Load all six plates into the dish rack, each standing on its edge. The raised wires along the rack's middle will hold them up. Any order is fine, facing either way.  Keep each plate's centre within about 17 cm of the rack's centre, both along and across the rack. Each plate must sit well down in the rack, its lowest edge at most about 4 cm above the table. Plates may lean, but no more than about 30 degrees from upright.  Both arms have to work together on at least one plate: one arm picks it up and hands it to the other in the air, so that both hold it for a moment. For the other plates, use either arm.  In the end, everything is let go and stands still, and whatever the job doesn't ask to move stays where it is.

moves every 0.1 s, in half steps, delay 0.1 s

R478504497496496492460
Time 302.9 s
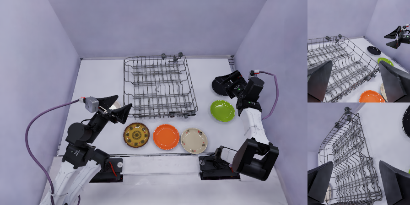C560 R593681388483534593566574485084 L470647340555475580575471440084

R456510494495494486460
R431516487491490476460
R421514482491488468486
R445506481493492470491
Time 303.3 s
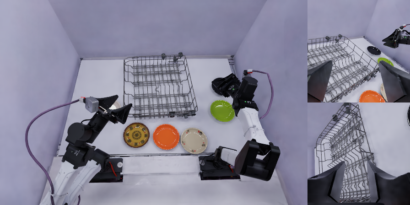C560 R584684387480539590570570486037 L470647340555475580575471440084

R451508480494494466500
R451508478494494464500
R451500480496494464500
R443494475498490462500
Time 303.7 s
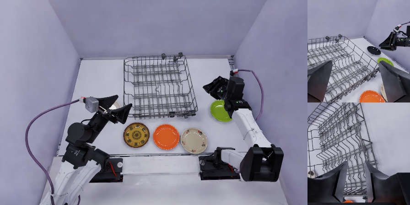C560 R573689383479548585580558487033 L470647340555475580575471440084

R449490476500492460500
R457490478500494464500
R453494474500492462500
R455496472498494460500
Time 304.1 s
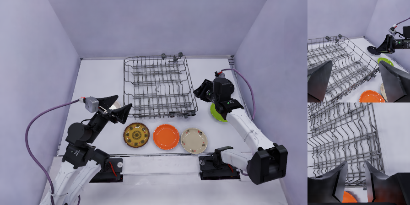C560 R561691378479555581590544493033 L470647340555475580575471440084

R459498476500494464500
R455504472498492462500
R459510468496494460500
R465506472498494464500
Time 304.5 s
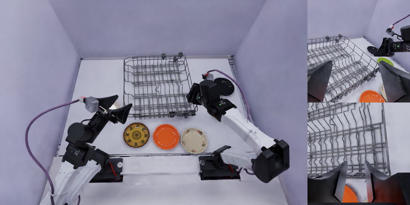C560 R551693373482560578596529500033 L470647340555475580575471440084

R458506466498492462500
R462506464500492462500
R465504468502494464500
R460506462502492464500
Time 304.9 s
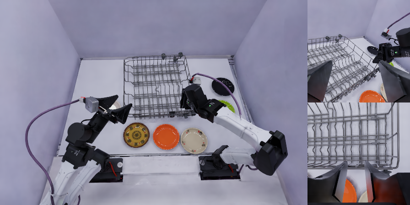C560 R542696366486565575599512508033 L470647340555475580575471440084

R464508460502494462500
R468504464504494464500
R464506460504494464500
R468508456506494464500
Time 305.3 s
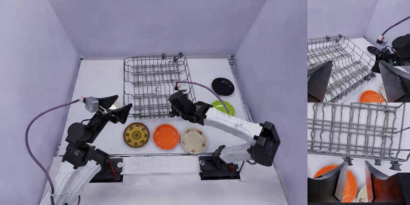C560 R533699358490568572598494519033 L470647340555475580575471440084

R470506461505496468500
R468508454508494466500
R470508455510494466500
R472504459509494468500
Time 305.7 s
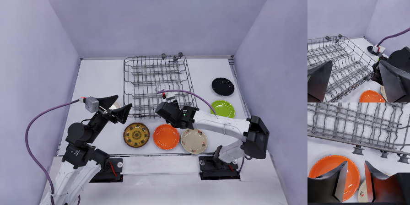C560 R525703350495570572594479527033 L470647340555475580575471440084

R470508455510492466500
R472510455512492464500
R476506459513492469500
R476512453514490467500
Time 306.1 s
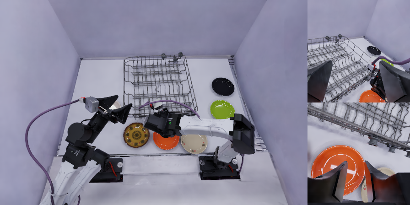C560 R517707341499569572586464536033 L470647340555475580575471440084

R478512451516488465500
R480506459515490469500
R480512453516488467500
R482514453518488465500
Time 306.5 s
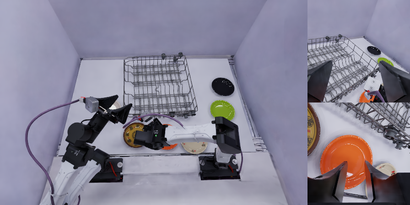C560 R511712332502567574576451543033 L470647340555475580575471440084

R486508461517490469500
R488514459520488467500
R496512464519488469500
R495510468519488469500
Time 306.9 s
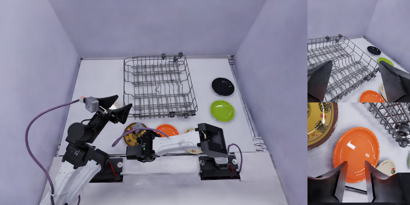C560 R506717323505564576564439547033 L470647340555475580575471440084

R499502478517492477500
R501498486517494479500
R504494492517494481500
R502494492517494483500
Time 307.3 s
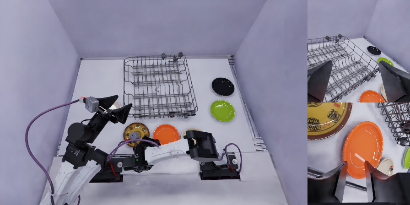C560 R504722318508561579554431548033 L470647340555475580575471440084

R504496490515492483500
R502494492515494485500
R502492494515494487500
R500492496515494487500
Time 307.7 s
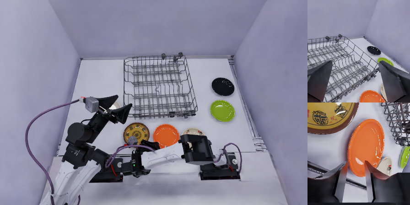C560 R503724315509559580549427548033 L470647340555475580575471440084

R502492496515494487500
R502490498515494487500
R504486502512496491500
R506480506512496493500
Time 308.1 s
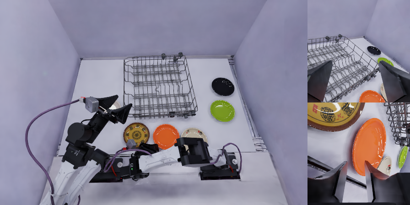C560 R503726313510558581545425548033 L470647340555475580575471440084

R506478508512498495500
R506478508512498495500
R506478508512498495500
R504482506510498494500
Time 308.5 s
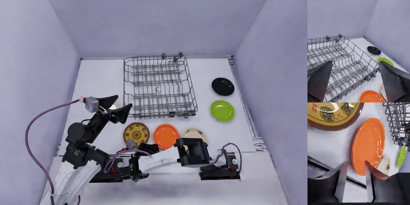C560 R503725313510556582544423547033 L470647340555475580575471440084

R504488504506498496500
R502496502
hold
hold
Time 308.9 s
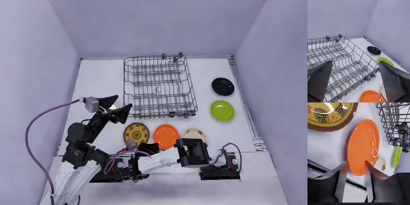C560 R503723314510553584542421545033 L470647340555475580575471440084

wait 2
R500514496
R498524492
R500538492
R500550494
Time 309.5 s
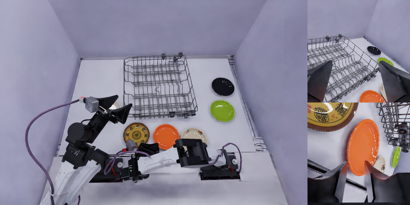C560 R503724314510552584541420544033 L470647340555475580575471440084

R506548502
R514546509
R517532517
R517518521
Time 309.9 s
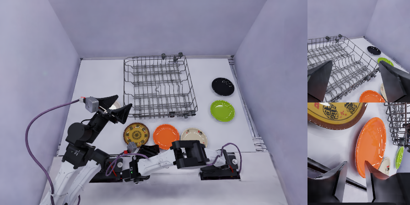C560 R505731314510552585541420544033 L470647340555475580575471440084

R511508517
R509502518
R509500518494504506500
R511500519492504508500
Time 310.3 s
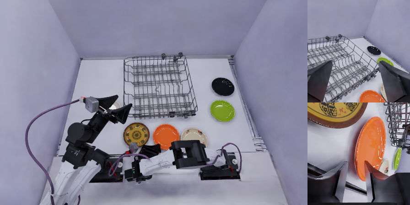C560 R507732315510550586538418543032 L470647340555475580575471440084

R513498519492504508500
R513498517492504508500
R511498515492502508500
R508498510492502508500
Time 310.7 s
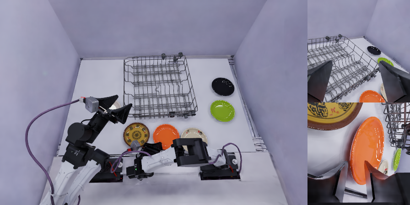C560 R509732318510549586539418542032 L470647340555475580575471440084

R504498506492502508500
R502498504492502506500
R502498502492502506500
R502498502492504506500
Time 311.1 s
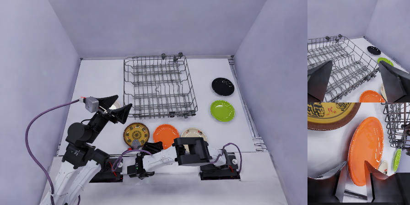C560 R509732319510550586539418543032 L470647340555475580575471440084

R502498502492504508500
R502498502492504506500
R500498500494502504500
hold
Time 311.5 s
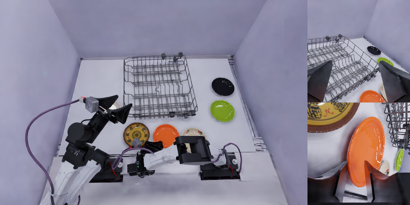C560 R509732319510552585542420544032 L470647340555475580575471440084

hold
hold
hold
hold
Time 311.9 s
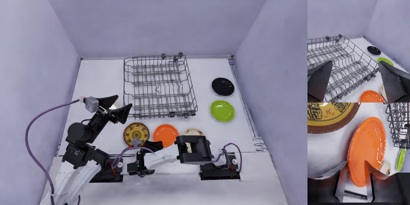C560 R509732319510553584542421545032 L470647340555475580575471440084

R502498498500500500469 L500500500500500500460
R502498500500500500469 L500500500500500500460
R502496500500500500481 L500500500500500500460
L500500500500500500486
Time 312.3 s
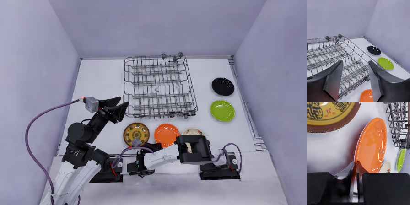C560 R509732319510554584542421545005 L470647340555475580575471440043

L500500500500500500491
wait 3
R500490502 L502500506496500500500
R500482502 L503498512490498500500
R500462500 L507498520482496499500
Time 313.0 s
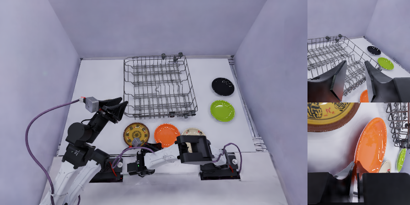C560 R509731319510554584542422546005 L471647340555476580575471440033

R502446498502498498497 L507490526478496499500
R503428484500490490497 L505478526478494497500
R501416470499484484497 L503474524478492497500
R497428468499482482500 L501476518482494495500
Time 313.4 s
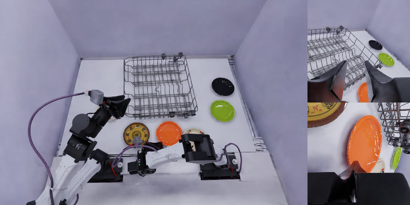C560 R511724319510554584541421546000 L473649345554487583576466445033

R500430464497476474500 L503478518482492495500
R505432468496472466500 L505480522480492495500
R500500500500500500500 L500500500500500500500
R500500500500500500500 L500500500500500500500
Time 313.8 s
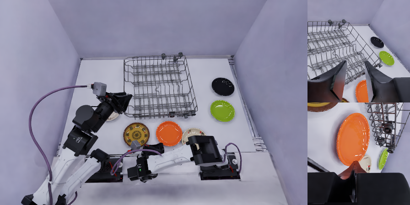C560 R511713314505553585526417550000 L475649349552498586578460452033

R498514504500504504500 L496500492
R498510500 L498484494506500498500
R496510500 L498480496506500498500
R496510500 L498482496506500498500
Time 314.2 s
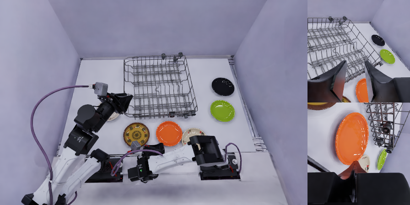C560 R511714314505553584527418550000 L474651349552499586578460452033

R504518498496502496532 L498482496506500498500
R510528494494502492532 L498482496506500498500
R520540493489504485527 L498482496506500498500
R525546489487504481500 L498482496506500498500
R523546489487502481500 L498482496506500498500
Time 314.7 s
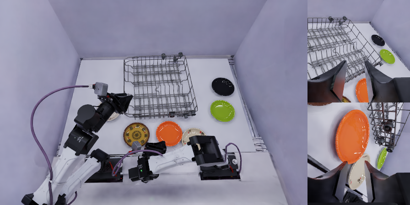C560 R513715314507554584526418551032 L474651349552499585578460452033

R520546491487502481500 L498482498
R518546491489502481500 L498484498
R516544493489502481500 L498486500
R516544493489502481500 L498490500
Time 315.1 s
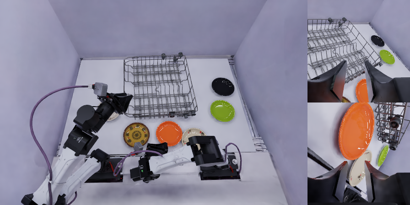C560 R515718313511558581522419555032 L474650348552497585578461451033

R518544495491502482500 L498494500
R518544495491502482500
R514540495493502484500
R510536496493502486500
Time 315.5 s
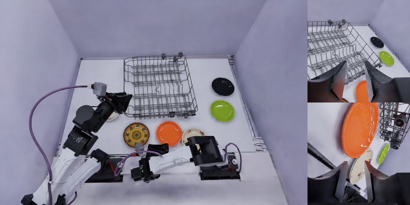C560 R517721312514560579518420557032 L474649348552496585578461451033

R508532498495502488500
R506528498496502490500
R506528498496502490500
R506528498496502490500
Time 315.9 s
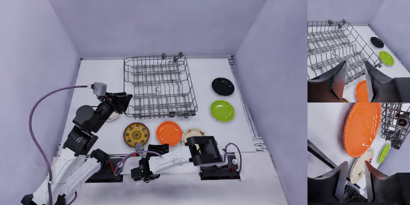C560 R518722312515561578517421559032 L474649348552496585578461451033

R506524500498502492500
R502514500
hold
hold
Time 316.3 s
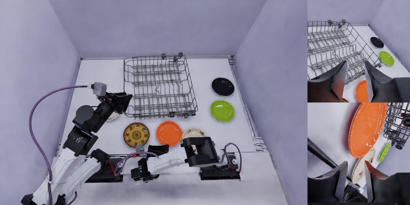C560 R519725311518561577515421559032 L474649348552496585578461451033

hold
R502510500
R506520502500498500500
R508534504
R510546506
R505540516
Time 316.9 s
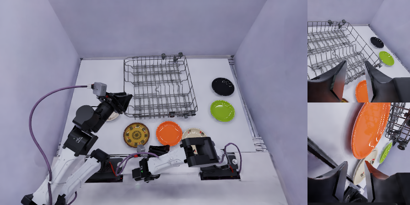C560 R520729312518561577514421559032 L474649348552496585578461451033

R503534526
R497518522
R495506524
R495498522502496504500
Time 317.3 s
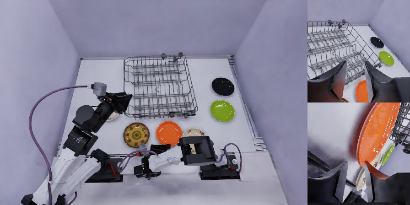C560 R522733315520561576513421560032 L474649348552496585578461451033

R495498524502496506500
R493496520502498508500
R489494518499500512500
R487494515499500514500
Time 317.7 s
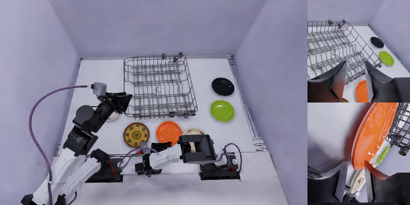C560 R524733318521560577508420559032 L474649348552496585578461451033

R487494517499500516500
R489494518499500514500
R487494511499500514500
R486494507499500514500
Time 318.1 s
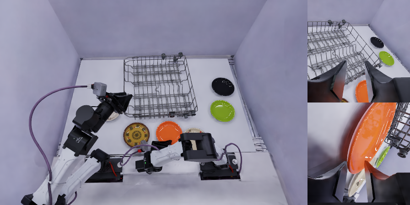C560 R524733320521560577508420560032 L474649348552496585578461451033

R484494501499500514500
R486494501499502514500
R486494501501502514500
R486494501501502514500
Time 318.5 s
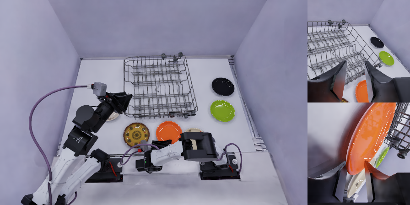C560 R524733321521560577507420560032 L474649348552496585578461451033

R486494499501502514500
R488494499499502512500
R494494500500502508500
R500496500
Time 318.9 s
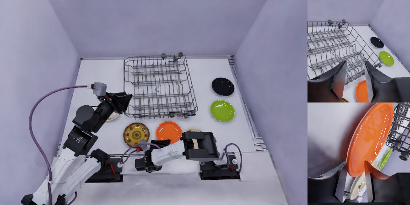C560 R522733321517562577513421560032 L474649348552496585578461451033

R506496500
R508496498
R508496498
R508496500
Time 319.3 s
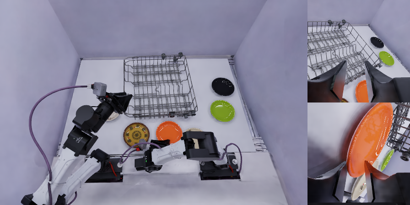C560 R521733321516562577515422560032 L474649348552496585578461451033

R506496500
R506496500
R504498500
hold
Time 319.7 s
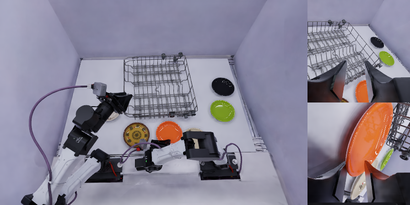C560 R522732321517562577514421560032 L474649348552496585578461451033

hold
hold
hold
R500500500500498500468
R498500500500498500468
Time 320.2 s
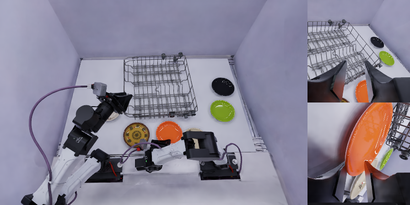C560 R522732321517562577514421560026 L474649348552496585578461451033

R498500500500498500480
R496498500
R496498502
R496498502
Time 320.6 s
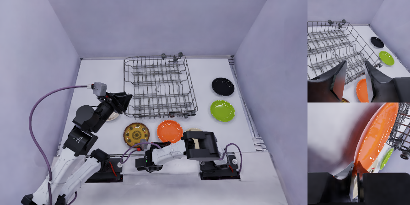C560 R523732321518562576514422560005 L474649348552496585578461451033

R490494498 L508498496502506504500
R484490491 L514498493504512510500
R473486483 L525496489505520518500
R463482476 L533496485509528524500
R459472470 L539498486511534531500
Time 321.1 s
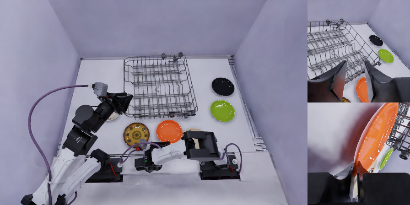C560 R521731320517562576515422561005 L475648347556496583577464447033

R469470469 L543506482510538535500
R489460475500500490496 L543506480510540537500
R503448480498500490496 L545506476512542537500
R515434479488492493496 L543510476514544537500
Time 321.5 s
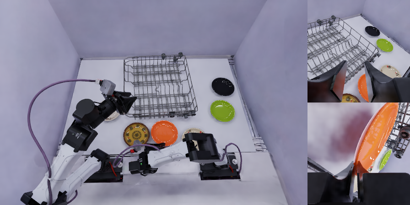C560 R514725317514563577516422561005 L481647345568502573571478434033

R519420475476484501496 L541512474514544537500
R519414475467476511496 L539514474514546535500
R525420477463468510496 L539514474514546535500
R525442481464464508496 L537516474517546533500
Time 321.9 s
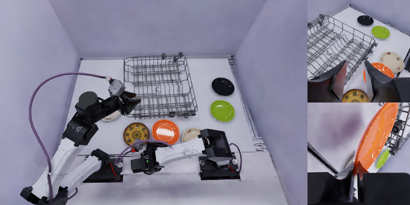C560 R517712314506571570517430569005 L486647343580509559560493420033

R519462483462460506496 L535518474517546533500
R515472489464458508496 L535520474517548531500
R508470492463458512496 L535520472515550529500
R506468498465456516496 L535522470515552529500
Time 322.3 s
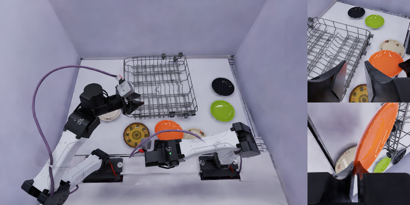C560 R523703312490582557508444582005 L490648341588518544544507410033

R500466500467454519496 L535524470515552527500
R498466502471452521496 L534528467515552527500
R494464504473450523496 L534530465515552525500
R490462510477448525496 L534528463515554525500
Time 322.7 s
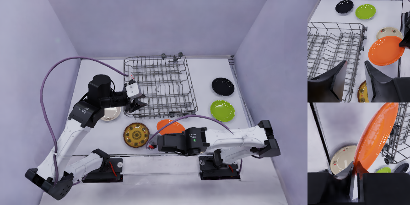C560 R528695314473587541499457590005 L495651341592528527523517404033

R487460513479444527496 L534530463515556523500
R483460519485444529496 L532534465513556523500
R481460523489442532496 L530538463511556521500
R479462529492442534496 L528538461511556521500
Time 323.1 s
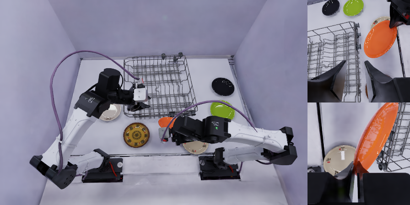C560 R532689319457586526487465593005 L499654339592538510499526403033

R476464533496444534496 L528538459511556519500
R467474521499452528496 L520530461505544512500
R463476516503454528496 L516530461504542510500
R463478516505458528496 L514526463502540508500
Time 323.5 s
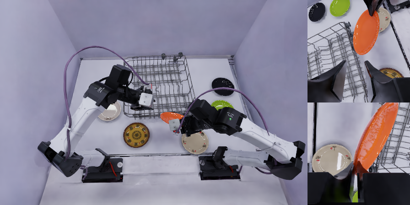C560 R536684325445582517477466591005 L502658338588546494477531408033

R467476523505462528496 L518520463502540508500
R467474523505470526496 L516518465500532506500
R463476516505470524496 L512520464498530504500
R463476514505472524496 L510516464496526504500
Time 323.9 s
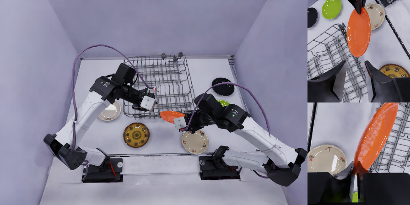C560 R537683328438578512470463588005 L504661337585551485464534413033

R467478517505476524496 L511512468496526504500
R469478519505478522496 L513514469494526504500
R471480517505478522496 L511514468494524504500
R471480517505478522496 L510514466494524504500
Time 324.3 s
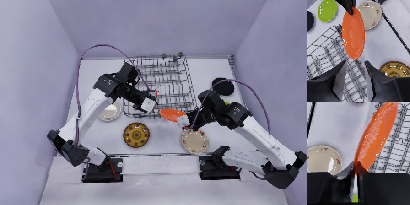C560 R538682330434575510468460586005 L505662336582554480456535417033

R471482513503480520496 L510512466492522502500
R470484507501482518496 L507508468492518500500
R468486503501482516496 L505508470490514500500
R468488503499486514496 L505504470488510499500
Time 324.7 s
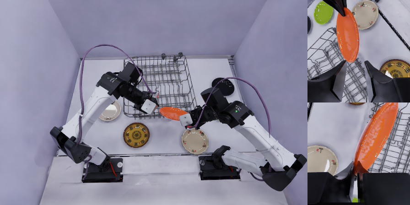C560 R538681332431572509466457584005 L505664336580556476451536420033

R470490503499488512496 L507502470488510499500
R472490505497490512496 L507502472488510499500
R474492505500490510496 L507502476490508500500
R478492507500492510496 L505502484492504498500
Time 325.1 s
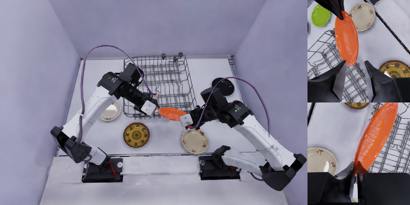C560 R537681332429570505464458583005 L506664334579555472449534421033

R484490505502496508496 L502500492
R492490504 L500500496
R496494502
L498504500
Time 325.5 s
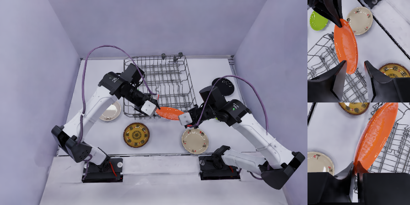C560 R534680332426567503464456582005 L507663332579553470448533421033

L498504500
L498504500
L498504500
L498504500
hold
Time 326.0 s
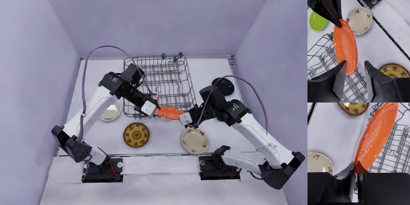C560 R534680332426567504464456582005 L507664332579553469447532421033

hold
hold
L498496502
L498496502
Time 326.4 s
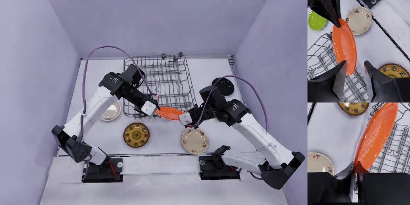C560 R534680332426567504464456582005 L507664332579553469448532421033

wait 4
L504506504500502502500
L508512506
L512522511500502504500
L515530515500504506500
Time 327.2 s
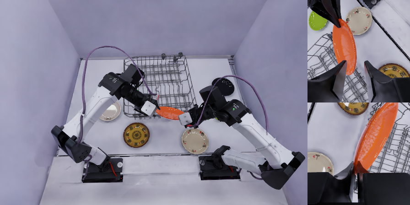C560 R534680333426567504464455582005 L506664332579553469448532421033

L519538515498504506500
L521546513498502506500
L518540511500502506500
L516536511
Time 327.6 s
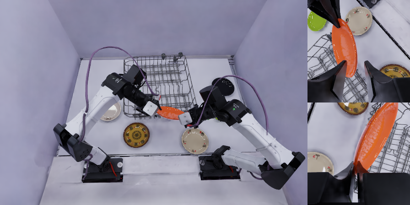C560 R534680333426567504464456582005 L508667333578553468446531422033

L516528511
L513532513
L514534511500498506500
L514534511500498506500
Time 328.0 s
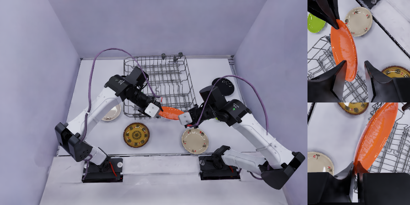C560 R534680332426568504464456582005 L510669332578553467446532422033

L512534511500498506500
L510528510500498506500
L505522512500496506500
L504520510500496506500
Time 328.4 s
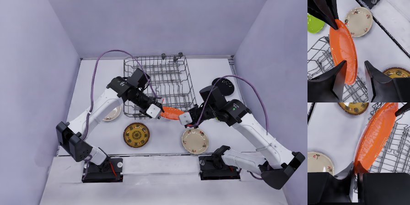C560 R534680332426568504464456582005 L512671333578553467446532422033

L504520508500498506500
L502518508500498508500
L502516508502498506500
L502516508500498506500
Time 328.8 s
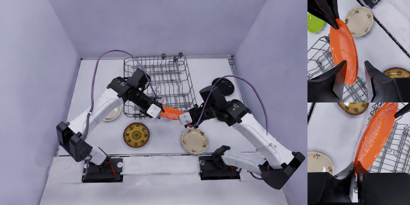C560 R534680332426568504464456582005 L512672333578553467446532422033

L502514506
L502512504
L502508502
hold
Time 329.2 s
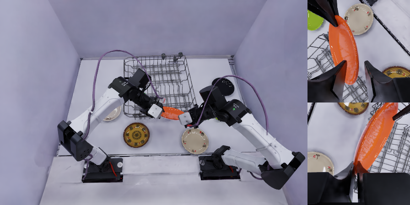C560 R534680332426568504464456582005 L512674334577555468446531422033

hold
hold
hold
L500500500500500500468
L500500500500500500468
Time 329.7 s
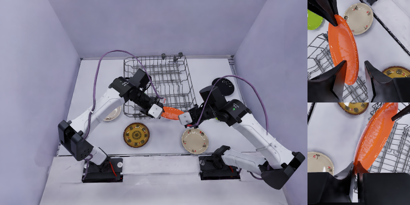C560 R534680332426568504464456582005 L512674334577555468446530422026

L500498500500500500481
L500496504
L500496504
L500496504
L500496502
hold
hold
L502496502
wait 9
R500500498500498500528
R500500498500498500528
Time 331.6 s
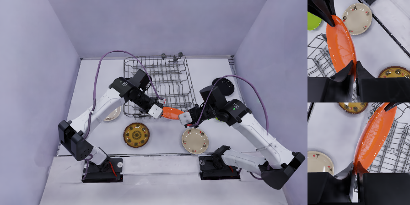C560 R534680333427568505465456582007 L512674333577555467445529422005

R500500498500500500524
hold
R504502502 L498498496
R504502504 L498498496
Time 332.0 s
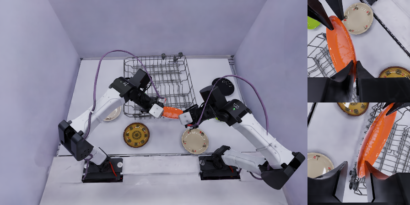C560 R534679332426567503464456582032 L512674334577555468446530421004

R504502504 L498500496
R510498502 L498500496
R516492503 L498500496
R524484501 L498500496
R532478499 L498500496
R540472496 L498500496
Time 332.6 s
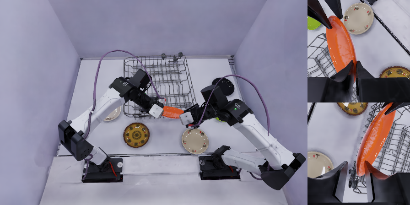C560 R535678333426567505465455582032 L512674334577555468446531422004

R545470490 L498500496
R539478484494506492500 L499496514494488500497
R529490481493516486500 L499492532490476500497
R517506481491526480500 L500488554486462497497
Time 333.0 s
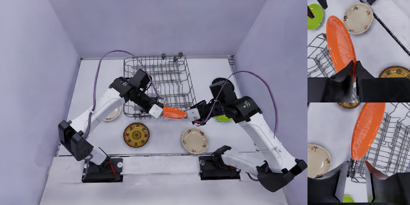C560 R541672334427567509467453582032 L512674334577555468446529421004

R515518489491538476500 L499484572484452497497
R514526497491550474500 L498482580484448495497
R512528509495558474500 L496484582484444497497
R509530512499564478500 L496486586484442497497
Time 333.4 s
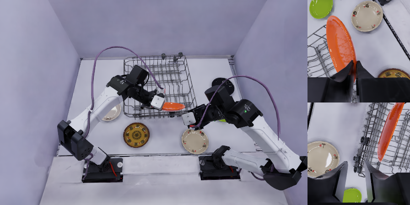C560 R541673330435575514470458586032 L512672342583552479463523410004

R507536516501566478500 L494488586482442497497
R505544518503570480500 L494490588482440495497
R503552516503570480500 L492492588482440493497
R501556514507570480500 L492494590482440493497
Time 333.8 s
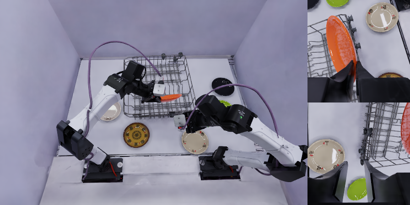C560 R540676328447580527484459590032 L511669352586550496486516402004

R502556510511570482500 L492500590480438493497
R502556508513568485500 L490502590480438491497
R504554504517566487500 L490506592480438491497
R504554504519566489500 L490510592480438489497
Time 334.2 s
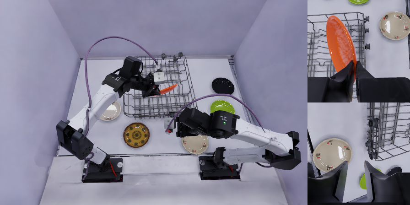C560 R537684325463584539500458591032 L510667361587548513511507401004

R504556500521562489500 L490510594482438489497
R508558498523560489500 L488508594483436487497
R512558497525558489500 L486506593485436487497
R516560495529556489500 L484506593485436485497
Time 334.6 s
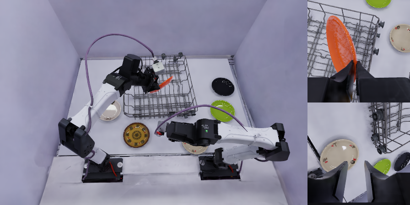C560 R535692322478583551517452586032 L509668371583547529535496406004

R520558495529554489500 L482508593485436483497
R526558495531552489500 L480508593487434481497
R528556497533550489500 L478508593487434481497
R530556495535548490500 L478508593489434479497
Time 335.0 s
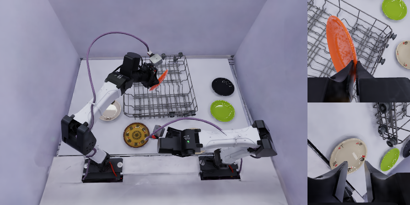C560 R534701319493580560532445577032 L508669380576547545556486419004

R532556495537546490500 L476508593489434479497
R534554498539544490500 L474506593491434478497
R536552498539542490500 L472504591493434478497
R538546500539538490500 L472502587495436478497
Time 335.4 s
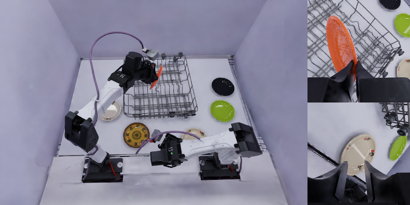C560 R534711315508574567543437564032 L506672389566547558574475437004

R538538502537532490500 L472498579497440478497
R536526506534526492500 L475494571501446480497
R531508513530518493500 L477488559505458484497
R529502513528514493500 L480484553507464484497
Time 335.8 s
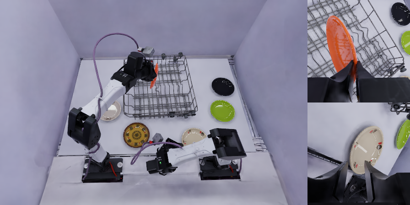C560 R536719312520567572551430551032 L504675395555548568584468456004

R527500515526512491500 L482484549509468486497
R527502513527510487500 L484484549509468486497
R527502513525508487500 L482484547509470486497
R523498513525506487500 L484486547509470486497
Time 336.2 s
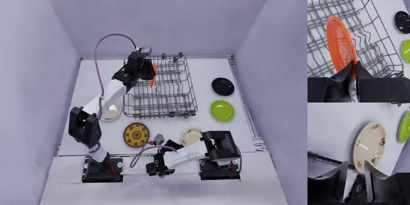C560 R537723311526563573554428543032 L503675398550548572586464464004

R521494513523506489500 L484484545509472486497
R521492513523504489500 L484482545509472488497
R519488515521502489500 L484482541510476490497
R517482515519500489500 L486478537512480493497
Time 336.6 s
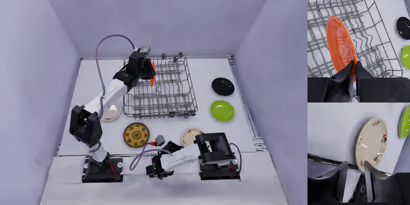C560 R538725310529560574556426538032 L503677400546548574588461471004

R515480517517498489500 L486472533512482493497
R515478519515496489500 L489470532514484493497
R515478519515496487500 L489470532514486493497
R515478519515496487500 L491470532514486493497
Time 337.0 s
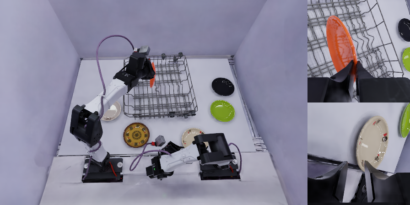C560 R538725310530559575557426536032 L502677401544549576588461474004

R515480517513496487500 L491472530512488493497
R511484513510496490500 L493478524510490494497
R508488508506496494500 L495484516508494496497
R504494504 L500490508
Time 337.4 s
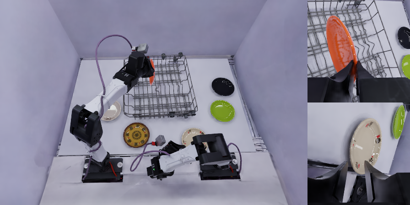C560 R540723312531554578553422533032 L501675404541544580589460476004

L502494502
hold
R502502498 L502502496
R502502498 L502504496
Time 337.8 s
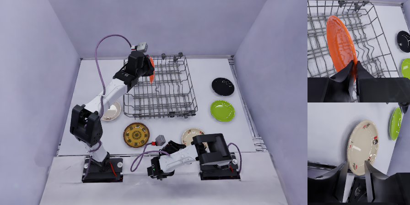C560 R540723312531552579552421532032 L501673405541542581589460476004

R502502498 L502504496
L502504496
L502504496
L502504496
L502504496
L502504496
R504514498 L500518496
R504524498 L500532494
R504538498 L498556494
R504550496 L498574492498502502497
R506554500 L498584492
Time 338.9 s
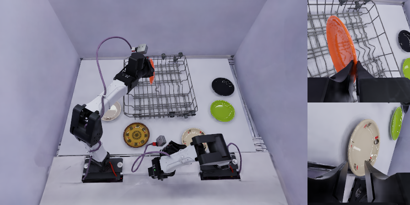C560 R541726313531552580551420532032 L500680404540544581589460477004

R508554502 L498580496
R512540509 L500572500
R515528513 L500566502
R511516513 L502544504
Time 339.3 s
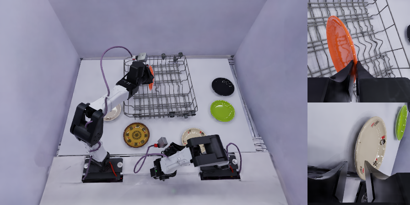C560 R544731313531552580551420532032 L500690403540545580589461477004

R507508512 L498538504
R503506512498502508500 L496536504
R505506512498504510500 L492542500
R500506510496504510500 L492540498
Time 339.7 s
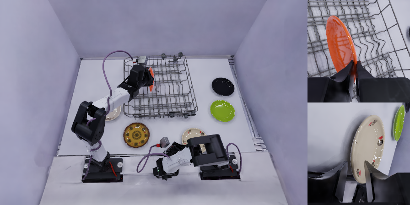C560 R547732314532550580548418532032 L500695404540542581589460477004

R498506508496504510500 L492538498
R496504508496502510500 L494532498
R498504506498502510500 L494532498
R498504508498502508500 L492536496
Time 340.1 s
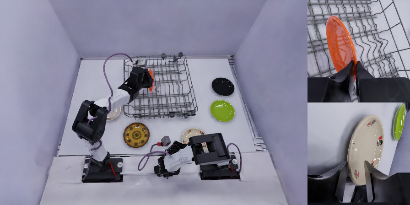C560 R548732315532551580548419532032 L500698404540542581589460477004

R498504508498502508500 L492540496
R500504508498502508500 L494540494
R498504506498502508500 L496534494
R494504506498502508500 L496530492496504502497
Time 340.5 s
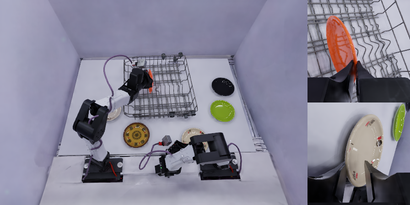C560 R550732316532551580548419532032 L499700405540541582589460477004

R492504504498502508500 L496530490494504502497
R492504504498502508500 L497530488494504502497
R492504504498502508500 L497530488494504502497
R492504504498502508500 L497530488494504502497
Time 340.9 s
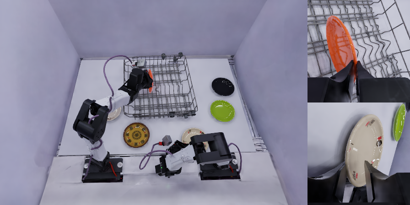C560 R550732316532551580548419532032 L499700405540540582588460476004

R492504504498502508500 L499528488494504502497
R492502502498502506500 L501526488494504504497
R494502500 L502516492496504502497
R494502500 L500504496
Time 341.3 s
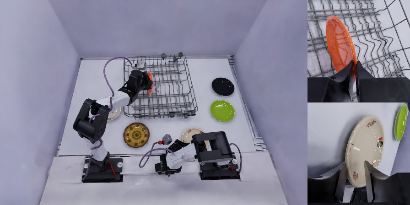C560 R549732317532552579551420533032 L498703404541542581588460476004

R496502498 L500504496
R496502498 L500504496
R496502498 L500504496
R496502498 L500504498
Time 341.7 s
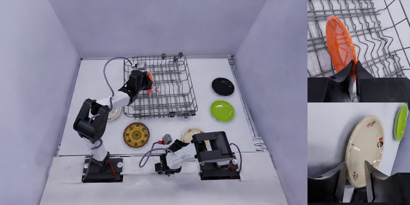C560 R549732317531552579550420533032 L499703404541542581588460475004

R496502498 L500504498
R496502498 L500504498
R496502498 L500504498
R496502498
R496502498 L500504498
R496502498500500502468 L500504498498500500529
R496502498500500502468 L500504498498500500529
R502498500500500500481 L500502500498498500524
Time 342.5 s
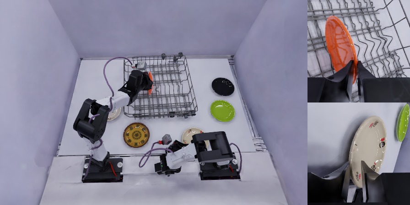C560 R548732317530553579552421533012 L499704403543542580588460474019

R506494500 L498496504
R506494500 L496494506
R506494500 L496492506
R506494500 L498492506
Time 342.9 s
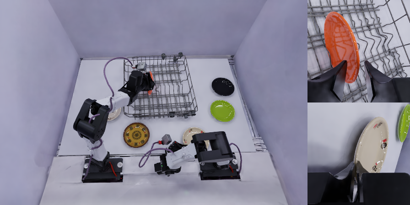C560 R548733317530554579553422533005 L499704403543543579588459474032

R506486500 L492484502
R506476500 L488478497
R506458500 L481462487
R504440502 L473446481
R498418504498500500497 L465432470506498502500
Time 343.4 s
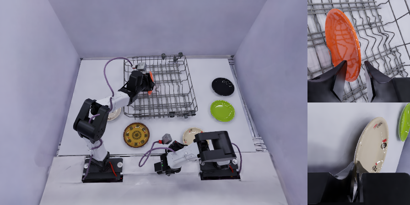C560 R547731316529555578556424533005 L498705402542545578588460476032

R492406508496502506497 L460426462506498502500
R492406508496502506497 L462438460506498504500
R491406512494504508497 L459460442501498512500
R491408514492502508497 L455480426499498522500
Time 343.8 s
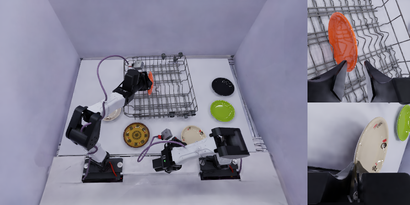C560 R542719316524561576566433533005 L495696397542544580588460476032

R491412516490502510497 L454488418497498526500
R487414519489500512497 L456490412499500530500
R487420523489500512497 L460496408499502532500
R485424525489498512497 L458508402496500534500
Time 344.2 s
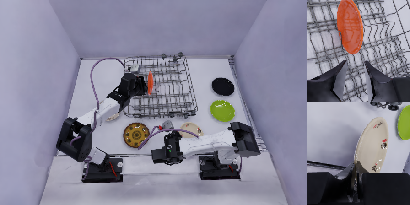C560 R538706318517568572577445533005 L488694386536549579592468478032

R493448520494496504497 L465510430497500528500
R489448526494496508497 L465512432497500530500
R484446533494498510497 L463518430497500532500
R476432543493500518497 L460524412496500536500
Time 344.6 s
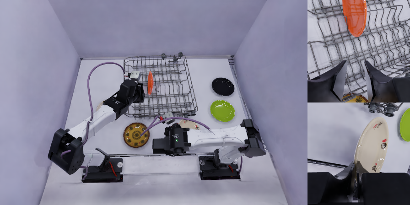C560 R535696321512573567583456533005 L484696374530556577595480478032

R480444535495498514497 L467514428499500528500
R480448539497496514497 L463512434499500530500
R476452549497498514497 L461518436498498534500
R467444563497500520497 L460530422496500540500
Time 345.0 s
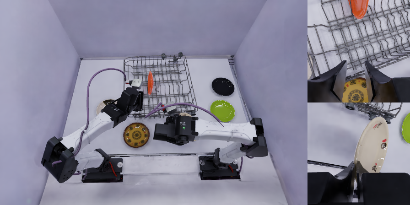C560 R533688326507576565588465531005 L482697364525560576597490476032

R468454553499498518497 L467524436497500532500
R461460554499496518497 L465522442499500532500
R459464560499496520497 L468524447498498534500
R454456576501498526497 L471530437498500538500
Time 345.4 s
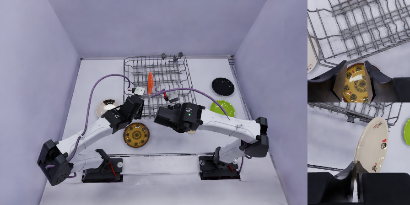C560 R530681334502578563593475528005 L480701355518565574596503474032

R457468566503498520497 L474522449499498530500
R453474568503494520497 L472522455499496530500
R449480574501492520497 L476522457501496532500
R444474590503494526497 L482528451500498536500
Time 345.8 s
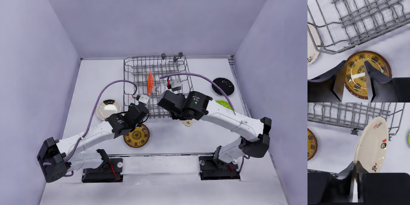C560 R528676343495578562596487524005 L480704347512568572594515470032

R452476580505496522497 L486524463501498530500
R448478580507494522497 L485520469503496532500
R446478584507492524497 L491512472505496532500
R443476600507492528497 L500512466506498536500
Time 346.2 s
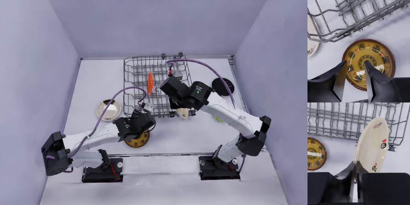C560 R525673353489578562598497521005 L480709340504571570590528466032

R450478588507494524497 L501500476507498526500
R450478588509492526497 L505494482511498525500
R448480590511490529497 L507492482513498525500
R447478606511492533497 L517496477513502531500
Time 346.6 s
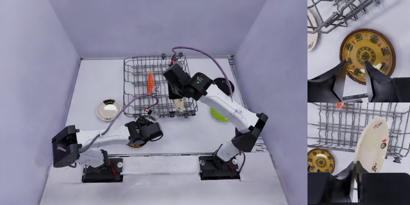C560 R522671363482577561598507519005 L482714334496572570584540464032

R454478594513492527497 L513494481511502527500
R451480598513492527497 L509494482513500527500
R449482598515490529497 L511494482515500527500
R451480612514490535497 L519498479515504533500
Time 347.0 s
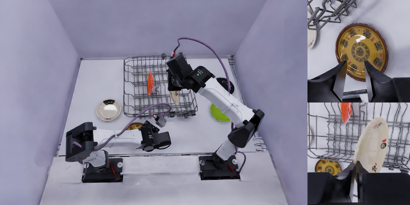C560 R520671374475575561597518517005 L487717329489570571577551461032

R457482598515492529497 L513496485513504527500
R459484600515490529497 L511494484515504527500
R455484600517488531497 L511494484517504527500
R455486610517488533497 L519496481519506531500
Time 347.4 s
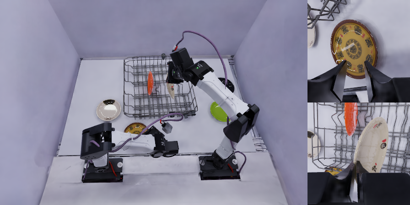C560 R519672385468573560594529515005 L491720325484567572570560460032

R461486598517490529497 L513496485515506527500
R466488591517490525497 L502492490515504525500
R464484576519490525497 L500486496515504521500
R465480572519490525497 L502486496515504521500
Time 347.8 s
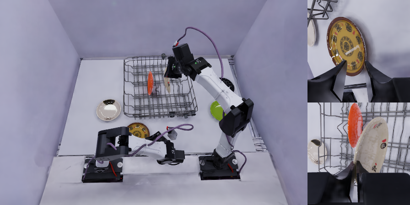C560 R517675395461570560591538515005 L495724321479563575562568460032

R471480573519492523497 L502488494515506521500
R473484567519492519497 L500484496513506519500
R473482561517494517497 L498480500513506517500
R473480555517494517497 L498478502511506515500
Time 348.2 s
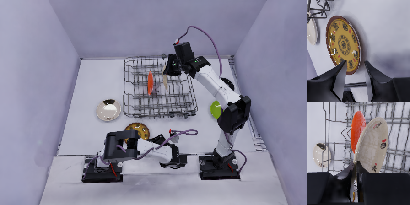C560 R516677401456567560589544516005 L496726319475560576557572461032

R475478555517494517497 L498478502511506515500
R477480555517494517497 L500480502511506515500
R479480555517496515497 L500480502511506515500
R478480549517496515497 L498478504511506515500
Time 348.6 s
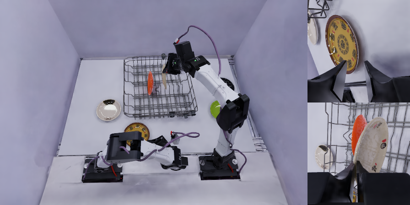C560 R516677404454566560587546517005 L497727318474559577555574462032

R478476543517496513497 L496476506511506513500
R478474537518496511497 L496474508512504511500
R480476537516496511497 L496472508510504510500
R480476535516496509497 L496472508510504510500
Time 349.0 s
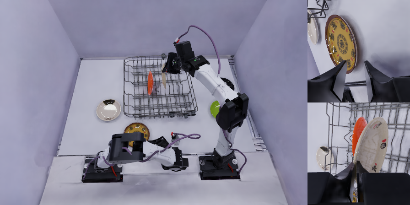C560 R515677405453565560586548517005 L497728318474558577554575462032

R482476535516496509497 L494474508510506510500
R485480531516496509497 L494476506510506508500
R489484526514498507497 L492484504506504508500
R491484518512498505497 L494490504504502506500
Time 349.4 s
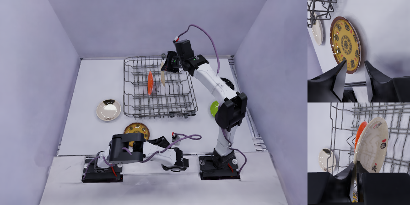C560 R514676408450561562584550519005 L497725318474554580551578464032

R494490510508498502497 L498494502
R498498504 L500498502
hold
R502506498
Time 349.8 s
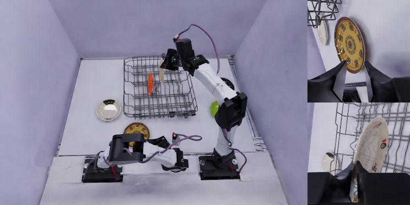C560 R513674410449557564583551521005 L497724319473553581549579464032

R502508498
R502508498
R502508498
R502508498 L500504498
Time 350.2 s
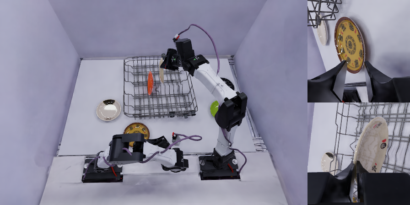C560 R513674410448557564583550522005 L497724319473553581549580464032

R502506496
R502506496
R502506498
R504520500496498498497 L500514498
R506534502496496498497 L500524498
R506554504496494498497 L498538498
R506568506498492498497 L494548500
R502572506500494500497 L486548503
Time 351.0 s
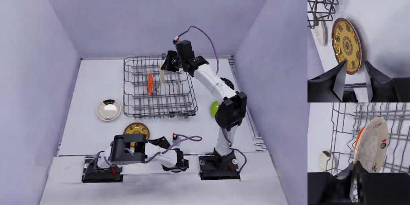C560 R514679410448560562584550522005 L498727319473553581550579464032

R496568508504496502497 L480546507
R494558508506498504497 L475532513
R494546510508498504497 L471520517
R495532512510498504497 L469510521
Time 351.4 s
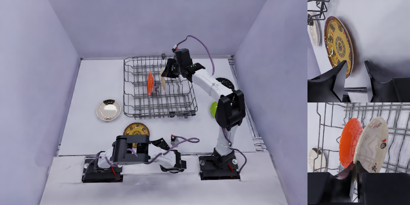C560 R515693409449562559584549522005 L496732319474552581548580464032

R497524512510498504497 L473508519496496496500
R499522512508498504497 L479508513494494490500
R500514510506500504497 L488508507492494490500
R498512508 L490506504492496490500
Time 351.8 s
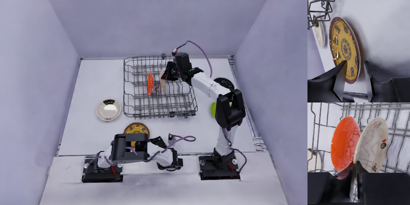C560 R515698410448561560584549523005 L492732322473550582546582465031

R498512506 L490506504492496492500
R498514504 L488506505494496492500
R498516504 L486506505494496492500
R498518504 L486506505494496494500
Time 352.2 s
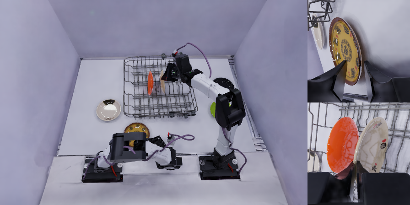C560 R515700410448560561584549524005 L491732323473550582546581465031

R498518504 L486506505494496494500
R498512502 L488506503494494494500
R498506502 L490506502494494494500
L492506500494494492500
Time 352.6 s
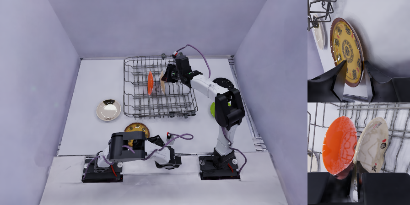C560 R515702410447559561584549524005 L490732324474550582546582465031

L492506500494494492500
L492506500494494492500
R498504500 L492506498494496494500
R498504498 L496506496494496496500
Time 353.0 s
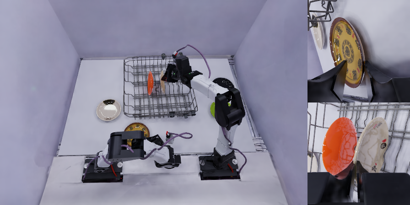C560 R515702411447559561583549525005 L490732324473551582548581465031

R498502498 L498506494
R498504498 L498504494
R498502496 L498504494
R498502496 L498504496
R498502498 L498504496
R498502498 L498504496
R498502498 L500504496
R498502498 L500504496
R498502498 L500504496
L498504496
L500504496
L500504496
L500504498
R500502498498500500529 L500504498498500500468
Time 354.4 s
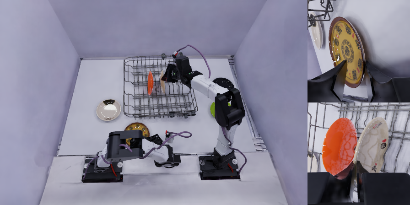C560 R515702411447558562583550525005 L489732324474552581549580465031

R500502498498500500529 L500502498498500500468
R500502500498500500524 L500496504502502500481
R504498500 L499486512510506504500
R504494502 L499486514510504504500
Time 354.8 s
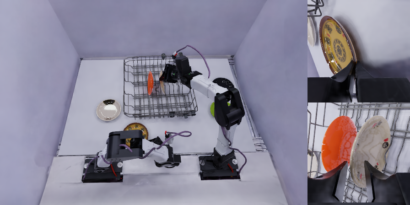C560 R515703410446559560583550525032 L489734322473557577552577462003

R504494500 L499486512510504504500
R502494500 L499486512510504504498
R508486500 L500478508510504504498
R514478499 L500472502510504504498
R524460497 L498456498508504504498
R532442497 L500442496506504502498
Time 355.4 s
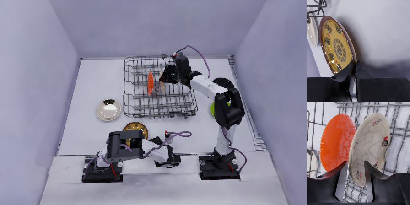C560 R515704410446560559583550524032 L489733323472555578551578463003

R546424492508500498500 L506422494504502498498
R555404488514496497500 L514404493502502492498
R567404479520490493500 L521390489499498482498
R577418470523482485500 L519386487495496478498
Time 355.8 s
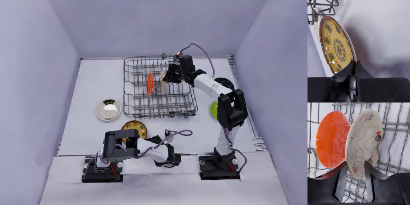C560 R522701408449563559584549521032 L489725322472555579551578464003

R576442463521480483500 L515396485493494478498
R580476452517476477500 L510406492491490478498
R581496444515474473500 L508416502489488475498
R583504442517474471500 L508420508487486473498
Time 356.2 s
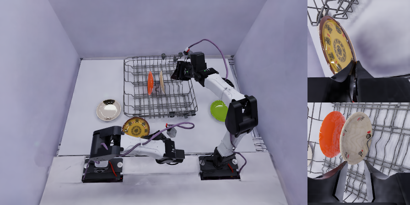C560 R533692405449561561586542530032 L492711322478559578562570465003

R583500444521472469500 L505420524487484469498
R583498446523470469500 L506420534487484467498
R576498449523470471500 L506426538489488469498
R576504447523470471500 L508430544489490469498
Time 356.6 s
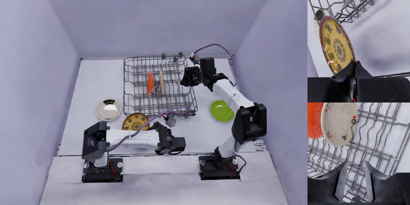C560 R546694397451564560587528541032 L493701327480565574575559469003

R575512445523470469500 L510432548491492468498
R568512447521472471500 L514436551492492466498
R568514447523470469500 L519436559494494460498
R570514447523470469500 L521436565496496458498
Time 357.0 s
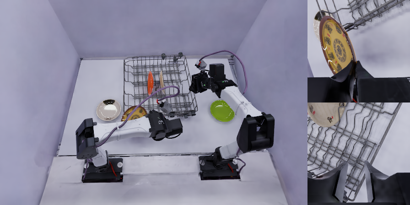C560 R557697390454565560585514551032 L491692335481569570584549475003

R564516449521472471500 L525440563498498458498
R562518451521472471500 L527438567500498454498
R558520451521470471500 L529438573502500452498
R556522451519470471500 L529440573504502452498
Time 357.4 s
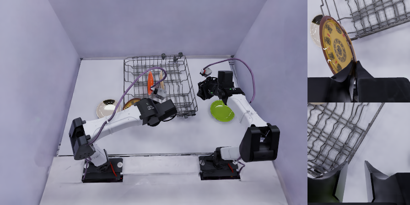C560 R568700383457566561581498559032 L490686345486572568591536480003

R554524450519472471500 L528438579508502450498
R552526450521470471500 L532434584510506448498
R546528452519472473500 L534434584512506449498
R546528452519472471500 L534430592515508445498
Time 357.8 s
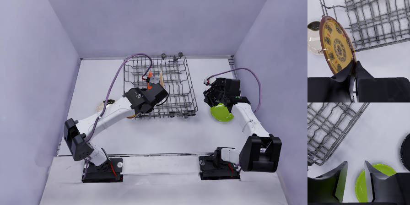C560 R578704375460567563574483565032 L487683356493574566597522486003

R542528454519472471500 L534430594519510443498
R538528454517472473500 L534428592521510445498
R538530454517472473500 L534428596523512443498
R536532454517472471500 L536430598525514443498
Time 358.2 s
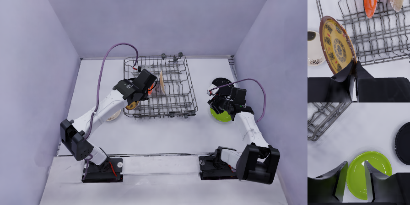C560 R586709369464567565565469569032 L485681369502574567599505491003

R530532455517474475500 L536434594525514445498
R528536453517474473500 L533440600527516445498
R528536455517472471500 L535450602527518445498
R522532461515474475500 L536458592526518451498
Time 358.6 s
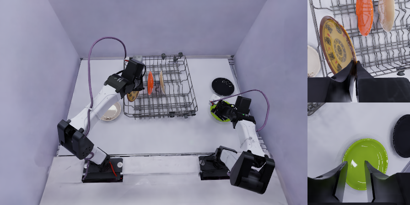C560 R593714362467567567555456571032 L483677381515569571599485493003

R518530465515474475500 L538472588524518453498
R512528466513476477500 L544476582524520455498
R510530466511478478500 L544474578524520457498
R505526472509480482500 L541468570524518461498
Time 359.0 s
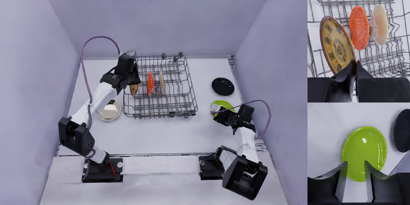C560 R598718357471566569544445571032 L482678391526563573595470492003

R501524476509482486500 L541462560526518463498
R497524478507482488500 L542460552526518465498
R497522478506484490500 L538460546524516467498
R495520482506486490500 L536462544521516471498
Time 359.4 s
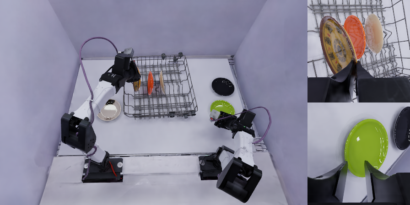C560 R600721354474566570536439571032 L483680397534557574591460489003

R495518482506486492500 L534464542521514473498
R493520484504486494500 L532464540521514473498
R495518484504488494500 L530466537521514475498
R491516486504488496500 L529464533521514477498
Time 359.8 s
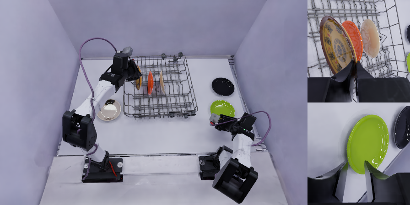C560 R602723352475565571531435570032 L483680400539554575588454487003

R486514489502490498500 L529462527519514481498
R486510493502490500500 L529460523519512483498
R486508493500492504500 L527460519519512485498
R486510493500492504500 L527460519519512487498
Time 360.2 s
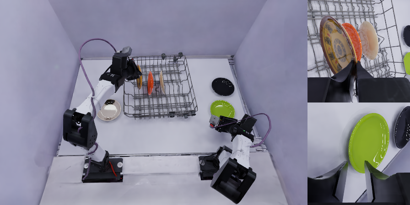C560 R602724351476565572527433570032 L484681402541552575586451487003

R486508493500494504500 L525460519519512487498
R486508493500496504500 L523464517517510489498
R490508494 L517468515514508491498
R494504496 L511472513512504495498
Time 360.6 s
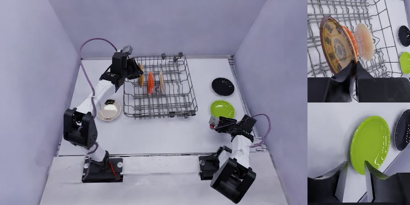C560 R601725350474565571527434570032 L486679403545548575584449482003

L506478510510502496498
L502484508506500498498
L500490506
L498496502
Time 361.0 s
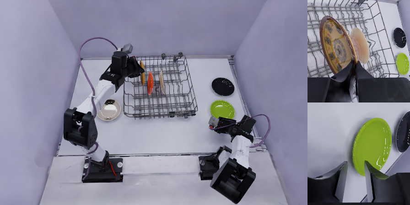C560 R600725350472565571527434570032 L487676404548543576582447478003

L498496502
L498496502
L498496502
L498496502
L498496502
L500496500
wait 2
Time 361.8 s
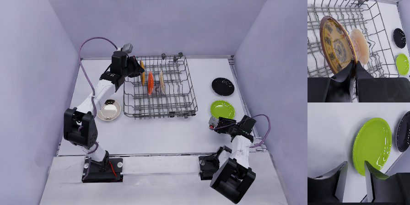C560 R601725350472565571527434570032 L487676405548543576582447478003

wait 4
R500508502 L498510498500502502498
R500514502 L496518496500506502498
R500524502 L494530496500510504498
R502528504 L494544494498512504498
R504530508 L496562494498512504498
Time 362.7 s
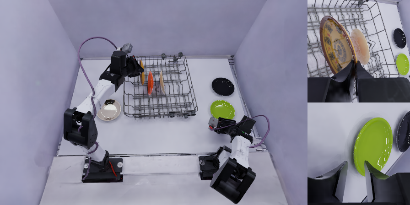C560 R600726350473564571527434570032 L486676405548543576582448478003

R506528510 L500580492498512504498
R507520516 L502586492498510504498
R509514518 L502580494500508502498
R511506523504500496500 L502566496502508500498
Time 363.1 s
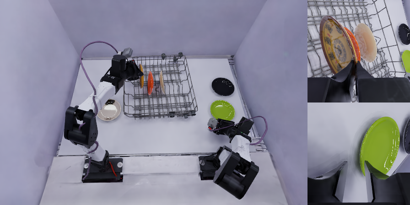C560 R601731350472565571527435571032 L486685404549546574583448477003

R511504525 L502556498504508500498
R511500527 L500552498506506500498
R511496531 L498554496504506500498
R513492531 L496554494504506500498
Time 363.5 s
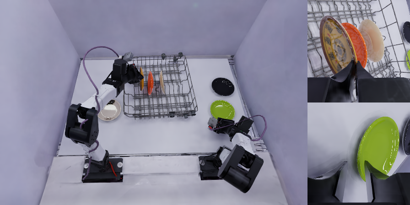C560 R602732353472564571526434570032 L486692404549546574583448477003

R515492529 L496550496502506500498
R515490527 L496544494502506500498
R511492521 L498534494502508500498
R509494516 L500532490502508500498
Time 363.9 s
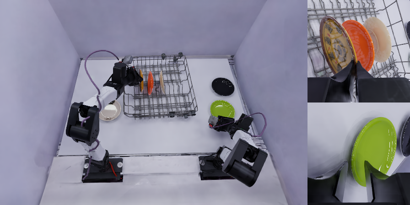C560 R603732356471564571526434570032 L485697405549545575583448477003

R509494516 L500534490502508500498
R511494519 L501540488502506502498
R511492521 L499544488500506502498
R509492518 L499540488500506502498
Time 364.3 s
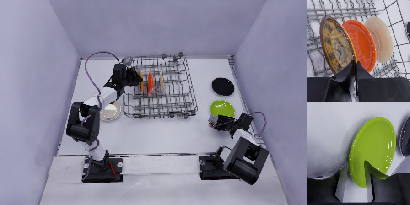C560 R603732357471564571526434571032 L485698405550544575582448476003

R507492514 L498532490500506502498
R507492512 L500526490500506502498
R507492512 L500524490500506502498
R507492512 L501524488500506502498
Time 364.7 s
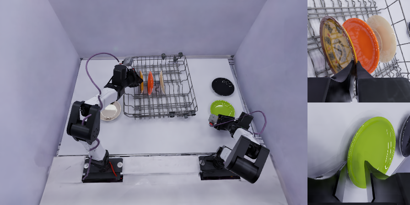C560 R603732357471565571526434571032 L484700405549544575582449476003

R507492512 L501524488500506502498
R507492512 L501522488
R506492510 L500514492
R504494506 L500504498
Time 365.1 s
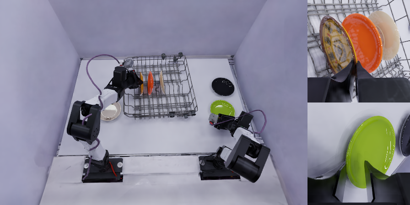C560 R604732358472565570527435571032 L484703404550545574582449475003

R502494506
R502496504
R500496504
hold
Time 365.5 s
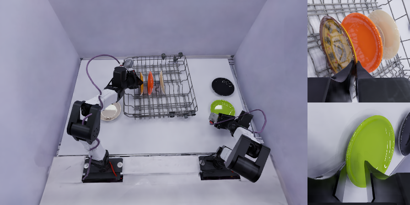C560 R604731359473565571527434571032 L484703404551544573582449474003

hold
hold
hold
R500500500502500500468 L500500500498500500530
R500500500502500500468 L500500500498500500530
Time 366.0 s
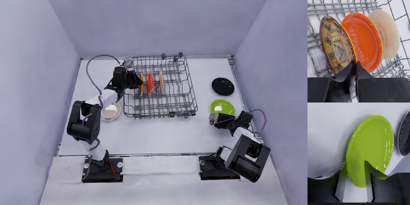C560 R604731359473565571527434570020 L484703404551544573582449473007

R500500500502500500481 L500500500498500500525
R498504496
R498502496
R498504496
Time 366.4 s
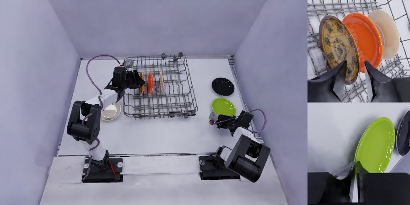C560 R604731359473564572526433570005 L484703404551545573582449473032

R498502496
R498498496 L494494496
R498494496 L488486493
R498484496 L479472487
R496480496 L471456481
R494466498 L459436470506504504500
R496452502498500504496 L450420460512506509500
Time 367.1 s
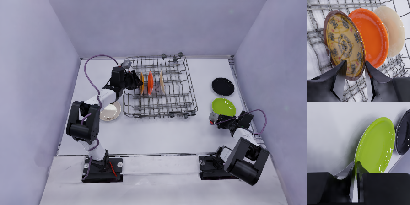C560 R604729359473564572526433569005 L481704402551548572582448476032

R485432511493504512496 L444428449517512517500
R475424515489508520496 L445450441519518525500
R469436513487508521496 L457478442513520527500
R463442512483512527496 L459506438511522531500
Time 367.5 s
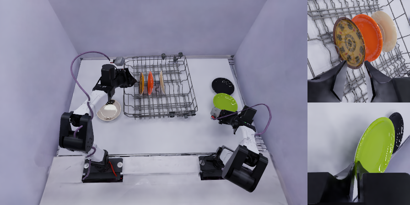C560 R602718362472562573529433568005 L472692398550544575585456469032

R459446514479516531496 L461518436508524534500
R461452514479516529496 L465518440509522530500
R461446522481518531496 L465512442513522533500
R461452524478522533496 L463510442517524533500
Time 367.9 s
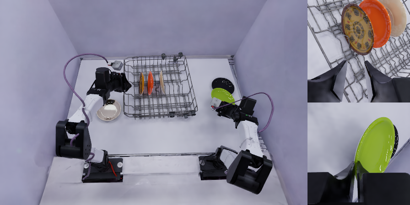C560 R596708366467562571539441570005 L466694391550548572587470461032

R463458522479520529496 L466514446515522531500
R459452528481520529496 L466516446515522531500
R459448530481522531496 L468518447515524533500
R461454528481520527496 L472518449513522531500
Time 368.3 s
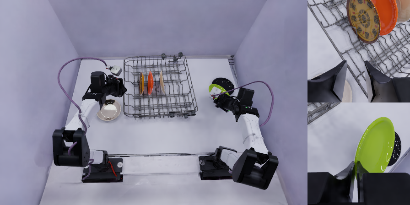C560 R589701371462563568552453572005 L460695386549550572586485451032

R456450532483520529496 L470520449513522531500
R454450534481522529496 L472520449515524531500
R454452532483520527496 L474524451513522529500
R452448536483522527496 L474526449513524531500
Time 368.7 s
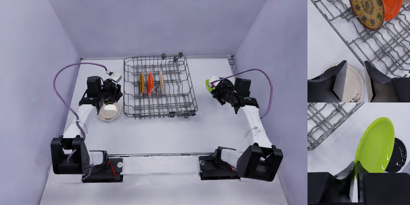C560 R582693376458562566562466571005 L454698380548552571583501444032

R450448536483524527496 L476526449513524531500
R450452536483522527496 L476526451513524529500
R446450538483522527496 L478530449511524531500
R446452540483524529496 L480532451513524531500
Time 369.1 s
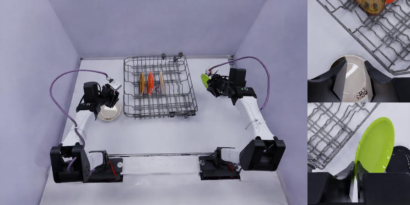C560 R573685382455561565571480568005 L449701375546554570576516437032

R446452538483524527496 L484534451511524529500
R444452541483524529496 L484536449511524529500
R440454541483526529496 L484538451511526531500
R444458541485524527496 L488538453511524529500
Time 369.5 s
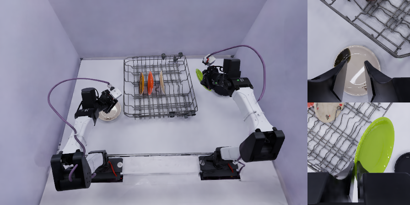C560 R564678388452559565578496562005 L445705369545556570567531432032

R440462543483526529496 L488542451509526530500
R438464545481526529496 L488544449511526531500
R444466543483526527496 L490540454509524528500
R438474545483526527496 L490546452509526528500
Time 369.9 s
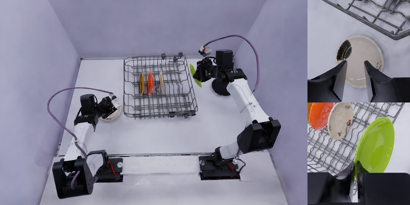C560 R553673394450558564583512554005 L442710364543558569555544429032

R436482547481528529496 L492548452509528530500
R446486544483524525496 L494546456507524526500
R444494549483524525496 L496548454507526526500
R448498548483524523496 L498544458507524526500
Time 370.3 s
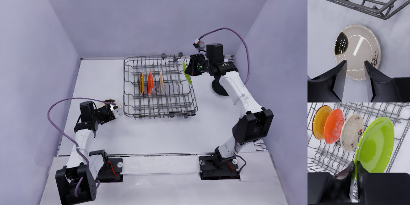C560 R543672400449558563585528544005 L439715359541561568540555427032

R448496550485524521496 L498546458507524524500
R460492538491518516496 L502536466503520518500
R468494533493516514496 L501532472501516516500
R477492529497514512496 L505530474499516512500
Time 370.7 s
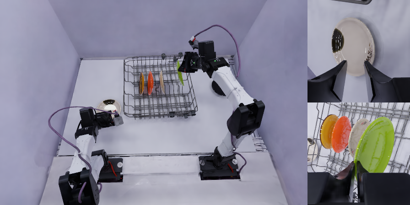C560 R536674405449560561586541532005 L437719355539562568526563427032

R474492533499514512496 L505534470499514512500
R475492531500512510496 L505532472500512510500
R477490531502510510496 L505530474498510508500
R479486531504508508496 L505528476498510506500
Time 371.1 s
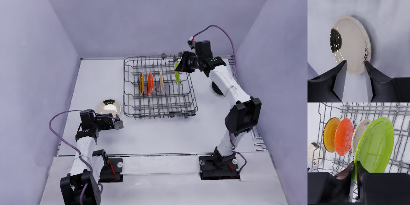C560 R533676407449561560585546526005 L437722353539563567519566427032

R481486529504508508496 L503528476498508506500
R479486529504508506496 L505528474498508506500
R481486527506508506496 L507524476498508504500
R485484523506506504496 L509520480496506502500
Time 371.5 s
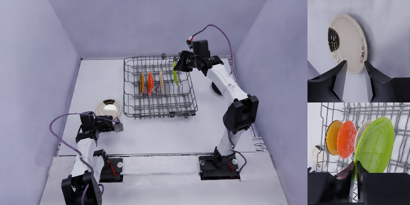C560 R531677408448561560584549522005 L436723352538564567514568428032

R491484522508504502496 L509520482494504500500
R495482520508504502496 L509520482492504498500
R495484520510504500496 L509520482492504498500
R495484518510502500496 L509520482492504498500
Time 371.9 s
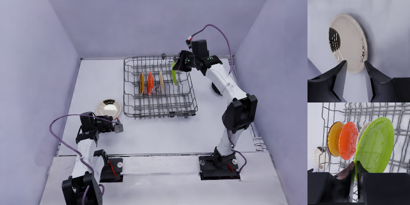C560 R530677409448561560584551520005 L436723352537564568512569429032

R495484518510502500496 L509520482492502496500
R495486516508502500496 L509514486494502496500
R495488512506502500496 L506506492
R498494506
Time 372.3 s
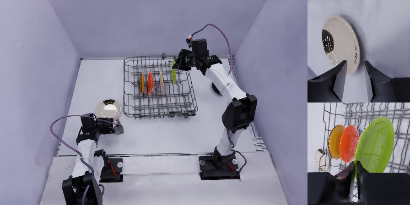C560 R529675411449559563584550521005 L437726349539566564512566426032

hold
hold
hold
hold
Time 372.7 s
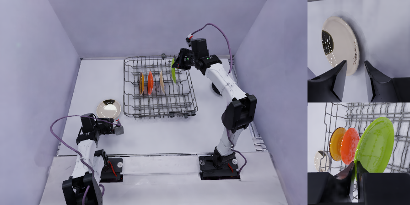C560 R529675411449558564584550522005 L438726349540565564512566426032

R500506498498496502496 L498508502
R500510500498494506496 L500514502
R500518500498490510496 L500524502
R498524498495486514496 L500524508
R500538496493484516496 L497522514
R504548496491484516496 L497518518506500502500
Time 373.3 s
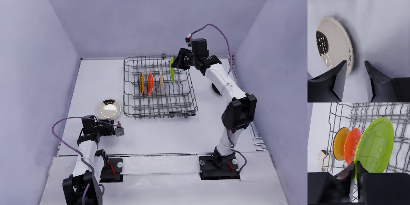C560 R527675411444555562581553525005 L438730348540566564512565425032

R504562496493488512496 L495510524508500502500
R502572496496492510496 L495504528510500502500
R500576494496494506496 L495500530508500502500
R502568496498496506496 L495498530506500502500
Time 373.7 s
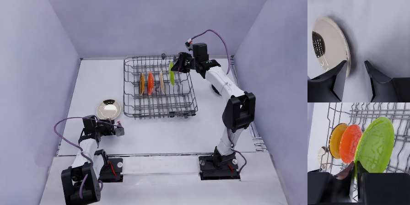C560 R528683411439554558577557527005 L437733350540565564512566426032

R504556500500496504496 L495498528
R506552500 L495496528
R510552500 L495496528
R512552499 L495494526
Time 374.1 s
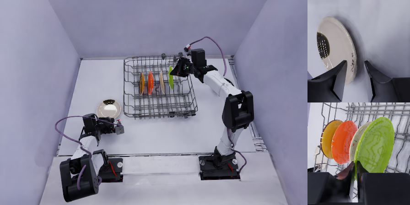C560 R527692411438553558576558528005 L437732354540564566511568428032

R514548499 L493494524
R512538497 L493496518
R508536492 L495498514
R506536490496496502496 L495498514
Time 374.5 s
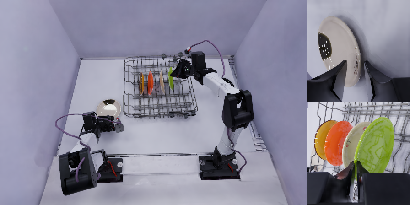C560 R528695412439552559576558528005 L437732356541564566511568427032

R506540490496496502496 L495498516
R507544488494496502496 L493498518
R507544488494496502496 L493498518
R505538488494494502496 L493498516
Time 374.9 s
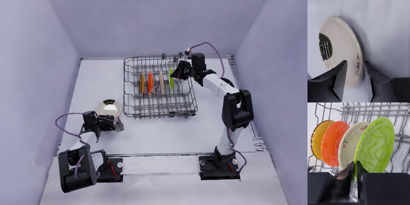C560 R529697413439552560576558528005 L436732357541564565512567427032

R503532486494494502496 L493498512
R503530484492494502496 L496498510
R503530484492494500496 L496498510498496504500
R503528482492494500496 L496498510498496504500
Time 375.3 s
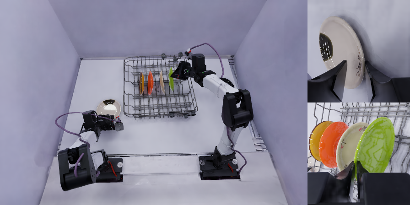C560 R529698413439551560576558528005 L436733358541564565511567427032

R503528484492494500496 L494498508
R503528482490496500496 L494498506
R501526482490496500496 L494496504
R499524484490496500496 L496496504
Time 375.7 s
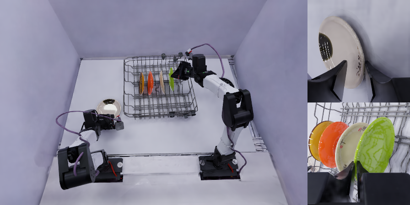C560 R530699413438550560576559529005 L436733358540565565512567426032

R501518488492498498496 L498496502
L500496502
hold
L500496502
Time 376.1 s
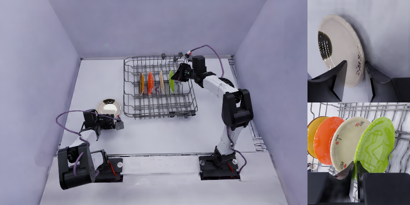C560 R530701412437552558575559528005 L436733358539566565512566426032

hold
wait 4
L502496502
L502496502
L502498502
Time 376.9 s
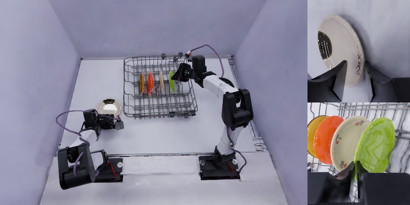C560 R530701411437553557576559528005 L436733358539566565512566426032

hold
R500500500500500500528 L502498502502502500468
R500500500500500500528 L502498502502502500468
R500498502502500500524 L502498502502502500481
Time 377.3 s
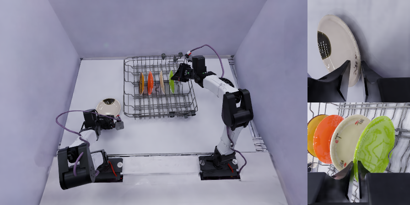C560 R530702411438554556576560526019 L436732359539565565511567426012

R498490510508502502500 L502502498
R497488514508502502500 L502502496
R497488512508502502500 L502502496
R499488512508502502500 L502502498
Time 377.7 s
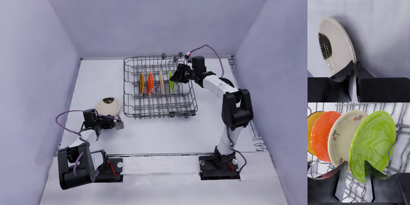C560 R530703410438556555576560526032 L436732359539565565511567427005

R506482510508502502500 L504498496
R514478505 L502492496
R526468499 L502484498
R538456496 L500476498
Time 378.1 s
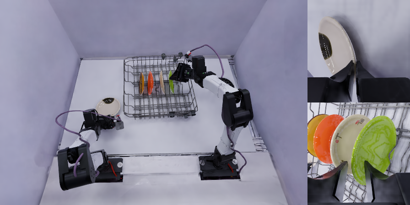C560 R530702411437554557576559527032 L436732358539565565511567426005

R556444491504498494500 L500458504500498498496
R577432487511496488500 L496444508500494496496
R589434486521492481500 L491424522499484488496
R591448484527490473500 L485416527493474480496
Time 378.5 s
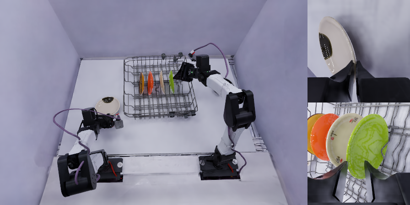C560 R537699411439555557577557527032 L436726359539565565512567426005

R571466483523488475500 L485434523491476480496
R571492477521486469500 L491436526487470475496
R577516473522486463500 L497438528483468469496
R565520473515490469500 L499454522485472475496
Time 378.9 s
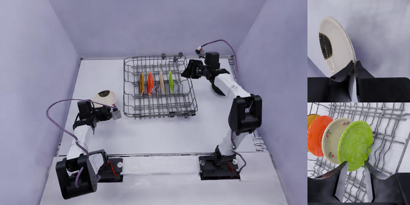C560 R547694411443554562582544537032 L434714363538563568526563427005

R571516477520490465500 L505448532485470473496
R575510485524490463500 L515450533483468469496
R565508487520492467500 L511458529485472473496
R573510489524492465500 L514446539487470471496
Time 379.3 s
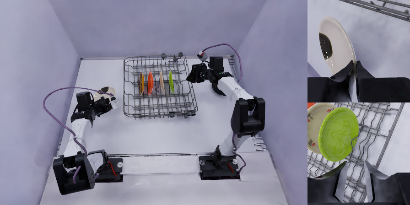C560 R556698408448557563585529544032 L437706368540562568543553427005

R572510491526490461500 L518444539487468469496
R563508489522492467500 L518454535487472475496
R568508493524492465500 L522448541489470473496
R570508497528490463500 L524446541487466469496
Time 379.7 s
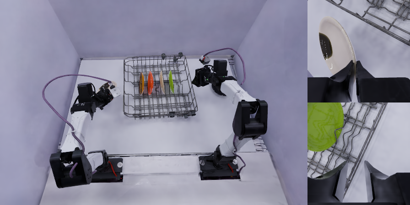C560 R564702406453560565586513550032 L441698373541560568557542429005

R562506495524492467500 L520454539489470473496
R564510495524490463500 L526444543491468472496
R564508497526490461500 L528442545489466469496
R558506497524490465500 L524450541491470474496
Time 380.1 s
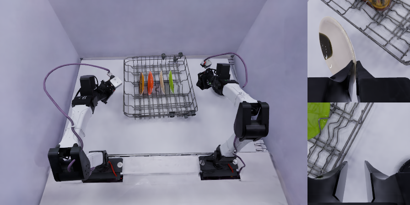C560 R571706405458560568584496555032 L447691377543559569569528433005

R564510495524490463500 L528444547491468472496
R566510497526490461500 L532444546489466469496
R556508495524492465500 L528450543491470474496
R560510495524490463500 L534444548493470472496
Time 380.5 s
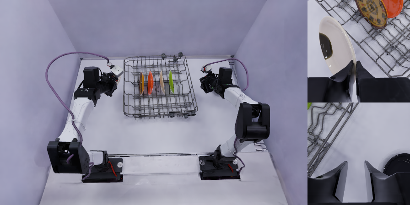C560 R579711404464561571579479558032 L453683383544557570579514440005

R560508497526490459500 L534444548491466468496
R556504499524492465500 L530450543493470474496
R558506495522490461500 L536446548493468470496
R562506497524490459500 L538444550491466468496
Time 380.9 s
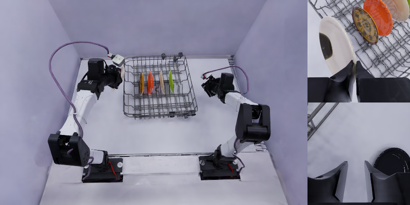C560 R586716403470560574570462560032 L461676388544554571586497449005

R554502496522492465500 L530452545493470472496
R558508491522490461500 L538448550493468470496
R558504493522490459500 L538450548491466468496
R550500494520492463500 L534454546495470474496
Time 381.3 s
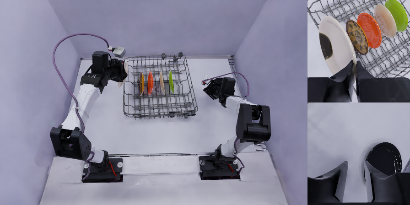C560 R592720401474559576561448560032 L467671393544553572589483458005

R550500494518492465500 L534456546497470474496
R544496496518492467500 L526464541495470476496
R544502494515494469500 L526464541497472476496
R541506490513496471500 L524466539499474478496
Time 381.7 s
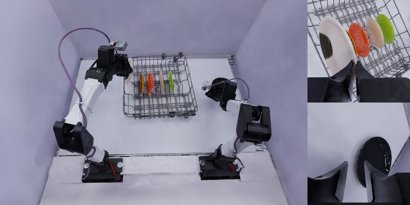C560 R597722400479557579549436559032 L474666397544551574590470468005

R530502493509498478500 L511474533501480486496
R530502493509498480500 L509474530503482488496
R530504493507498482500 L507474532504482490496
R533510489505498480500 L511476531504484490496
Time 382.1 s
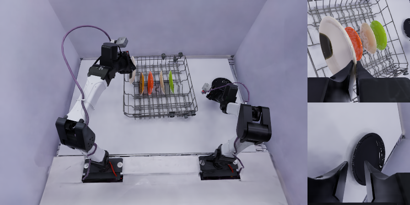C560 R600722400482554582540428557032 L477664399543551575589462475005

R533514487505498482500 L513476531504484490496
R531516487503498482500 L511476531504484490496
R529518487503498482500 L511476531504484490496
R525518487501498486500 L507476528506486492496
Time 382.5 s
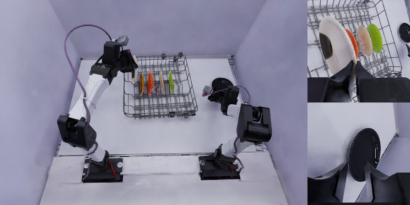C560 R603722399485553584534423555032 L480664400543551575588457479005

R519516489500500490500 L503478524506488496496
R516512491498502494500 L497480522508488498496
R512512493 L495482522508490498496
R512512493 L495482522510490500496
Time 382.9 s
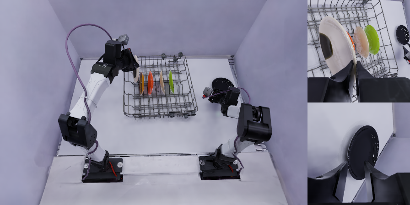C560 R604723399486552584530421554032 L481663401543550575587454481005

R512514491 L495482522510492500496
R510514490 L497482520510492500496
R510512492 L499482518510494498496
R506510492 L499486512508496498496
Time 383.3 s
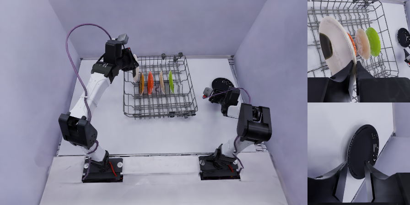C560 R605723398486552584529421554032 L480662402540550577588455483005

R504506496 L502490508
R502504496 L500494504
R500504498
R498504498
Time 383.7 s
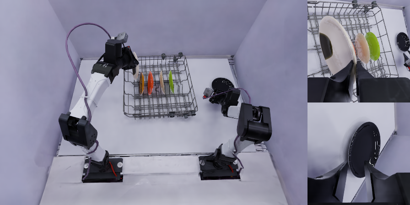C560 R606724398487553584529421554032 L480661404539547579588455483005

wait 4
R502506498 L500508500498504498496
R504512498 L502516500498508494496
R508520496 L504524500498516490496
R512522499 L504536498497520486496
R512520503 L498562496495518488496
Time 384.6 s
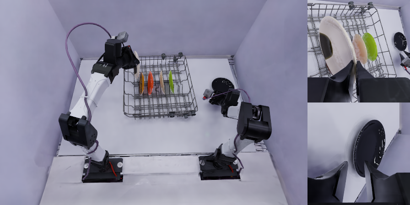C560 R607727396488555582530423556032 L482660404543544578586453479005

R508514508508496498500 L496582494492514492496
R503510514508496498500 L498590492494512496496
R501506518510494498500 L496586492498510496496
R503504520508496500500 L494582496502506496496
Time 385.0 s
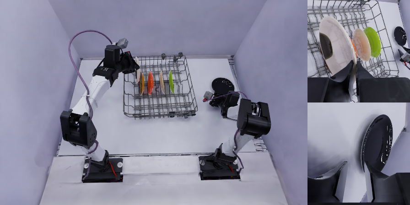C560 R609732397489555583529422555032 L481673404549546574583449477005

R503508520504496502500 L490580498504504498496
R505506520 L490578496504504498496
R507506522 L492574496506504498496
R509506522498498506500 L492572498506504498496
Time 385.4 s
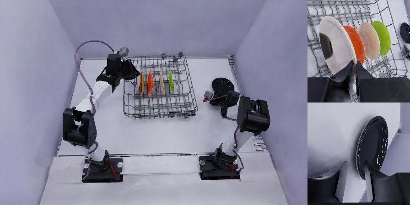C560 R610732399489552585527420553032 L481684404549546574583448477005

R507504520496498506500 L492570498
R503504514496498506500 L492550498
R501504514496498506500 L488548497
R501504514496498504500 L488546493
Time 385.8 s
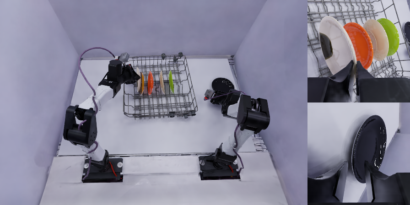C560 R611732402489552585528420553032 L481691404549544575582448476005

R503502516496498504500 L486552491
R501504512496498504500 L488552489496504502496
R502502510496498506500 L489548487496504502496
R502502510498498504500 L491546488496506502496
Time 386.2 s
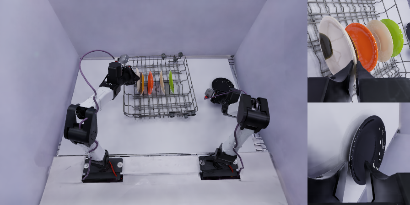C560 R612732403489552585528420553032 L480694405549543576582449476005

R502502510 L491550484494506502496
R501502512 L493554484494506502496
R501502512 L495556480492506502496
R501502512498498504500 L495558480492506502496
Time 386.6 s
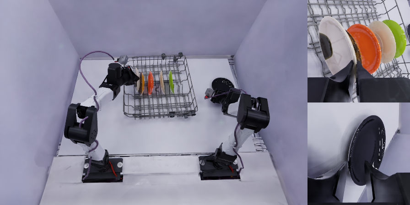C560 R612732404489552585527420553032 L479696406549541577582449475005

R502502510496498506500 L497548480492506500496
R500502508496498506500 L497540480492506500496
R500502506496498506500 L499536478490506500496
R498502506 L499534478490506500496
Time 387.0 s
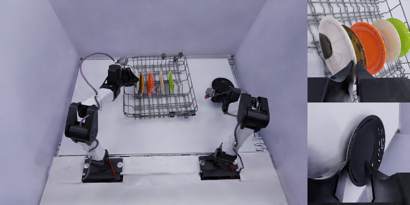C560 R613732404489552584528420553032 L478699406549542577583450475005

R498502506 L499534478490506500496
R498502504 L499534478490506500496
L501532480492506500496
L503530480490504500496
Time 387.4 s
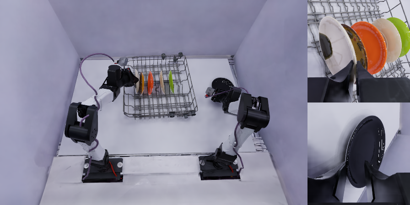C560 R613732405488553584528421554032 L478699406549541577582450474005

L505528480490504500496
L505526480488504499496
L505522484490504500496
L502508494494500500496
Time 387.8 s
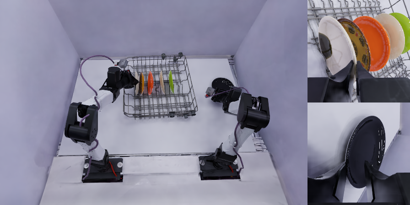C560 R613732405487553584528421554032 L478702404550542575582450474005

L504508494494500500496
L502508494494500500496
L500508494
L500508494
L500508494
L500506496
L500506496
L500506496
L500506496
L500506496
L500506496
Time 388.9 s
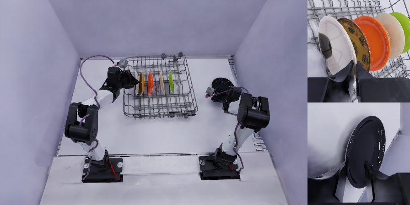C560 R613732405487553584529421554032 L478702404550543575582449474005

L500506496
L500506498
L500504498
hold
R498502500500500500468 L500502500498500500528
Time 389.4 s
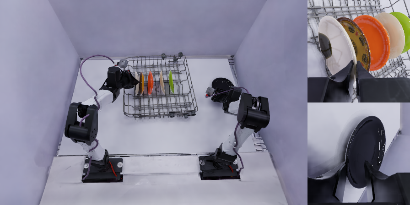C560 R613732405487553584529421554032 L478702404550543575582449474005

R498500500500500500468 L500502500498500500528
R500496502502500498481 L498498504504500502524
R504486504506500496500 L497470522520498503500
R504486504506500496500 L497458530526498501500
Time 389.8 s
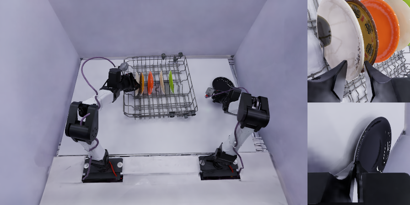C560 R612733404486555582530423556004 L478708400551552568582445481031

R504486504506500496500 L497458530526498501500
R502488504506500496497 L497460528524498501500
R504480504504500496497 L495460522522498501500
R504472504504500496497 L491462516518498501500
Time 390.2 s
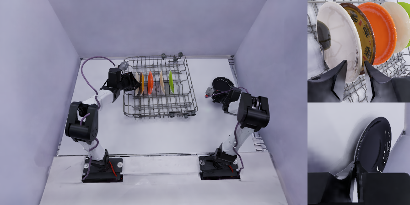C560 R612734404486555583530423556004 L478706401551549571581446478031

R504456504504500496497 L488464509514498501500
R504438504504500496497 L484464503510498500500
R490414510504502504497 L480458499508498500500
R479394519503506512497 L478454495508498500500
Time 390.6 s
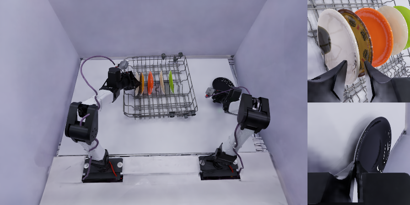C560 R612731403486556581531424558004 L478703402551546572582448475031

R483408523503506512497 L478464495
R469408527501508518497 L476464495
R459418520495512526497 L474468493
R457426514491512528497 L474470493
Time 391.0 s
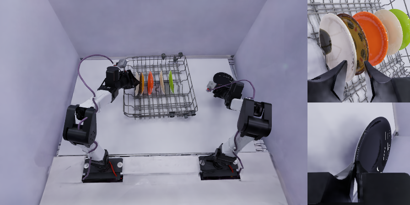C560 R608721405484555582537427557004 L476700402551545574582449475031

R451414518493514532497 L474464491
R449408516492518536497 L475460487
R457422512493516530497 L478460489
R450420510490518534497 L477456485502498500500
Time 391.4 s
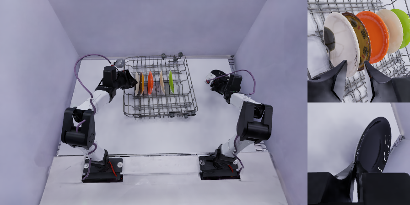C560 R599711408478557579553439559004 L473698400549546574583449476031

R446418508490518536497 L473456481
R456424508493518530497 L475460483502496500500
R450414508493518532497 L467456480502492502500
R446410508492518534497 L465456474502490502500
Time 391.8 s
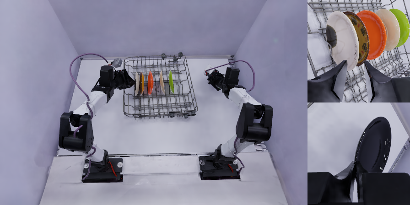C560 R591706408474559576564451560004 L471694398548546574583450477031

R452416506495516530497 L465464476500488502500
R446412506495516532497 L459466474500486504500
R444414501490518534497 L455474470498482506500
R450418502493518530497 L459486472494484506500
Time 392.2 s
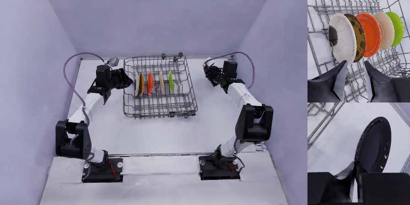C560 R583699409470560574574466558004 L468688394546545577584451479031

R444412503493518532497 L458486466494482506500
R442416501490518534497 L454488466494480506500
R450426500491516530497 L457492468494482506500
R446424504491518532497 L456490466496480506500
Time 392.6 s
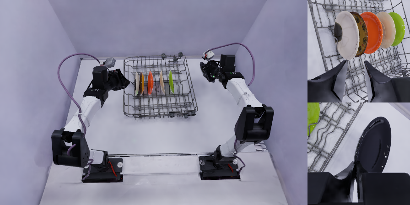C560 R574689410465559573582481554004 L464685390540546579587453484031

R442430501486518535497 L454490464494480506500
R446440502487516531497 L457494468494480504500
R442438503486516533497 L456492466494480504500
R436440501484516533497 L456492464494478504500
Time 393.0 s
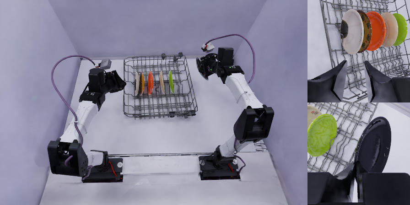C560 R565680410461557572587498549004 L460681385534547582589455489031

R444446501485516529497 L460496466494480504500
R438440501485516531497 L458494464494478504500
R436440499484518533497 L456494462494478504500
R444446501487516531497 L458500466492480502500
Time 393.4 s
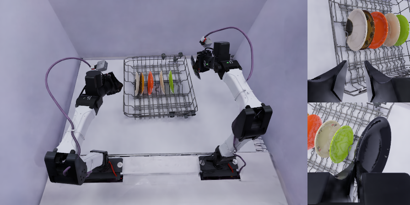C560 R555673409456556570589515544004 L456678380528547584591458494031

R440448501487516531497 L458498466494480502500
R444452503487514529497 L461500468494480502500
R446452506487514527497 L463502470494480502500
R454458506491512522497 L467504474494482502500
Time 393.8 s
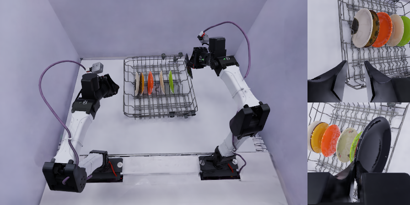C560 R546667409452555568587532537004 L452676375521548585592460500031

R462462504491512518497 L469504477494482500500
R470468505493510514497 L471508481492484500500
R474470507495508512497 L473506481494484500500
R480472507498508510497 L475506483494486500500
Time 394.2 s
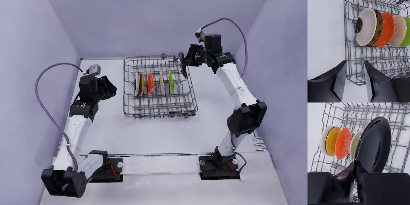C560 R540664409449554567585542531004 L450675372517548586592461504031

R482474505500506508497 L477504485496486500500
R482472507502506508497 L477504485496488500500
R480470507502506508497 L477504487496488500500
R480470509504506508497 L477504487496488500500
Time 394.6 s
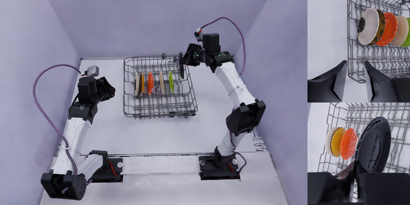C560 R537664409448555566584547528004 L448674370514548586592462506031

R486472509504504506497 L480506491496488498500
R492476508506504502497 L484508493496490498500
R498476510506504500497 L484508497496490498500
R498476510508504500497 L486510497494492498500
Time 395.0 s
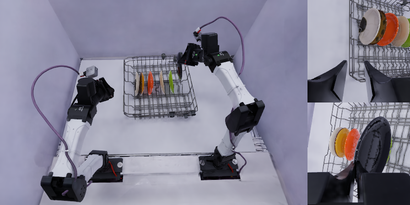C560 R535663409447554565583549526004 L447674369513549587592462508031

R498476510508502500497 L486508497496492498500
R498476510508502500497 L486508499496492498500
R498478508508502500497 L490506500496492498500
R498484506 L494504500
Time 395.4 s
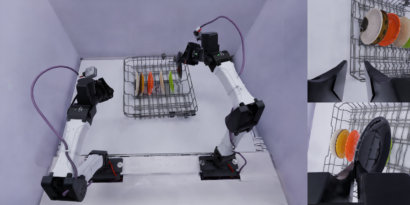C560 R535661409448553567583549526004 L446674369511549586592462510031

R500494504 L496504500
R500496504
R502496502
R500496502
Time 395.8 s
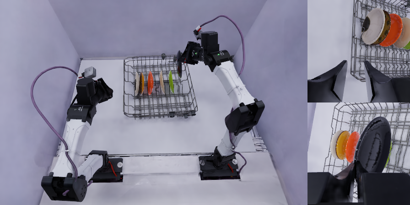C560 R535661409448553567583549526004 L445675369509550586591462512031

R500494502
R500496502
hold
hold
hold
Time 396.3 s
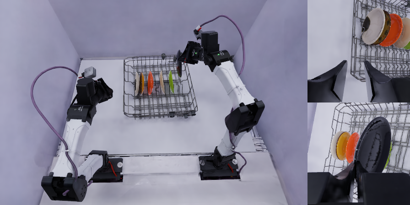C560 R535660410448552568583549526004 L445675369509550586591462512031

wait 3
R500512502498496502497
R500524504498490506497
R500542504498488506497
R498564502496486506497
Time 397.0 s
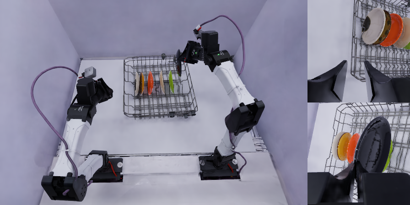C560 R534660410445550567582550529004 L445675369509551586591462513031

R504582500494490504497
R506580500498492502497
R506578500502494502497
R506572498506496502497
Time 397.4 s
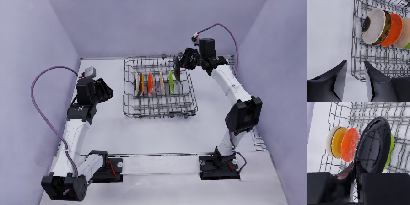C560 R534674410444553563581552528004 L445675369509551586591462513031

R506568498508496502497
R508562498510496502497
R506550500512496503497
R508542500512496503497
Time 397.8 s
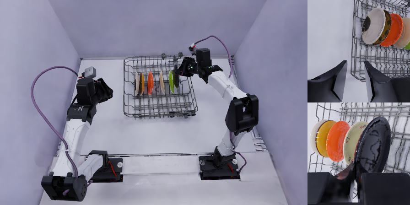C560 R534690410444555562581553527004 L445675369509551586591462513031

R506522500512496503497
R508522500510496502497
R510524500508496500497
R512530497506496500497
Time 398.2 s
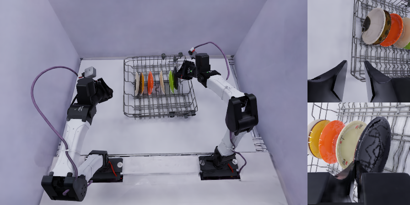C560 R534694411443552564580553528004 L445675369509551586591462513031

R512528495
R510528494
R506530492
R506534490
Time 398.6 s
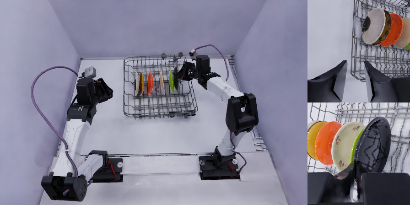C560 R535696411443550565580553529004 L445675369509551586591462513031

R506538490498494498497
R507542488496494498497
R507544488496494498497
R505542488494494498497
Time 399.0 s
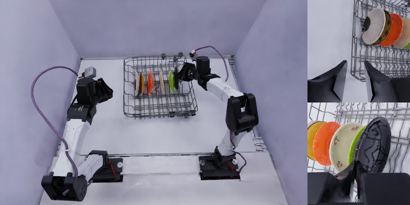C560 R536697412443548566580552530004 L445675369509551586591462513031

R505540488494494498497
R503536488494494498497
R503534488494496498497
R503534488494496498497
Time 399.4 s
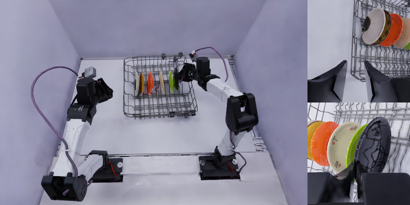C560 R536698412443548567580552531004 L445675369509551586591462513031

R503534486492496498497
R503530488492496498497
R501522488494496500497
R499520488494496500497
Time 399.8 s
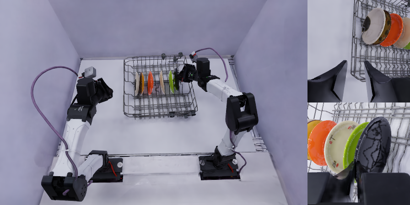C560 R537700412443548566580552531004 L445675369509551586591462513031

R499518488492496500497
R497516488492498500497
R498504494
R498492498
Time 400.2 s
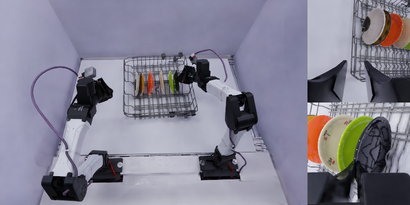C560 R537703411442551564580552530004 L445675369509551586591462513031

R500492500
R500492500
R500492500
R500492500
R500492500
R500492500
R500492500
R500492500
R500492500500500500529
R500494500500500500529
R500492500502500500524
R502488506
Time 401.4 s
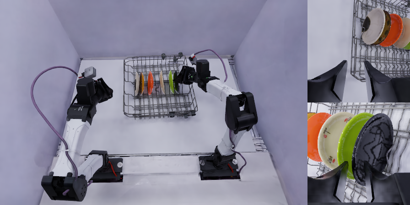C560 R537704409442552562579553530032 L445675369509551586591462513031

R502486508506502500500
R502488508506502500500
R502488508
R508482506
R512476505
R520466501
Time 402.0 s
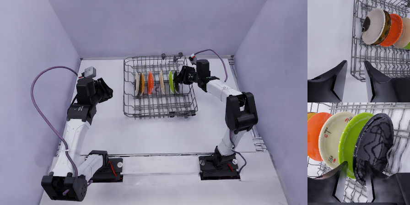C560 R537702409441551563579553530032 L445675369509551586591462513031

R524462497
R534452492
R539444486
R533428475
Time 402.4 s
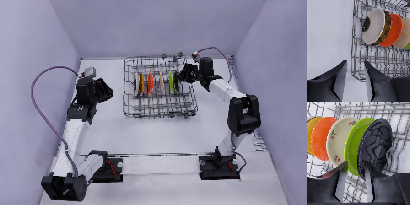C560 R540696409442549565579553530032 L445675369509551586591462513031

R526418467
R520410455496496496500
R520408447494496494500
R518446457492496494500
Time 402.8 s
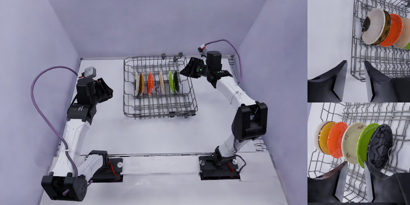C560 R543680405442547567579553531032 L445675369509551586591462513031

R513484473490496494500
R511522486488496493500
R508540494486496493500
R508534498490496496500
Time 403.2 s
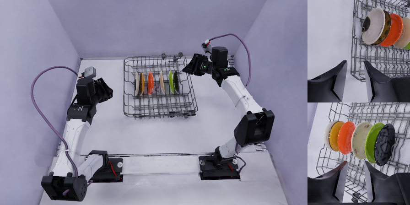C560 R544672401442547566579553532032 L445675369509551586591462513031

R506530502492498496500
R506526504494498496500
R502524504494498496500
R500518504
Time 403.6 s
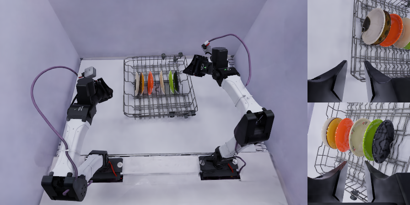C560 R545674401442550564579553531032 L445675369509551586591462513031

R500506502
R500496502
R500490502
R500490502
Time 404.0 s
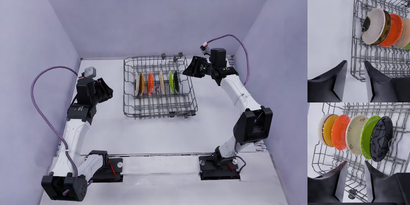C560 R545677401442552563580552530032 L445675369509551586591462513031

R500492502
R500496500
hold
hold
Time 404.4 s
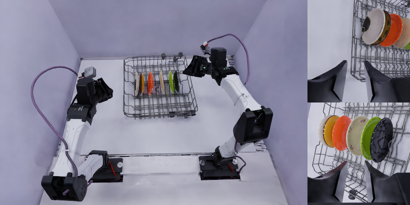C560 R545676401442551563580552531032 L445675369509551586591462513031

hold
hold
hold
hold
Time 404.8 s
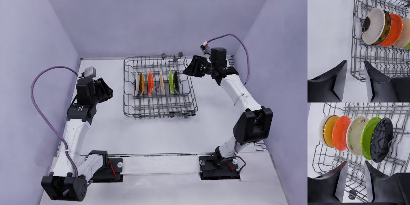C560 R545676401442551563580552531032 L445675369509551586591462513031

hold
hold
hold
hold
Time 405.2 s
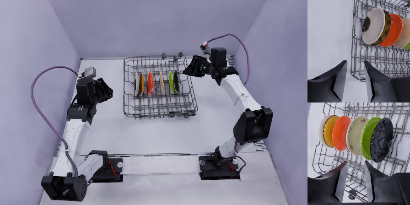C560 R545676401442551563580552531032 L445675369509551586591462513031

hold
hold
hold
hold
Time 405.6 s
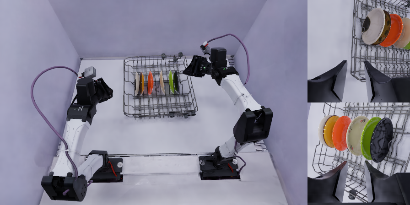C560 R545676401442551563580552531032 L445675369509551586591462513031

done
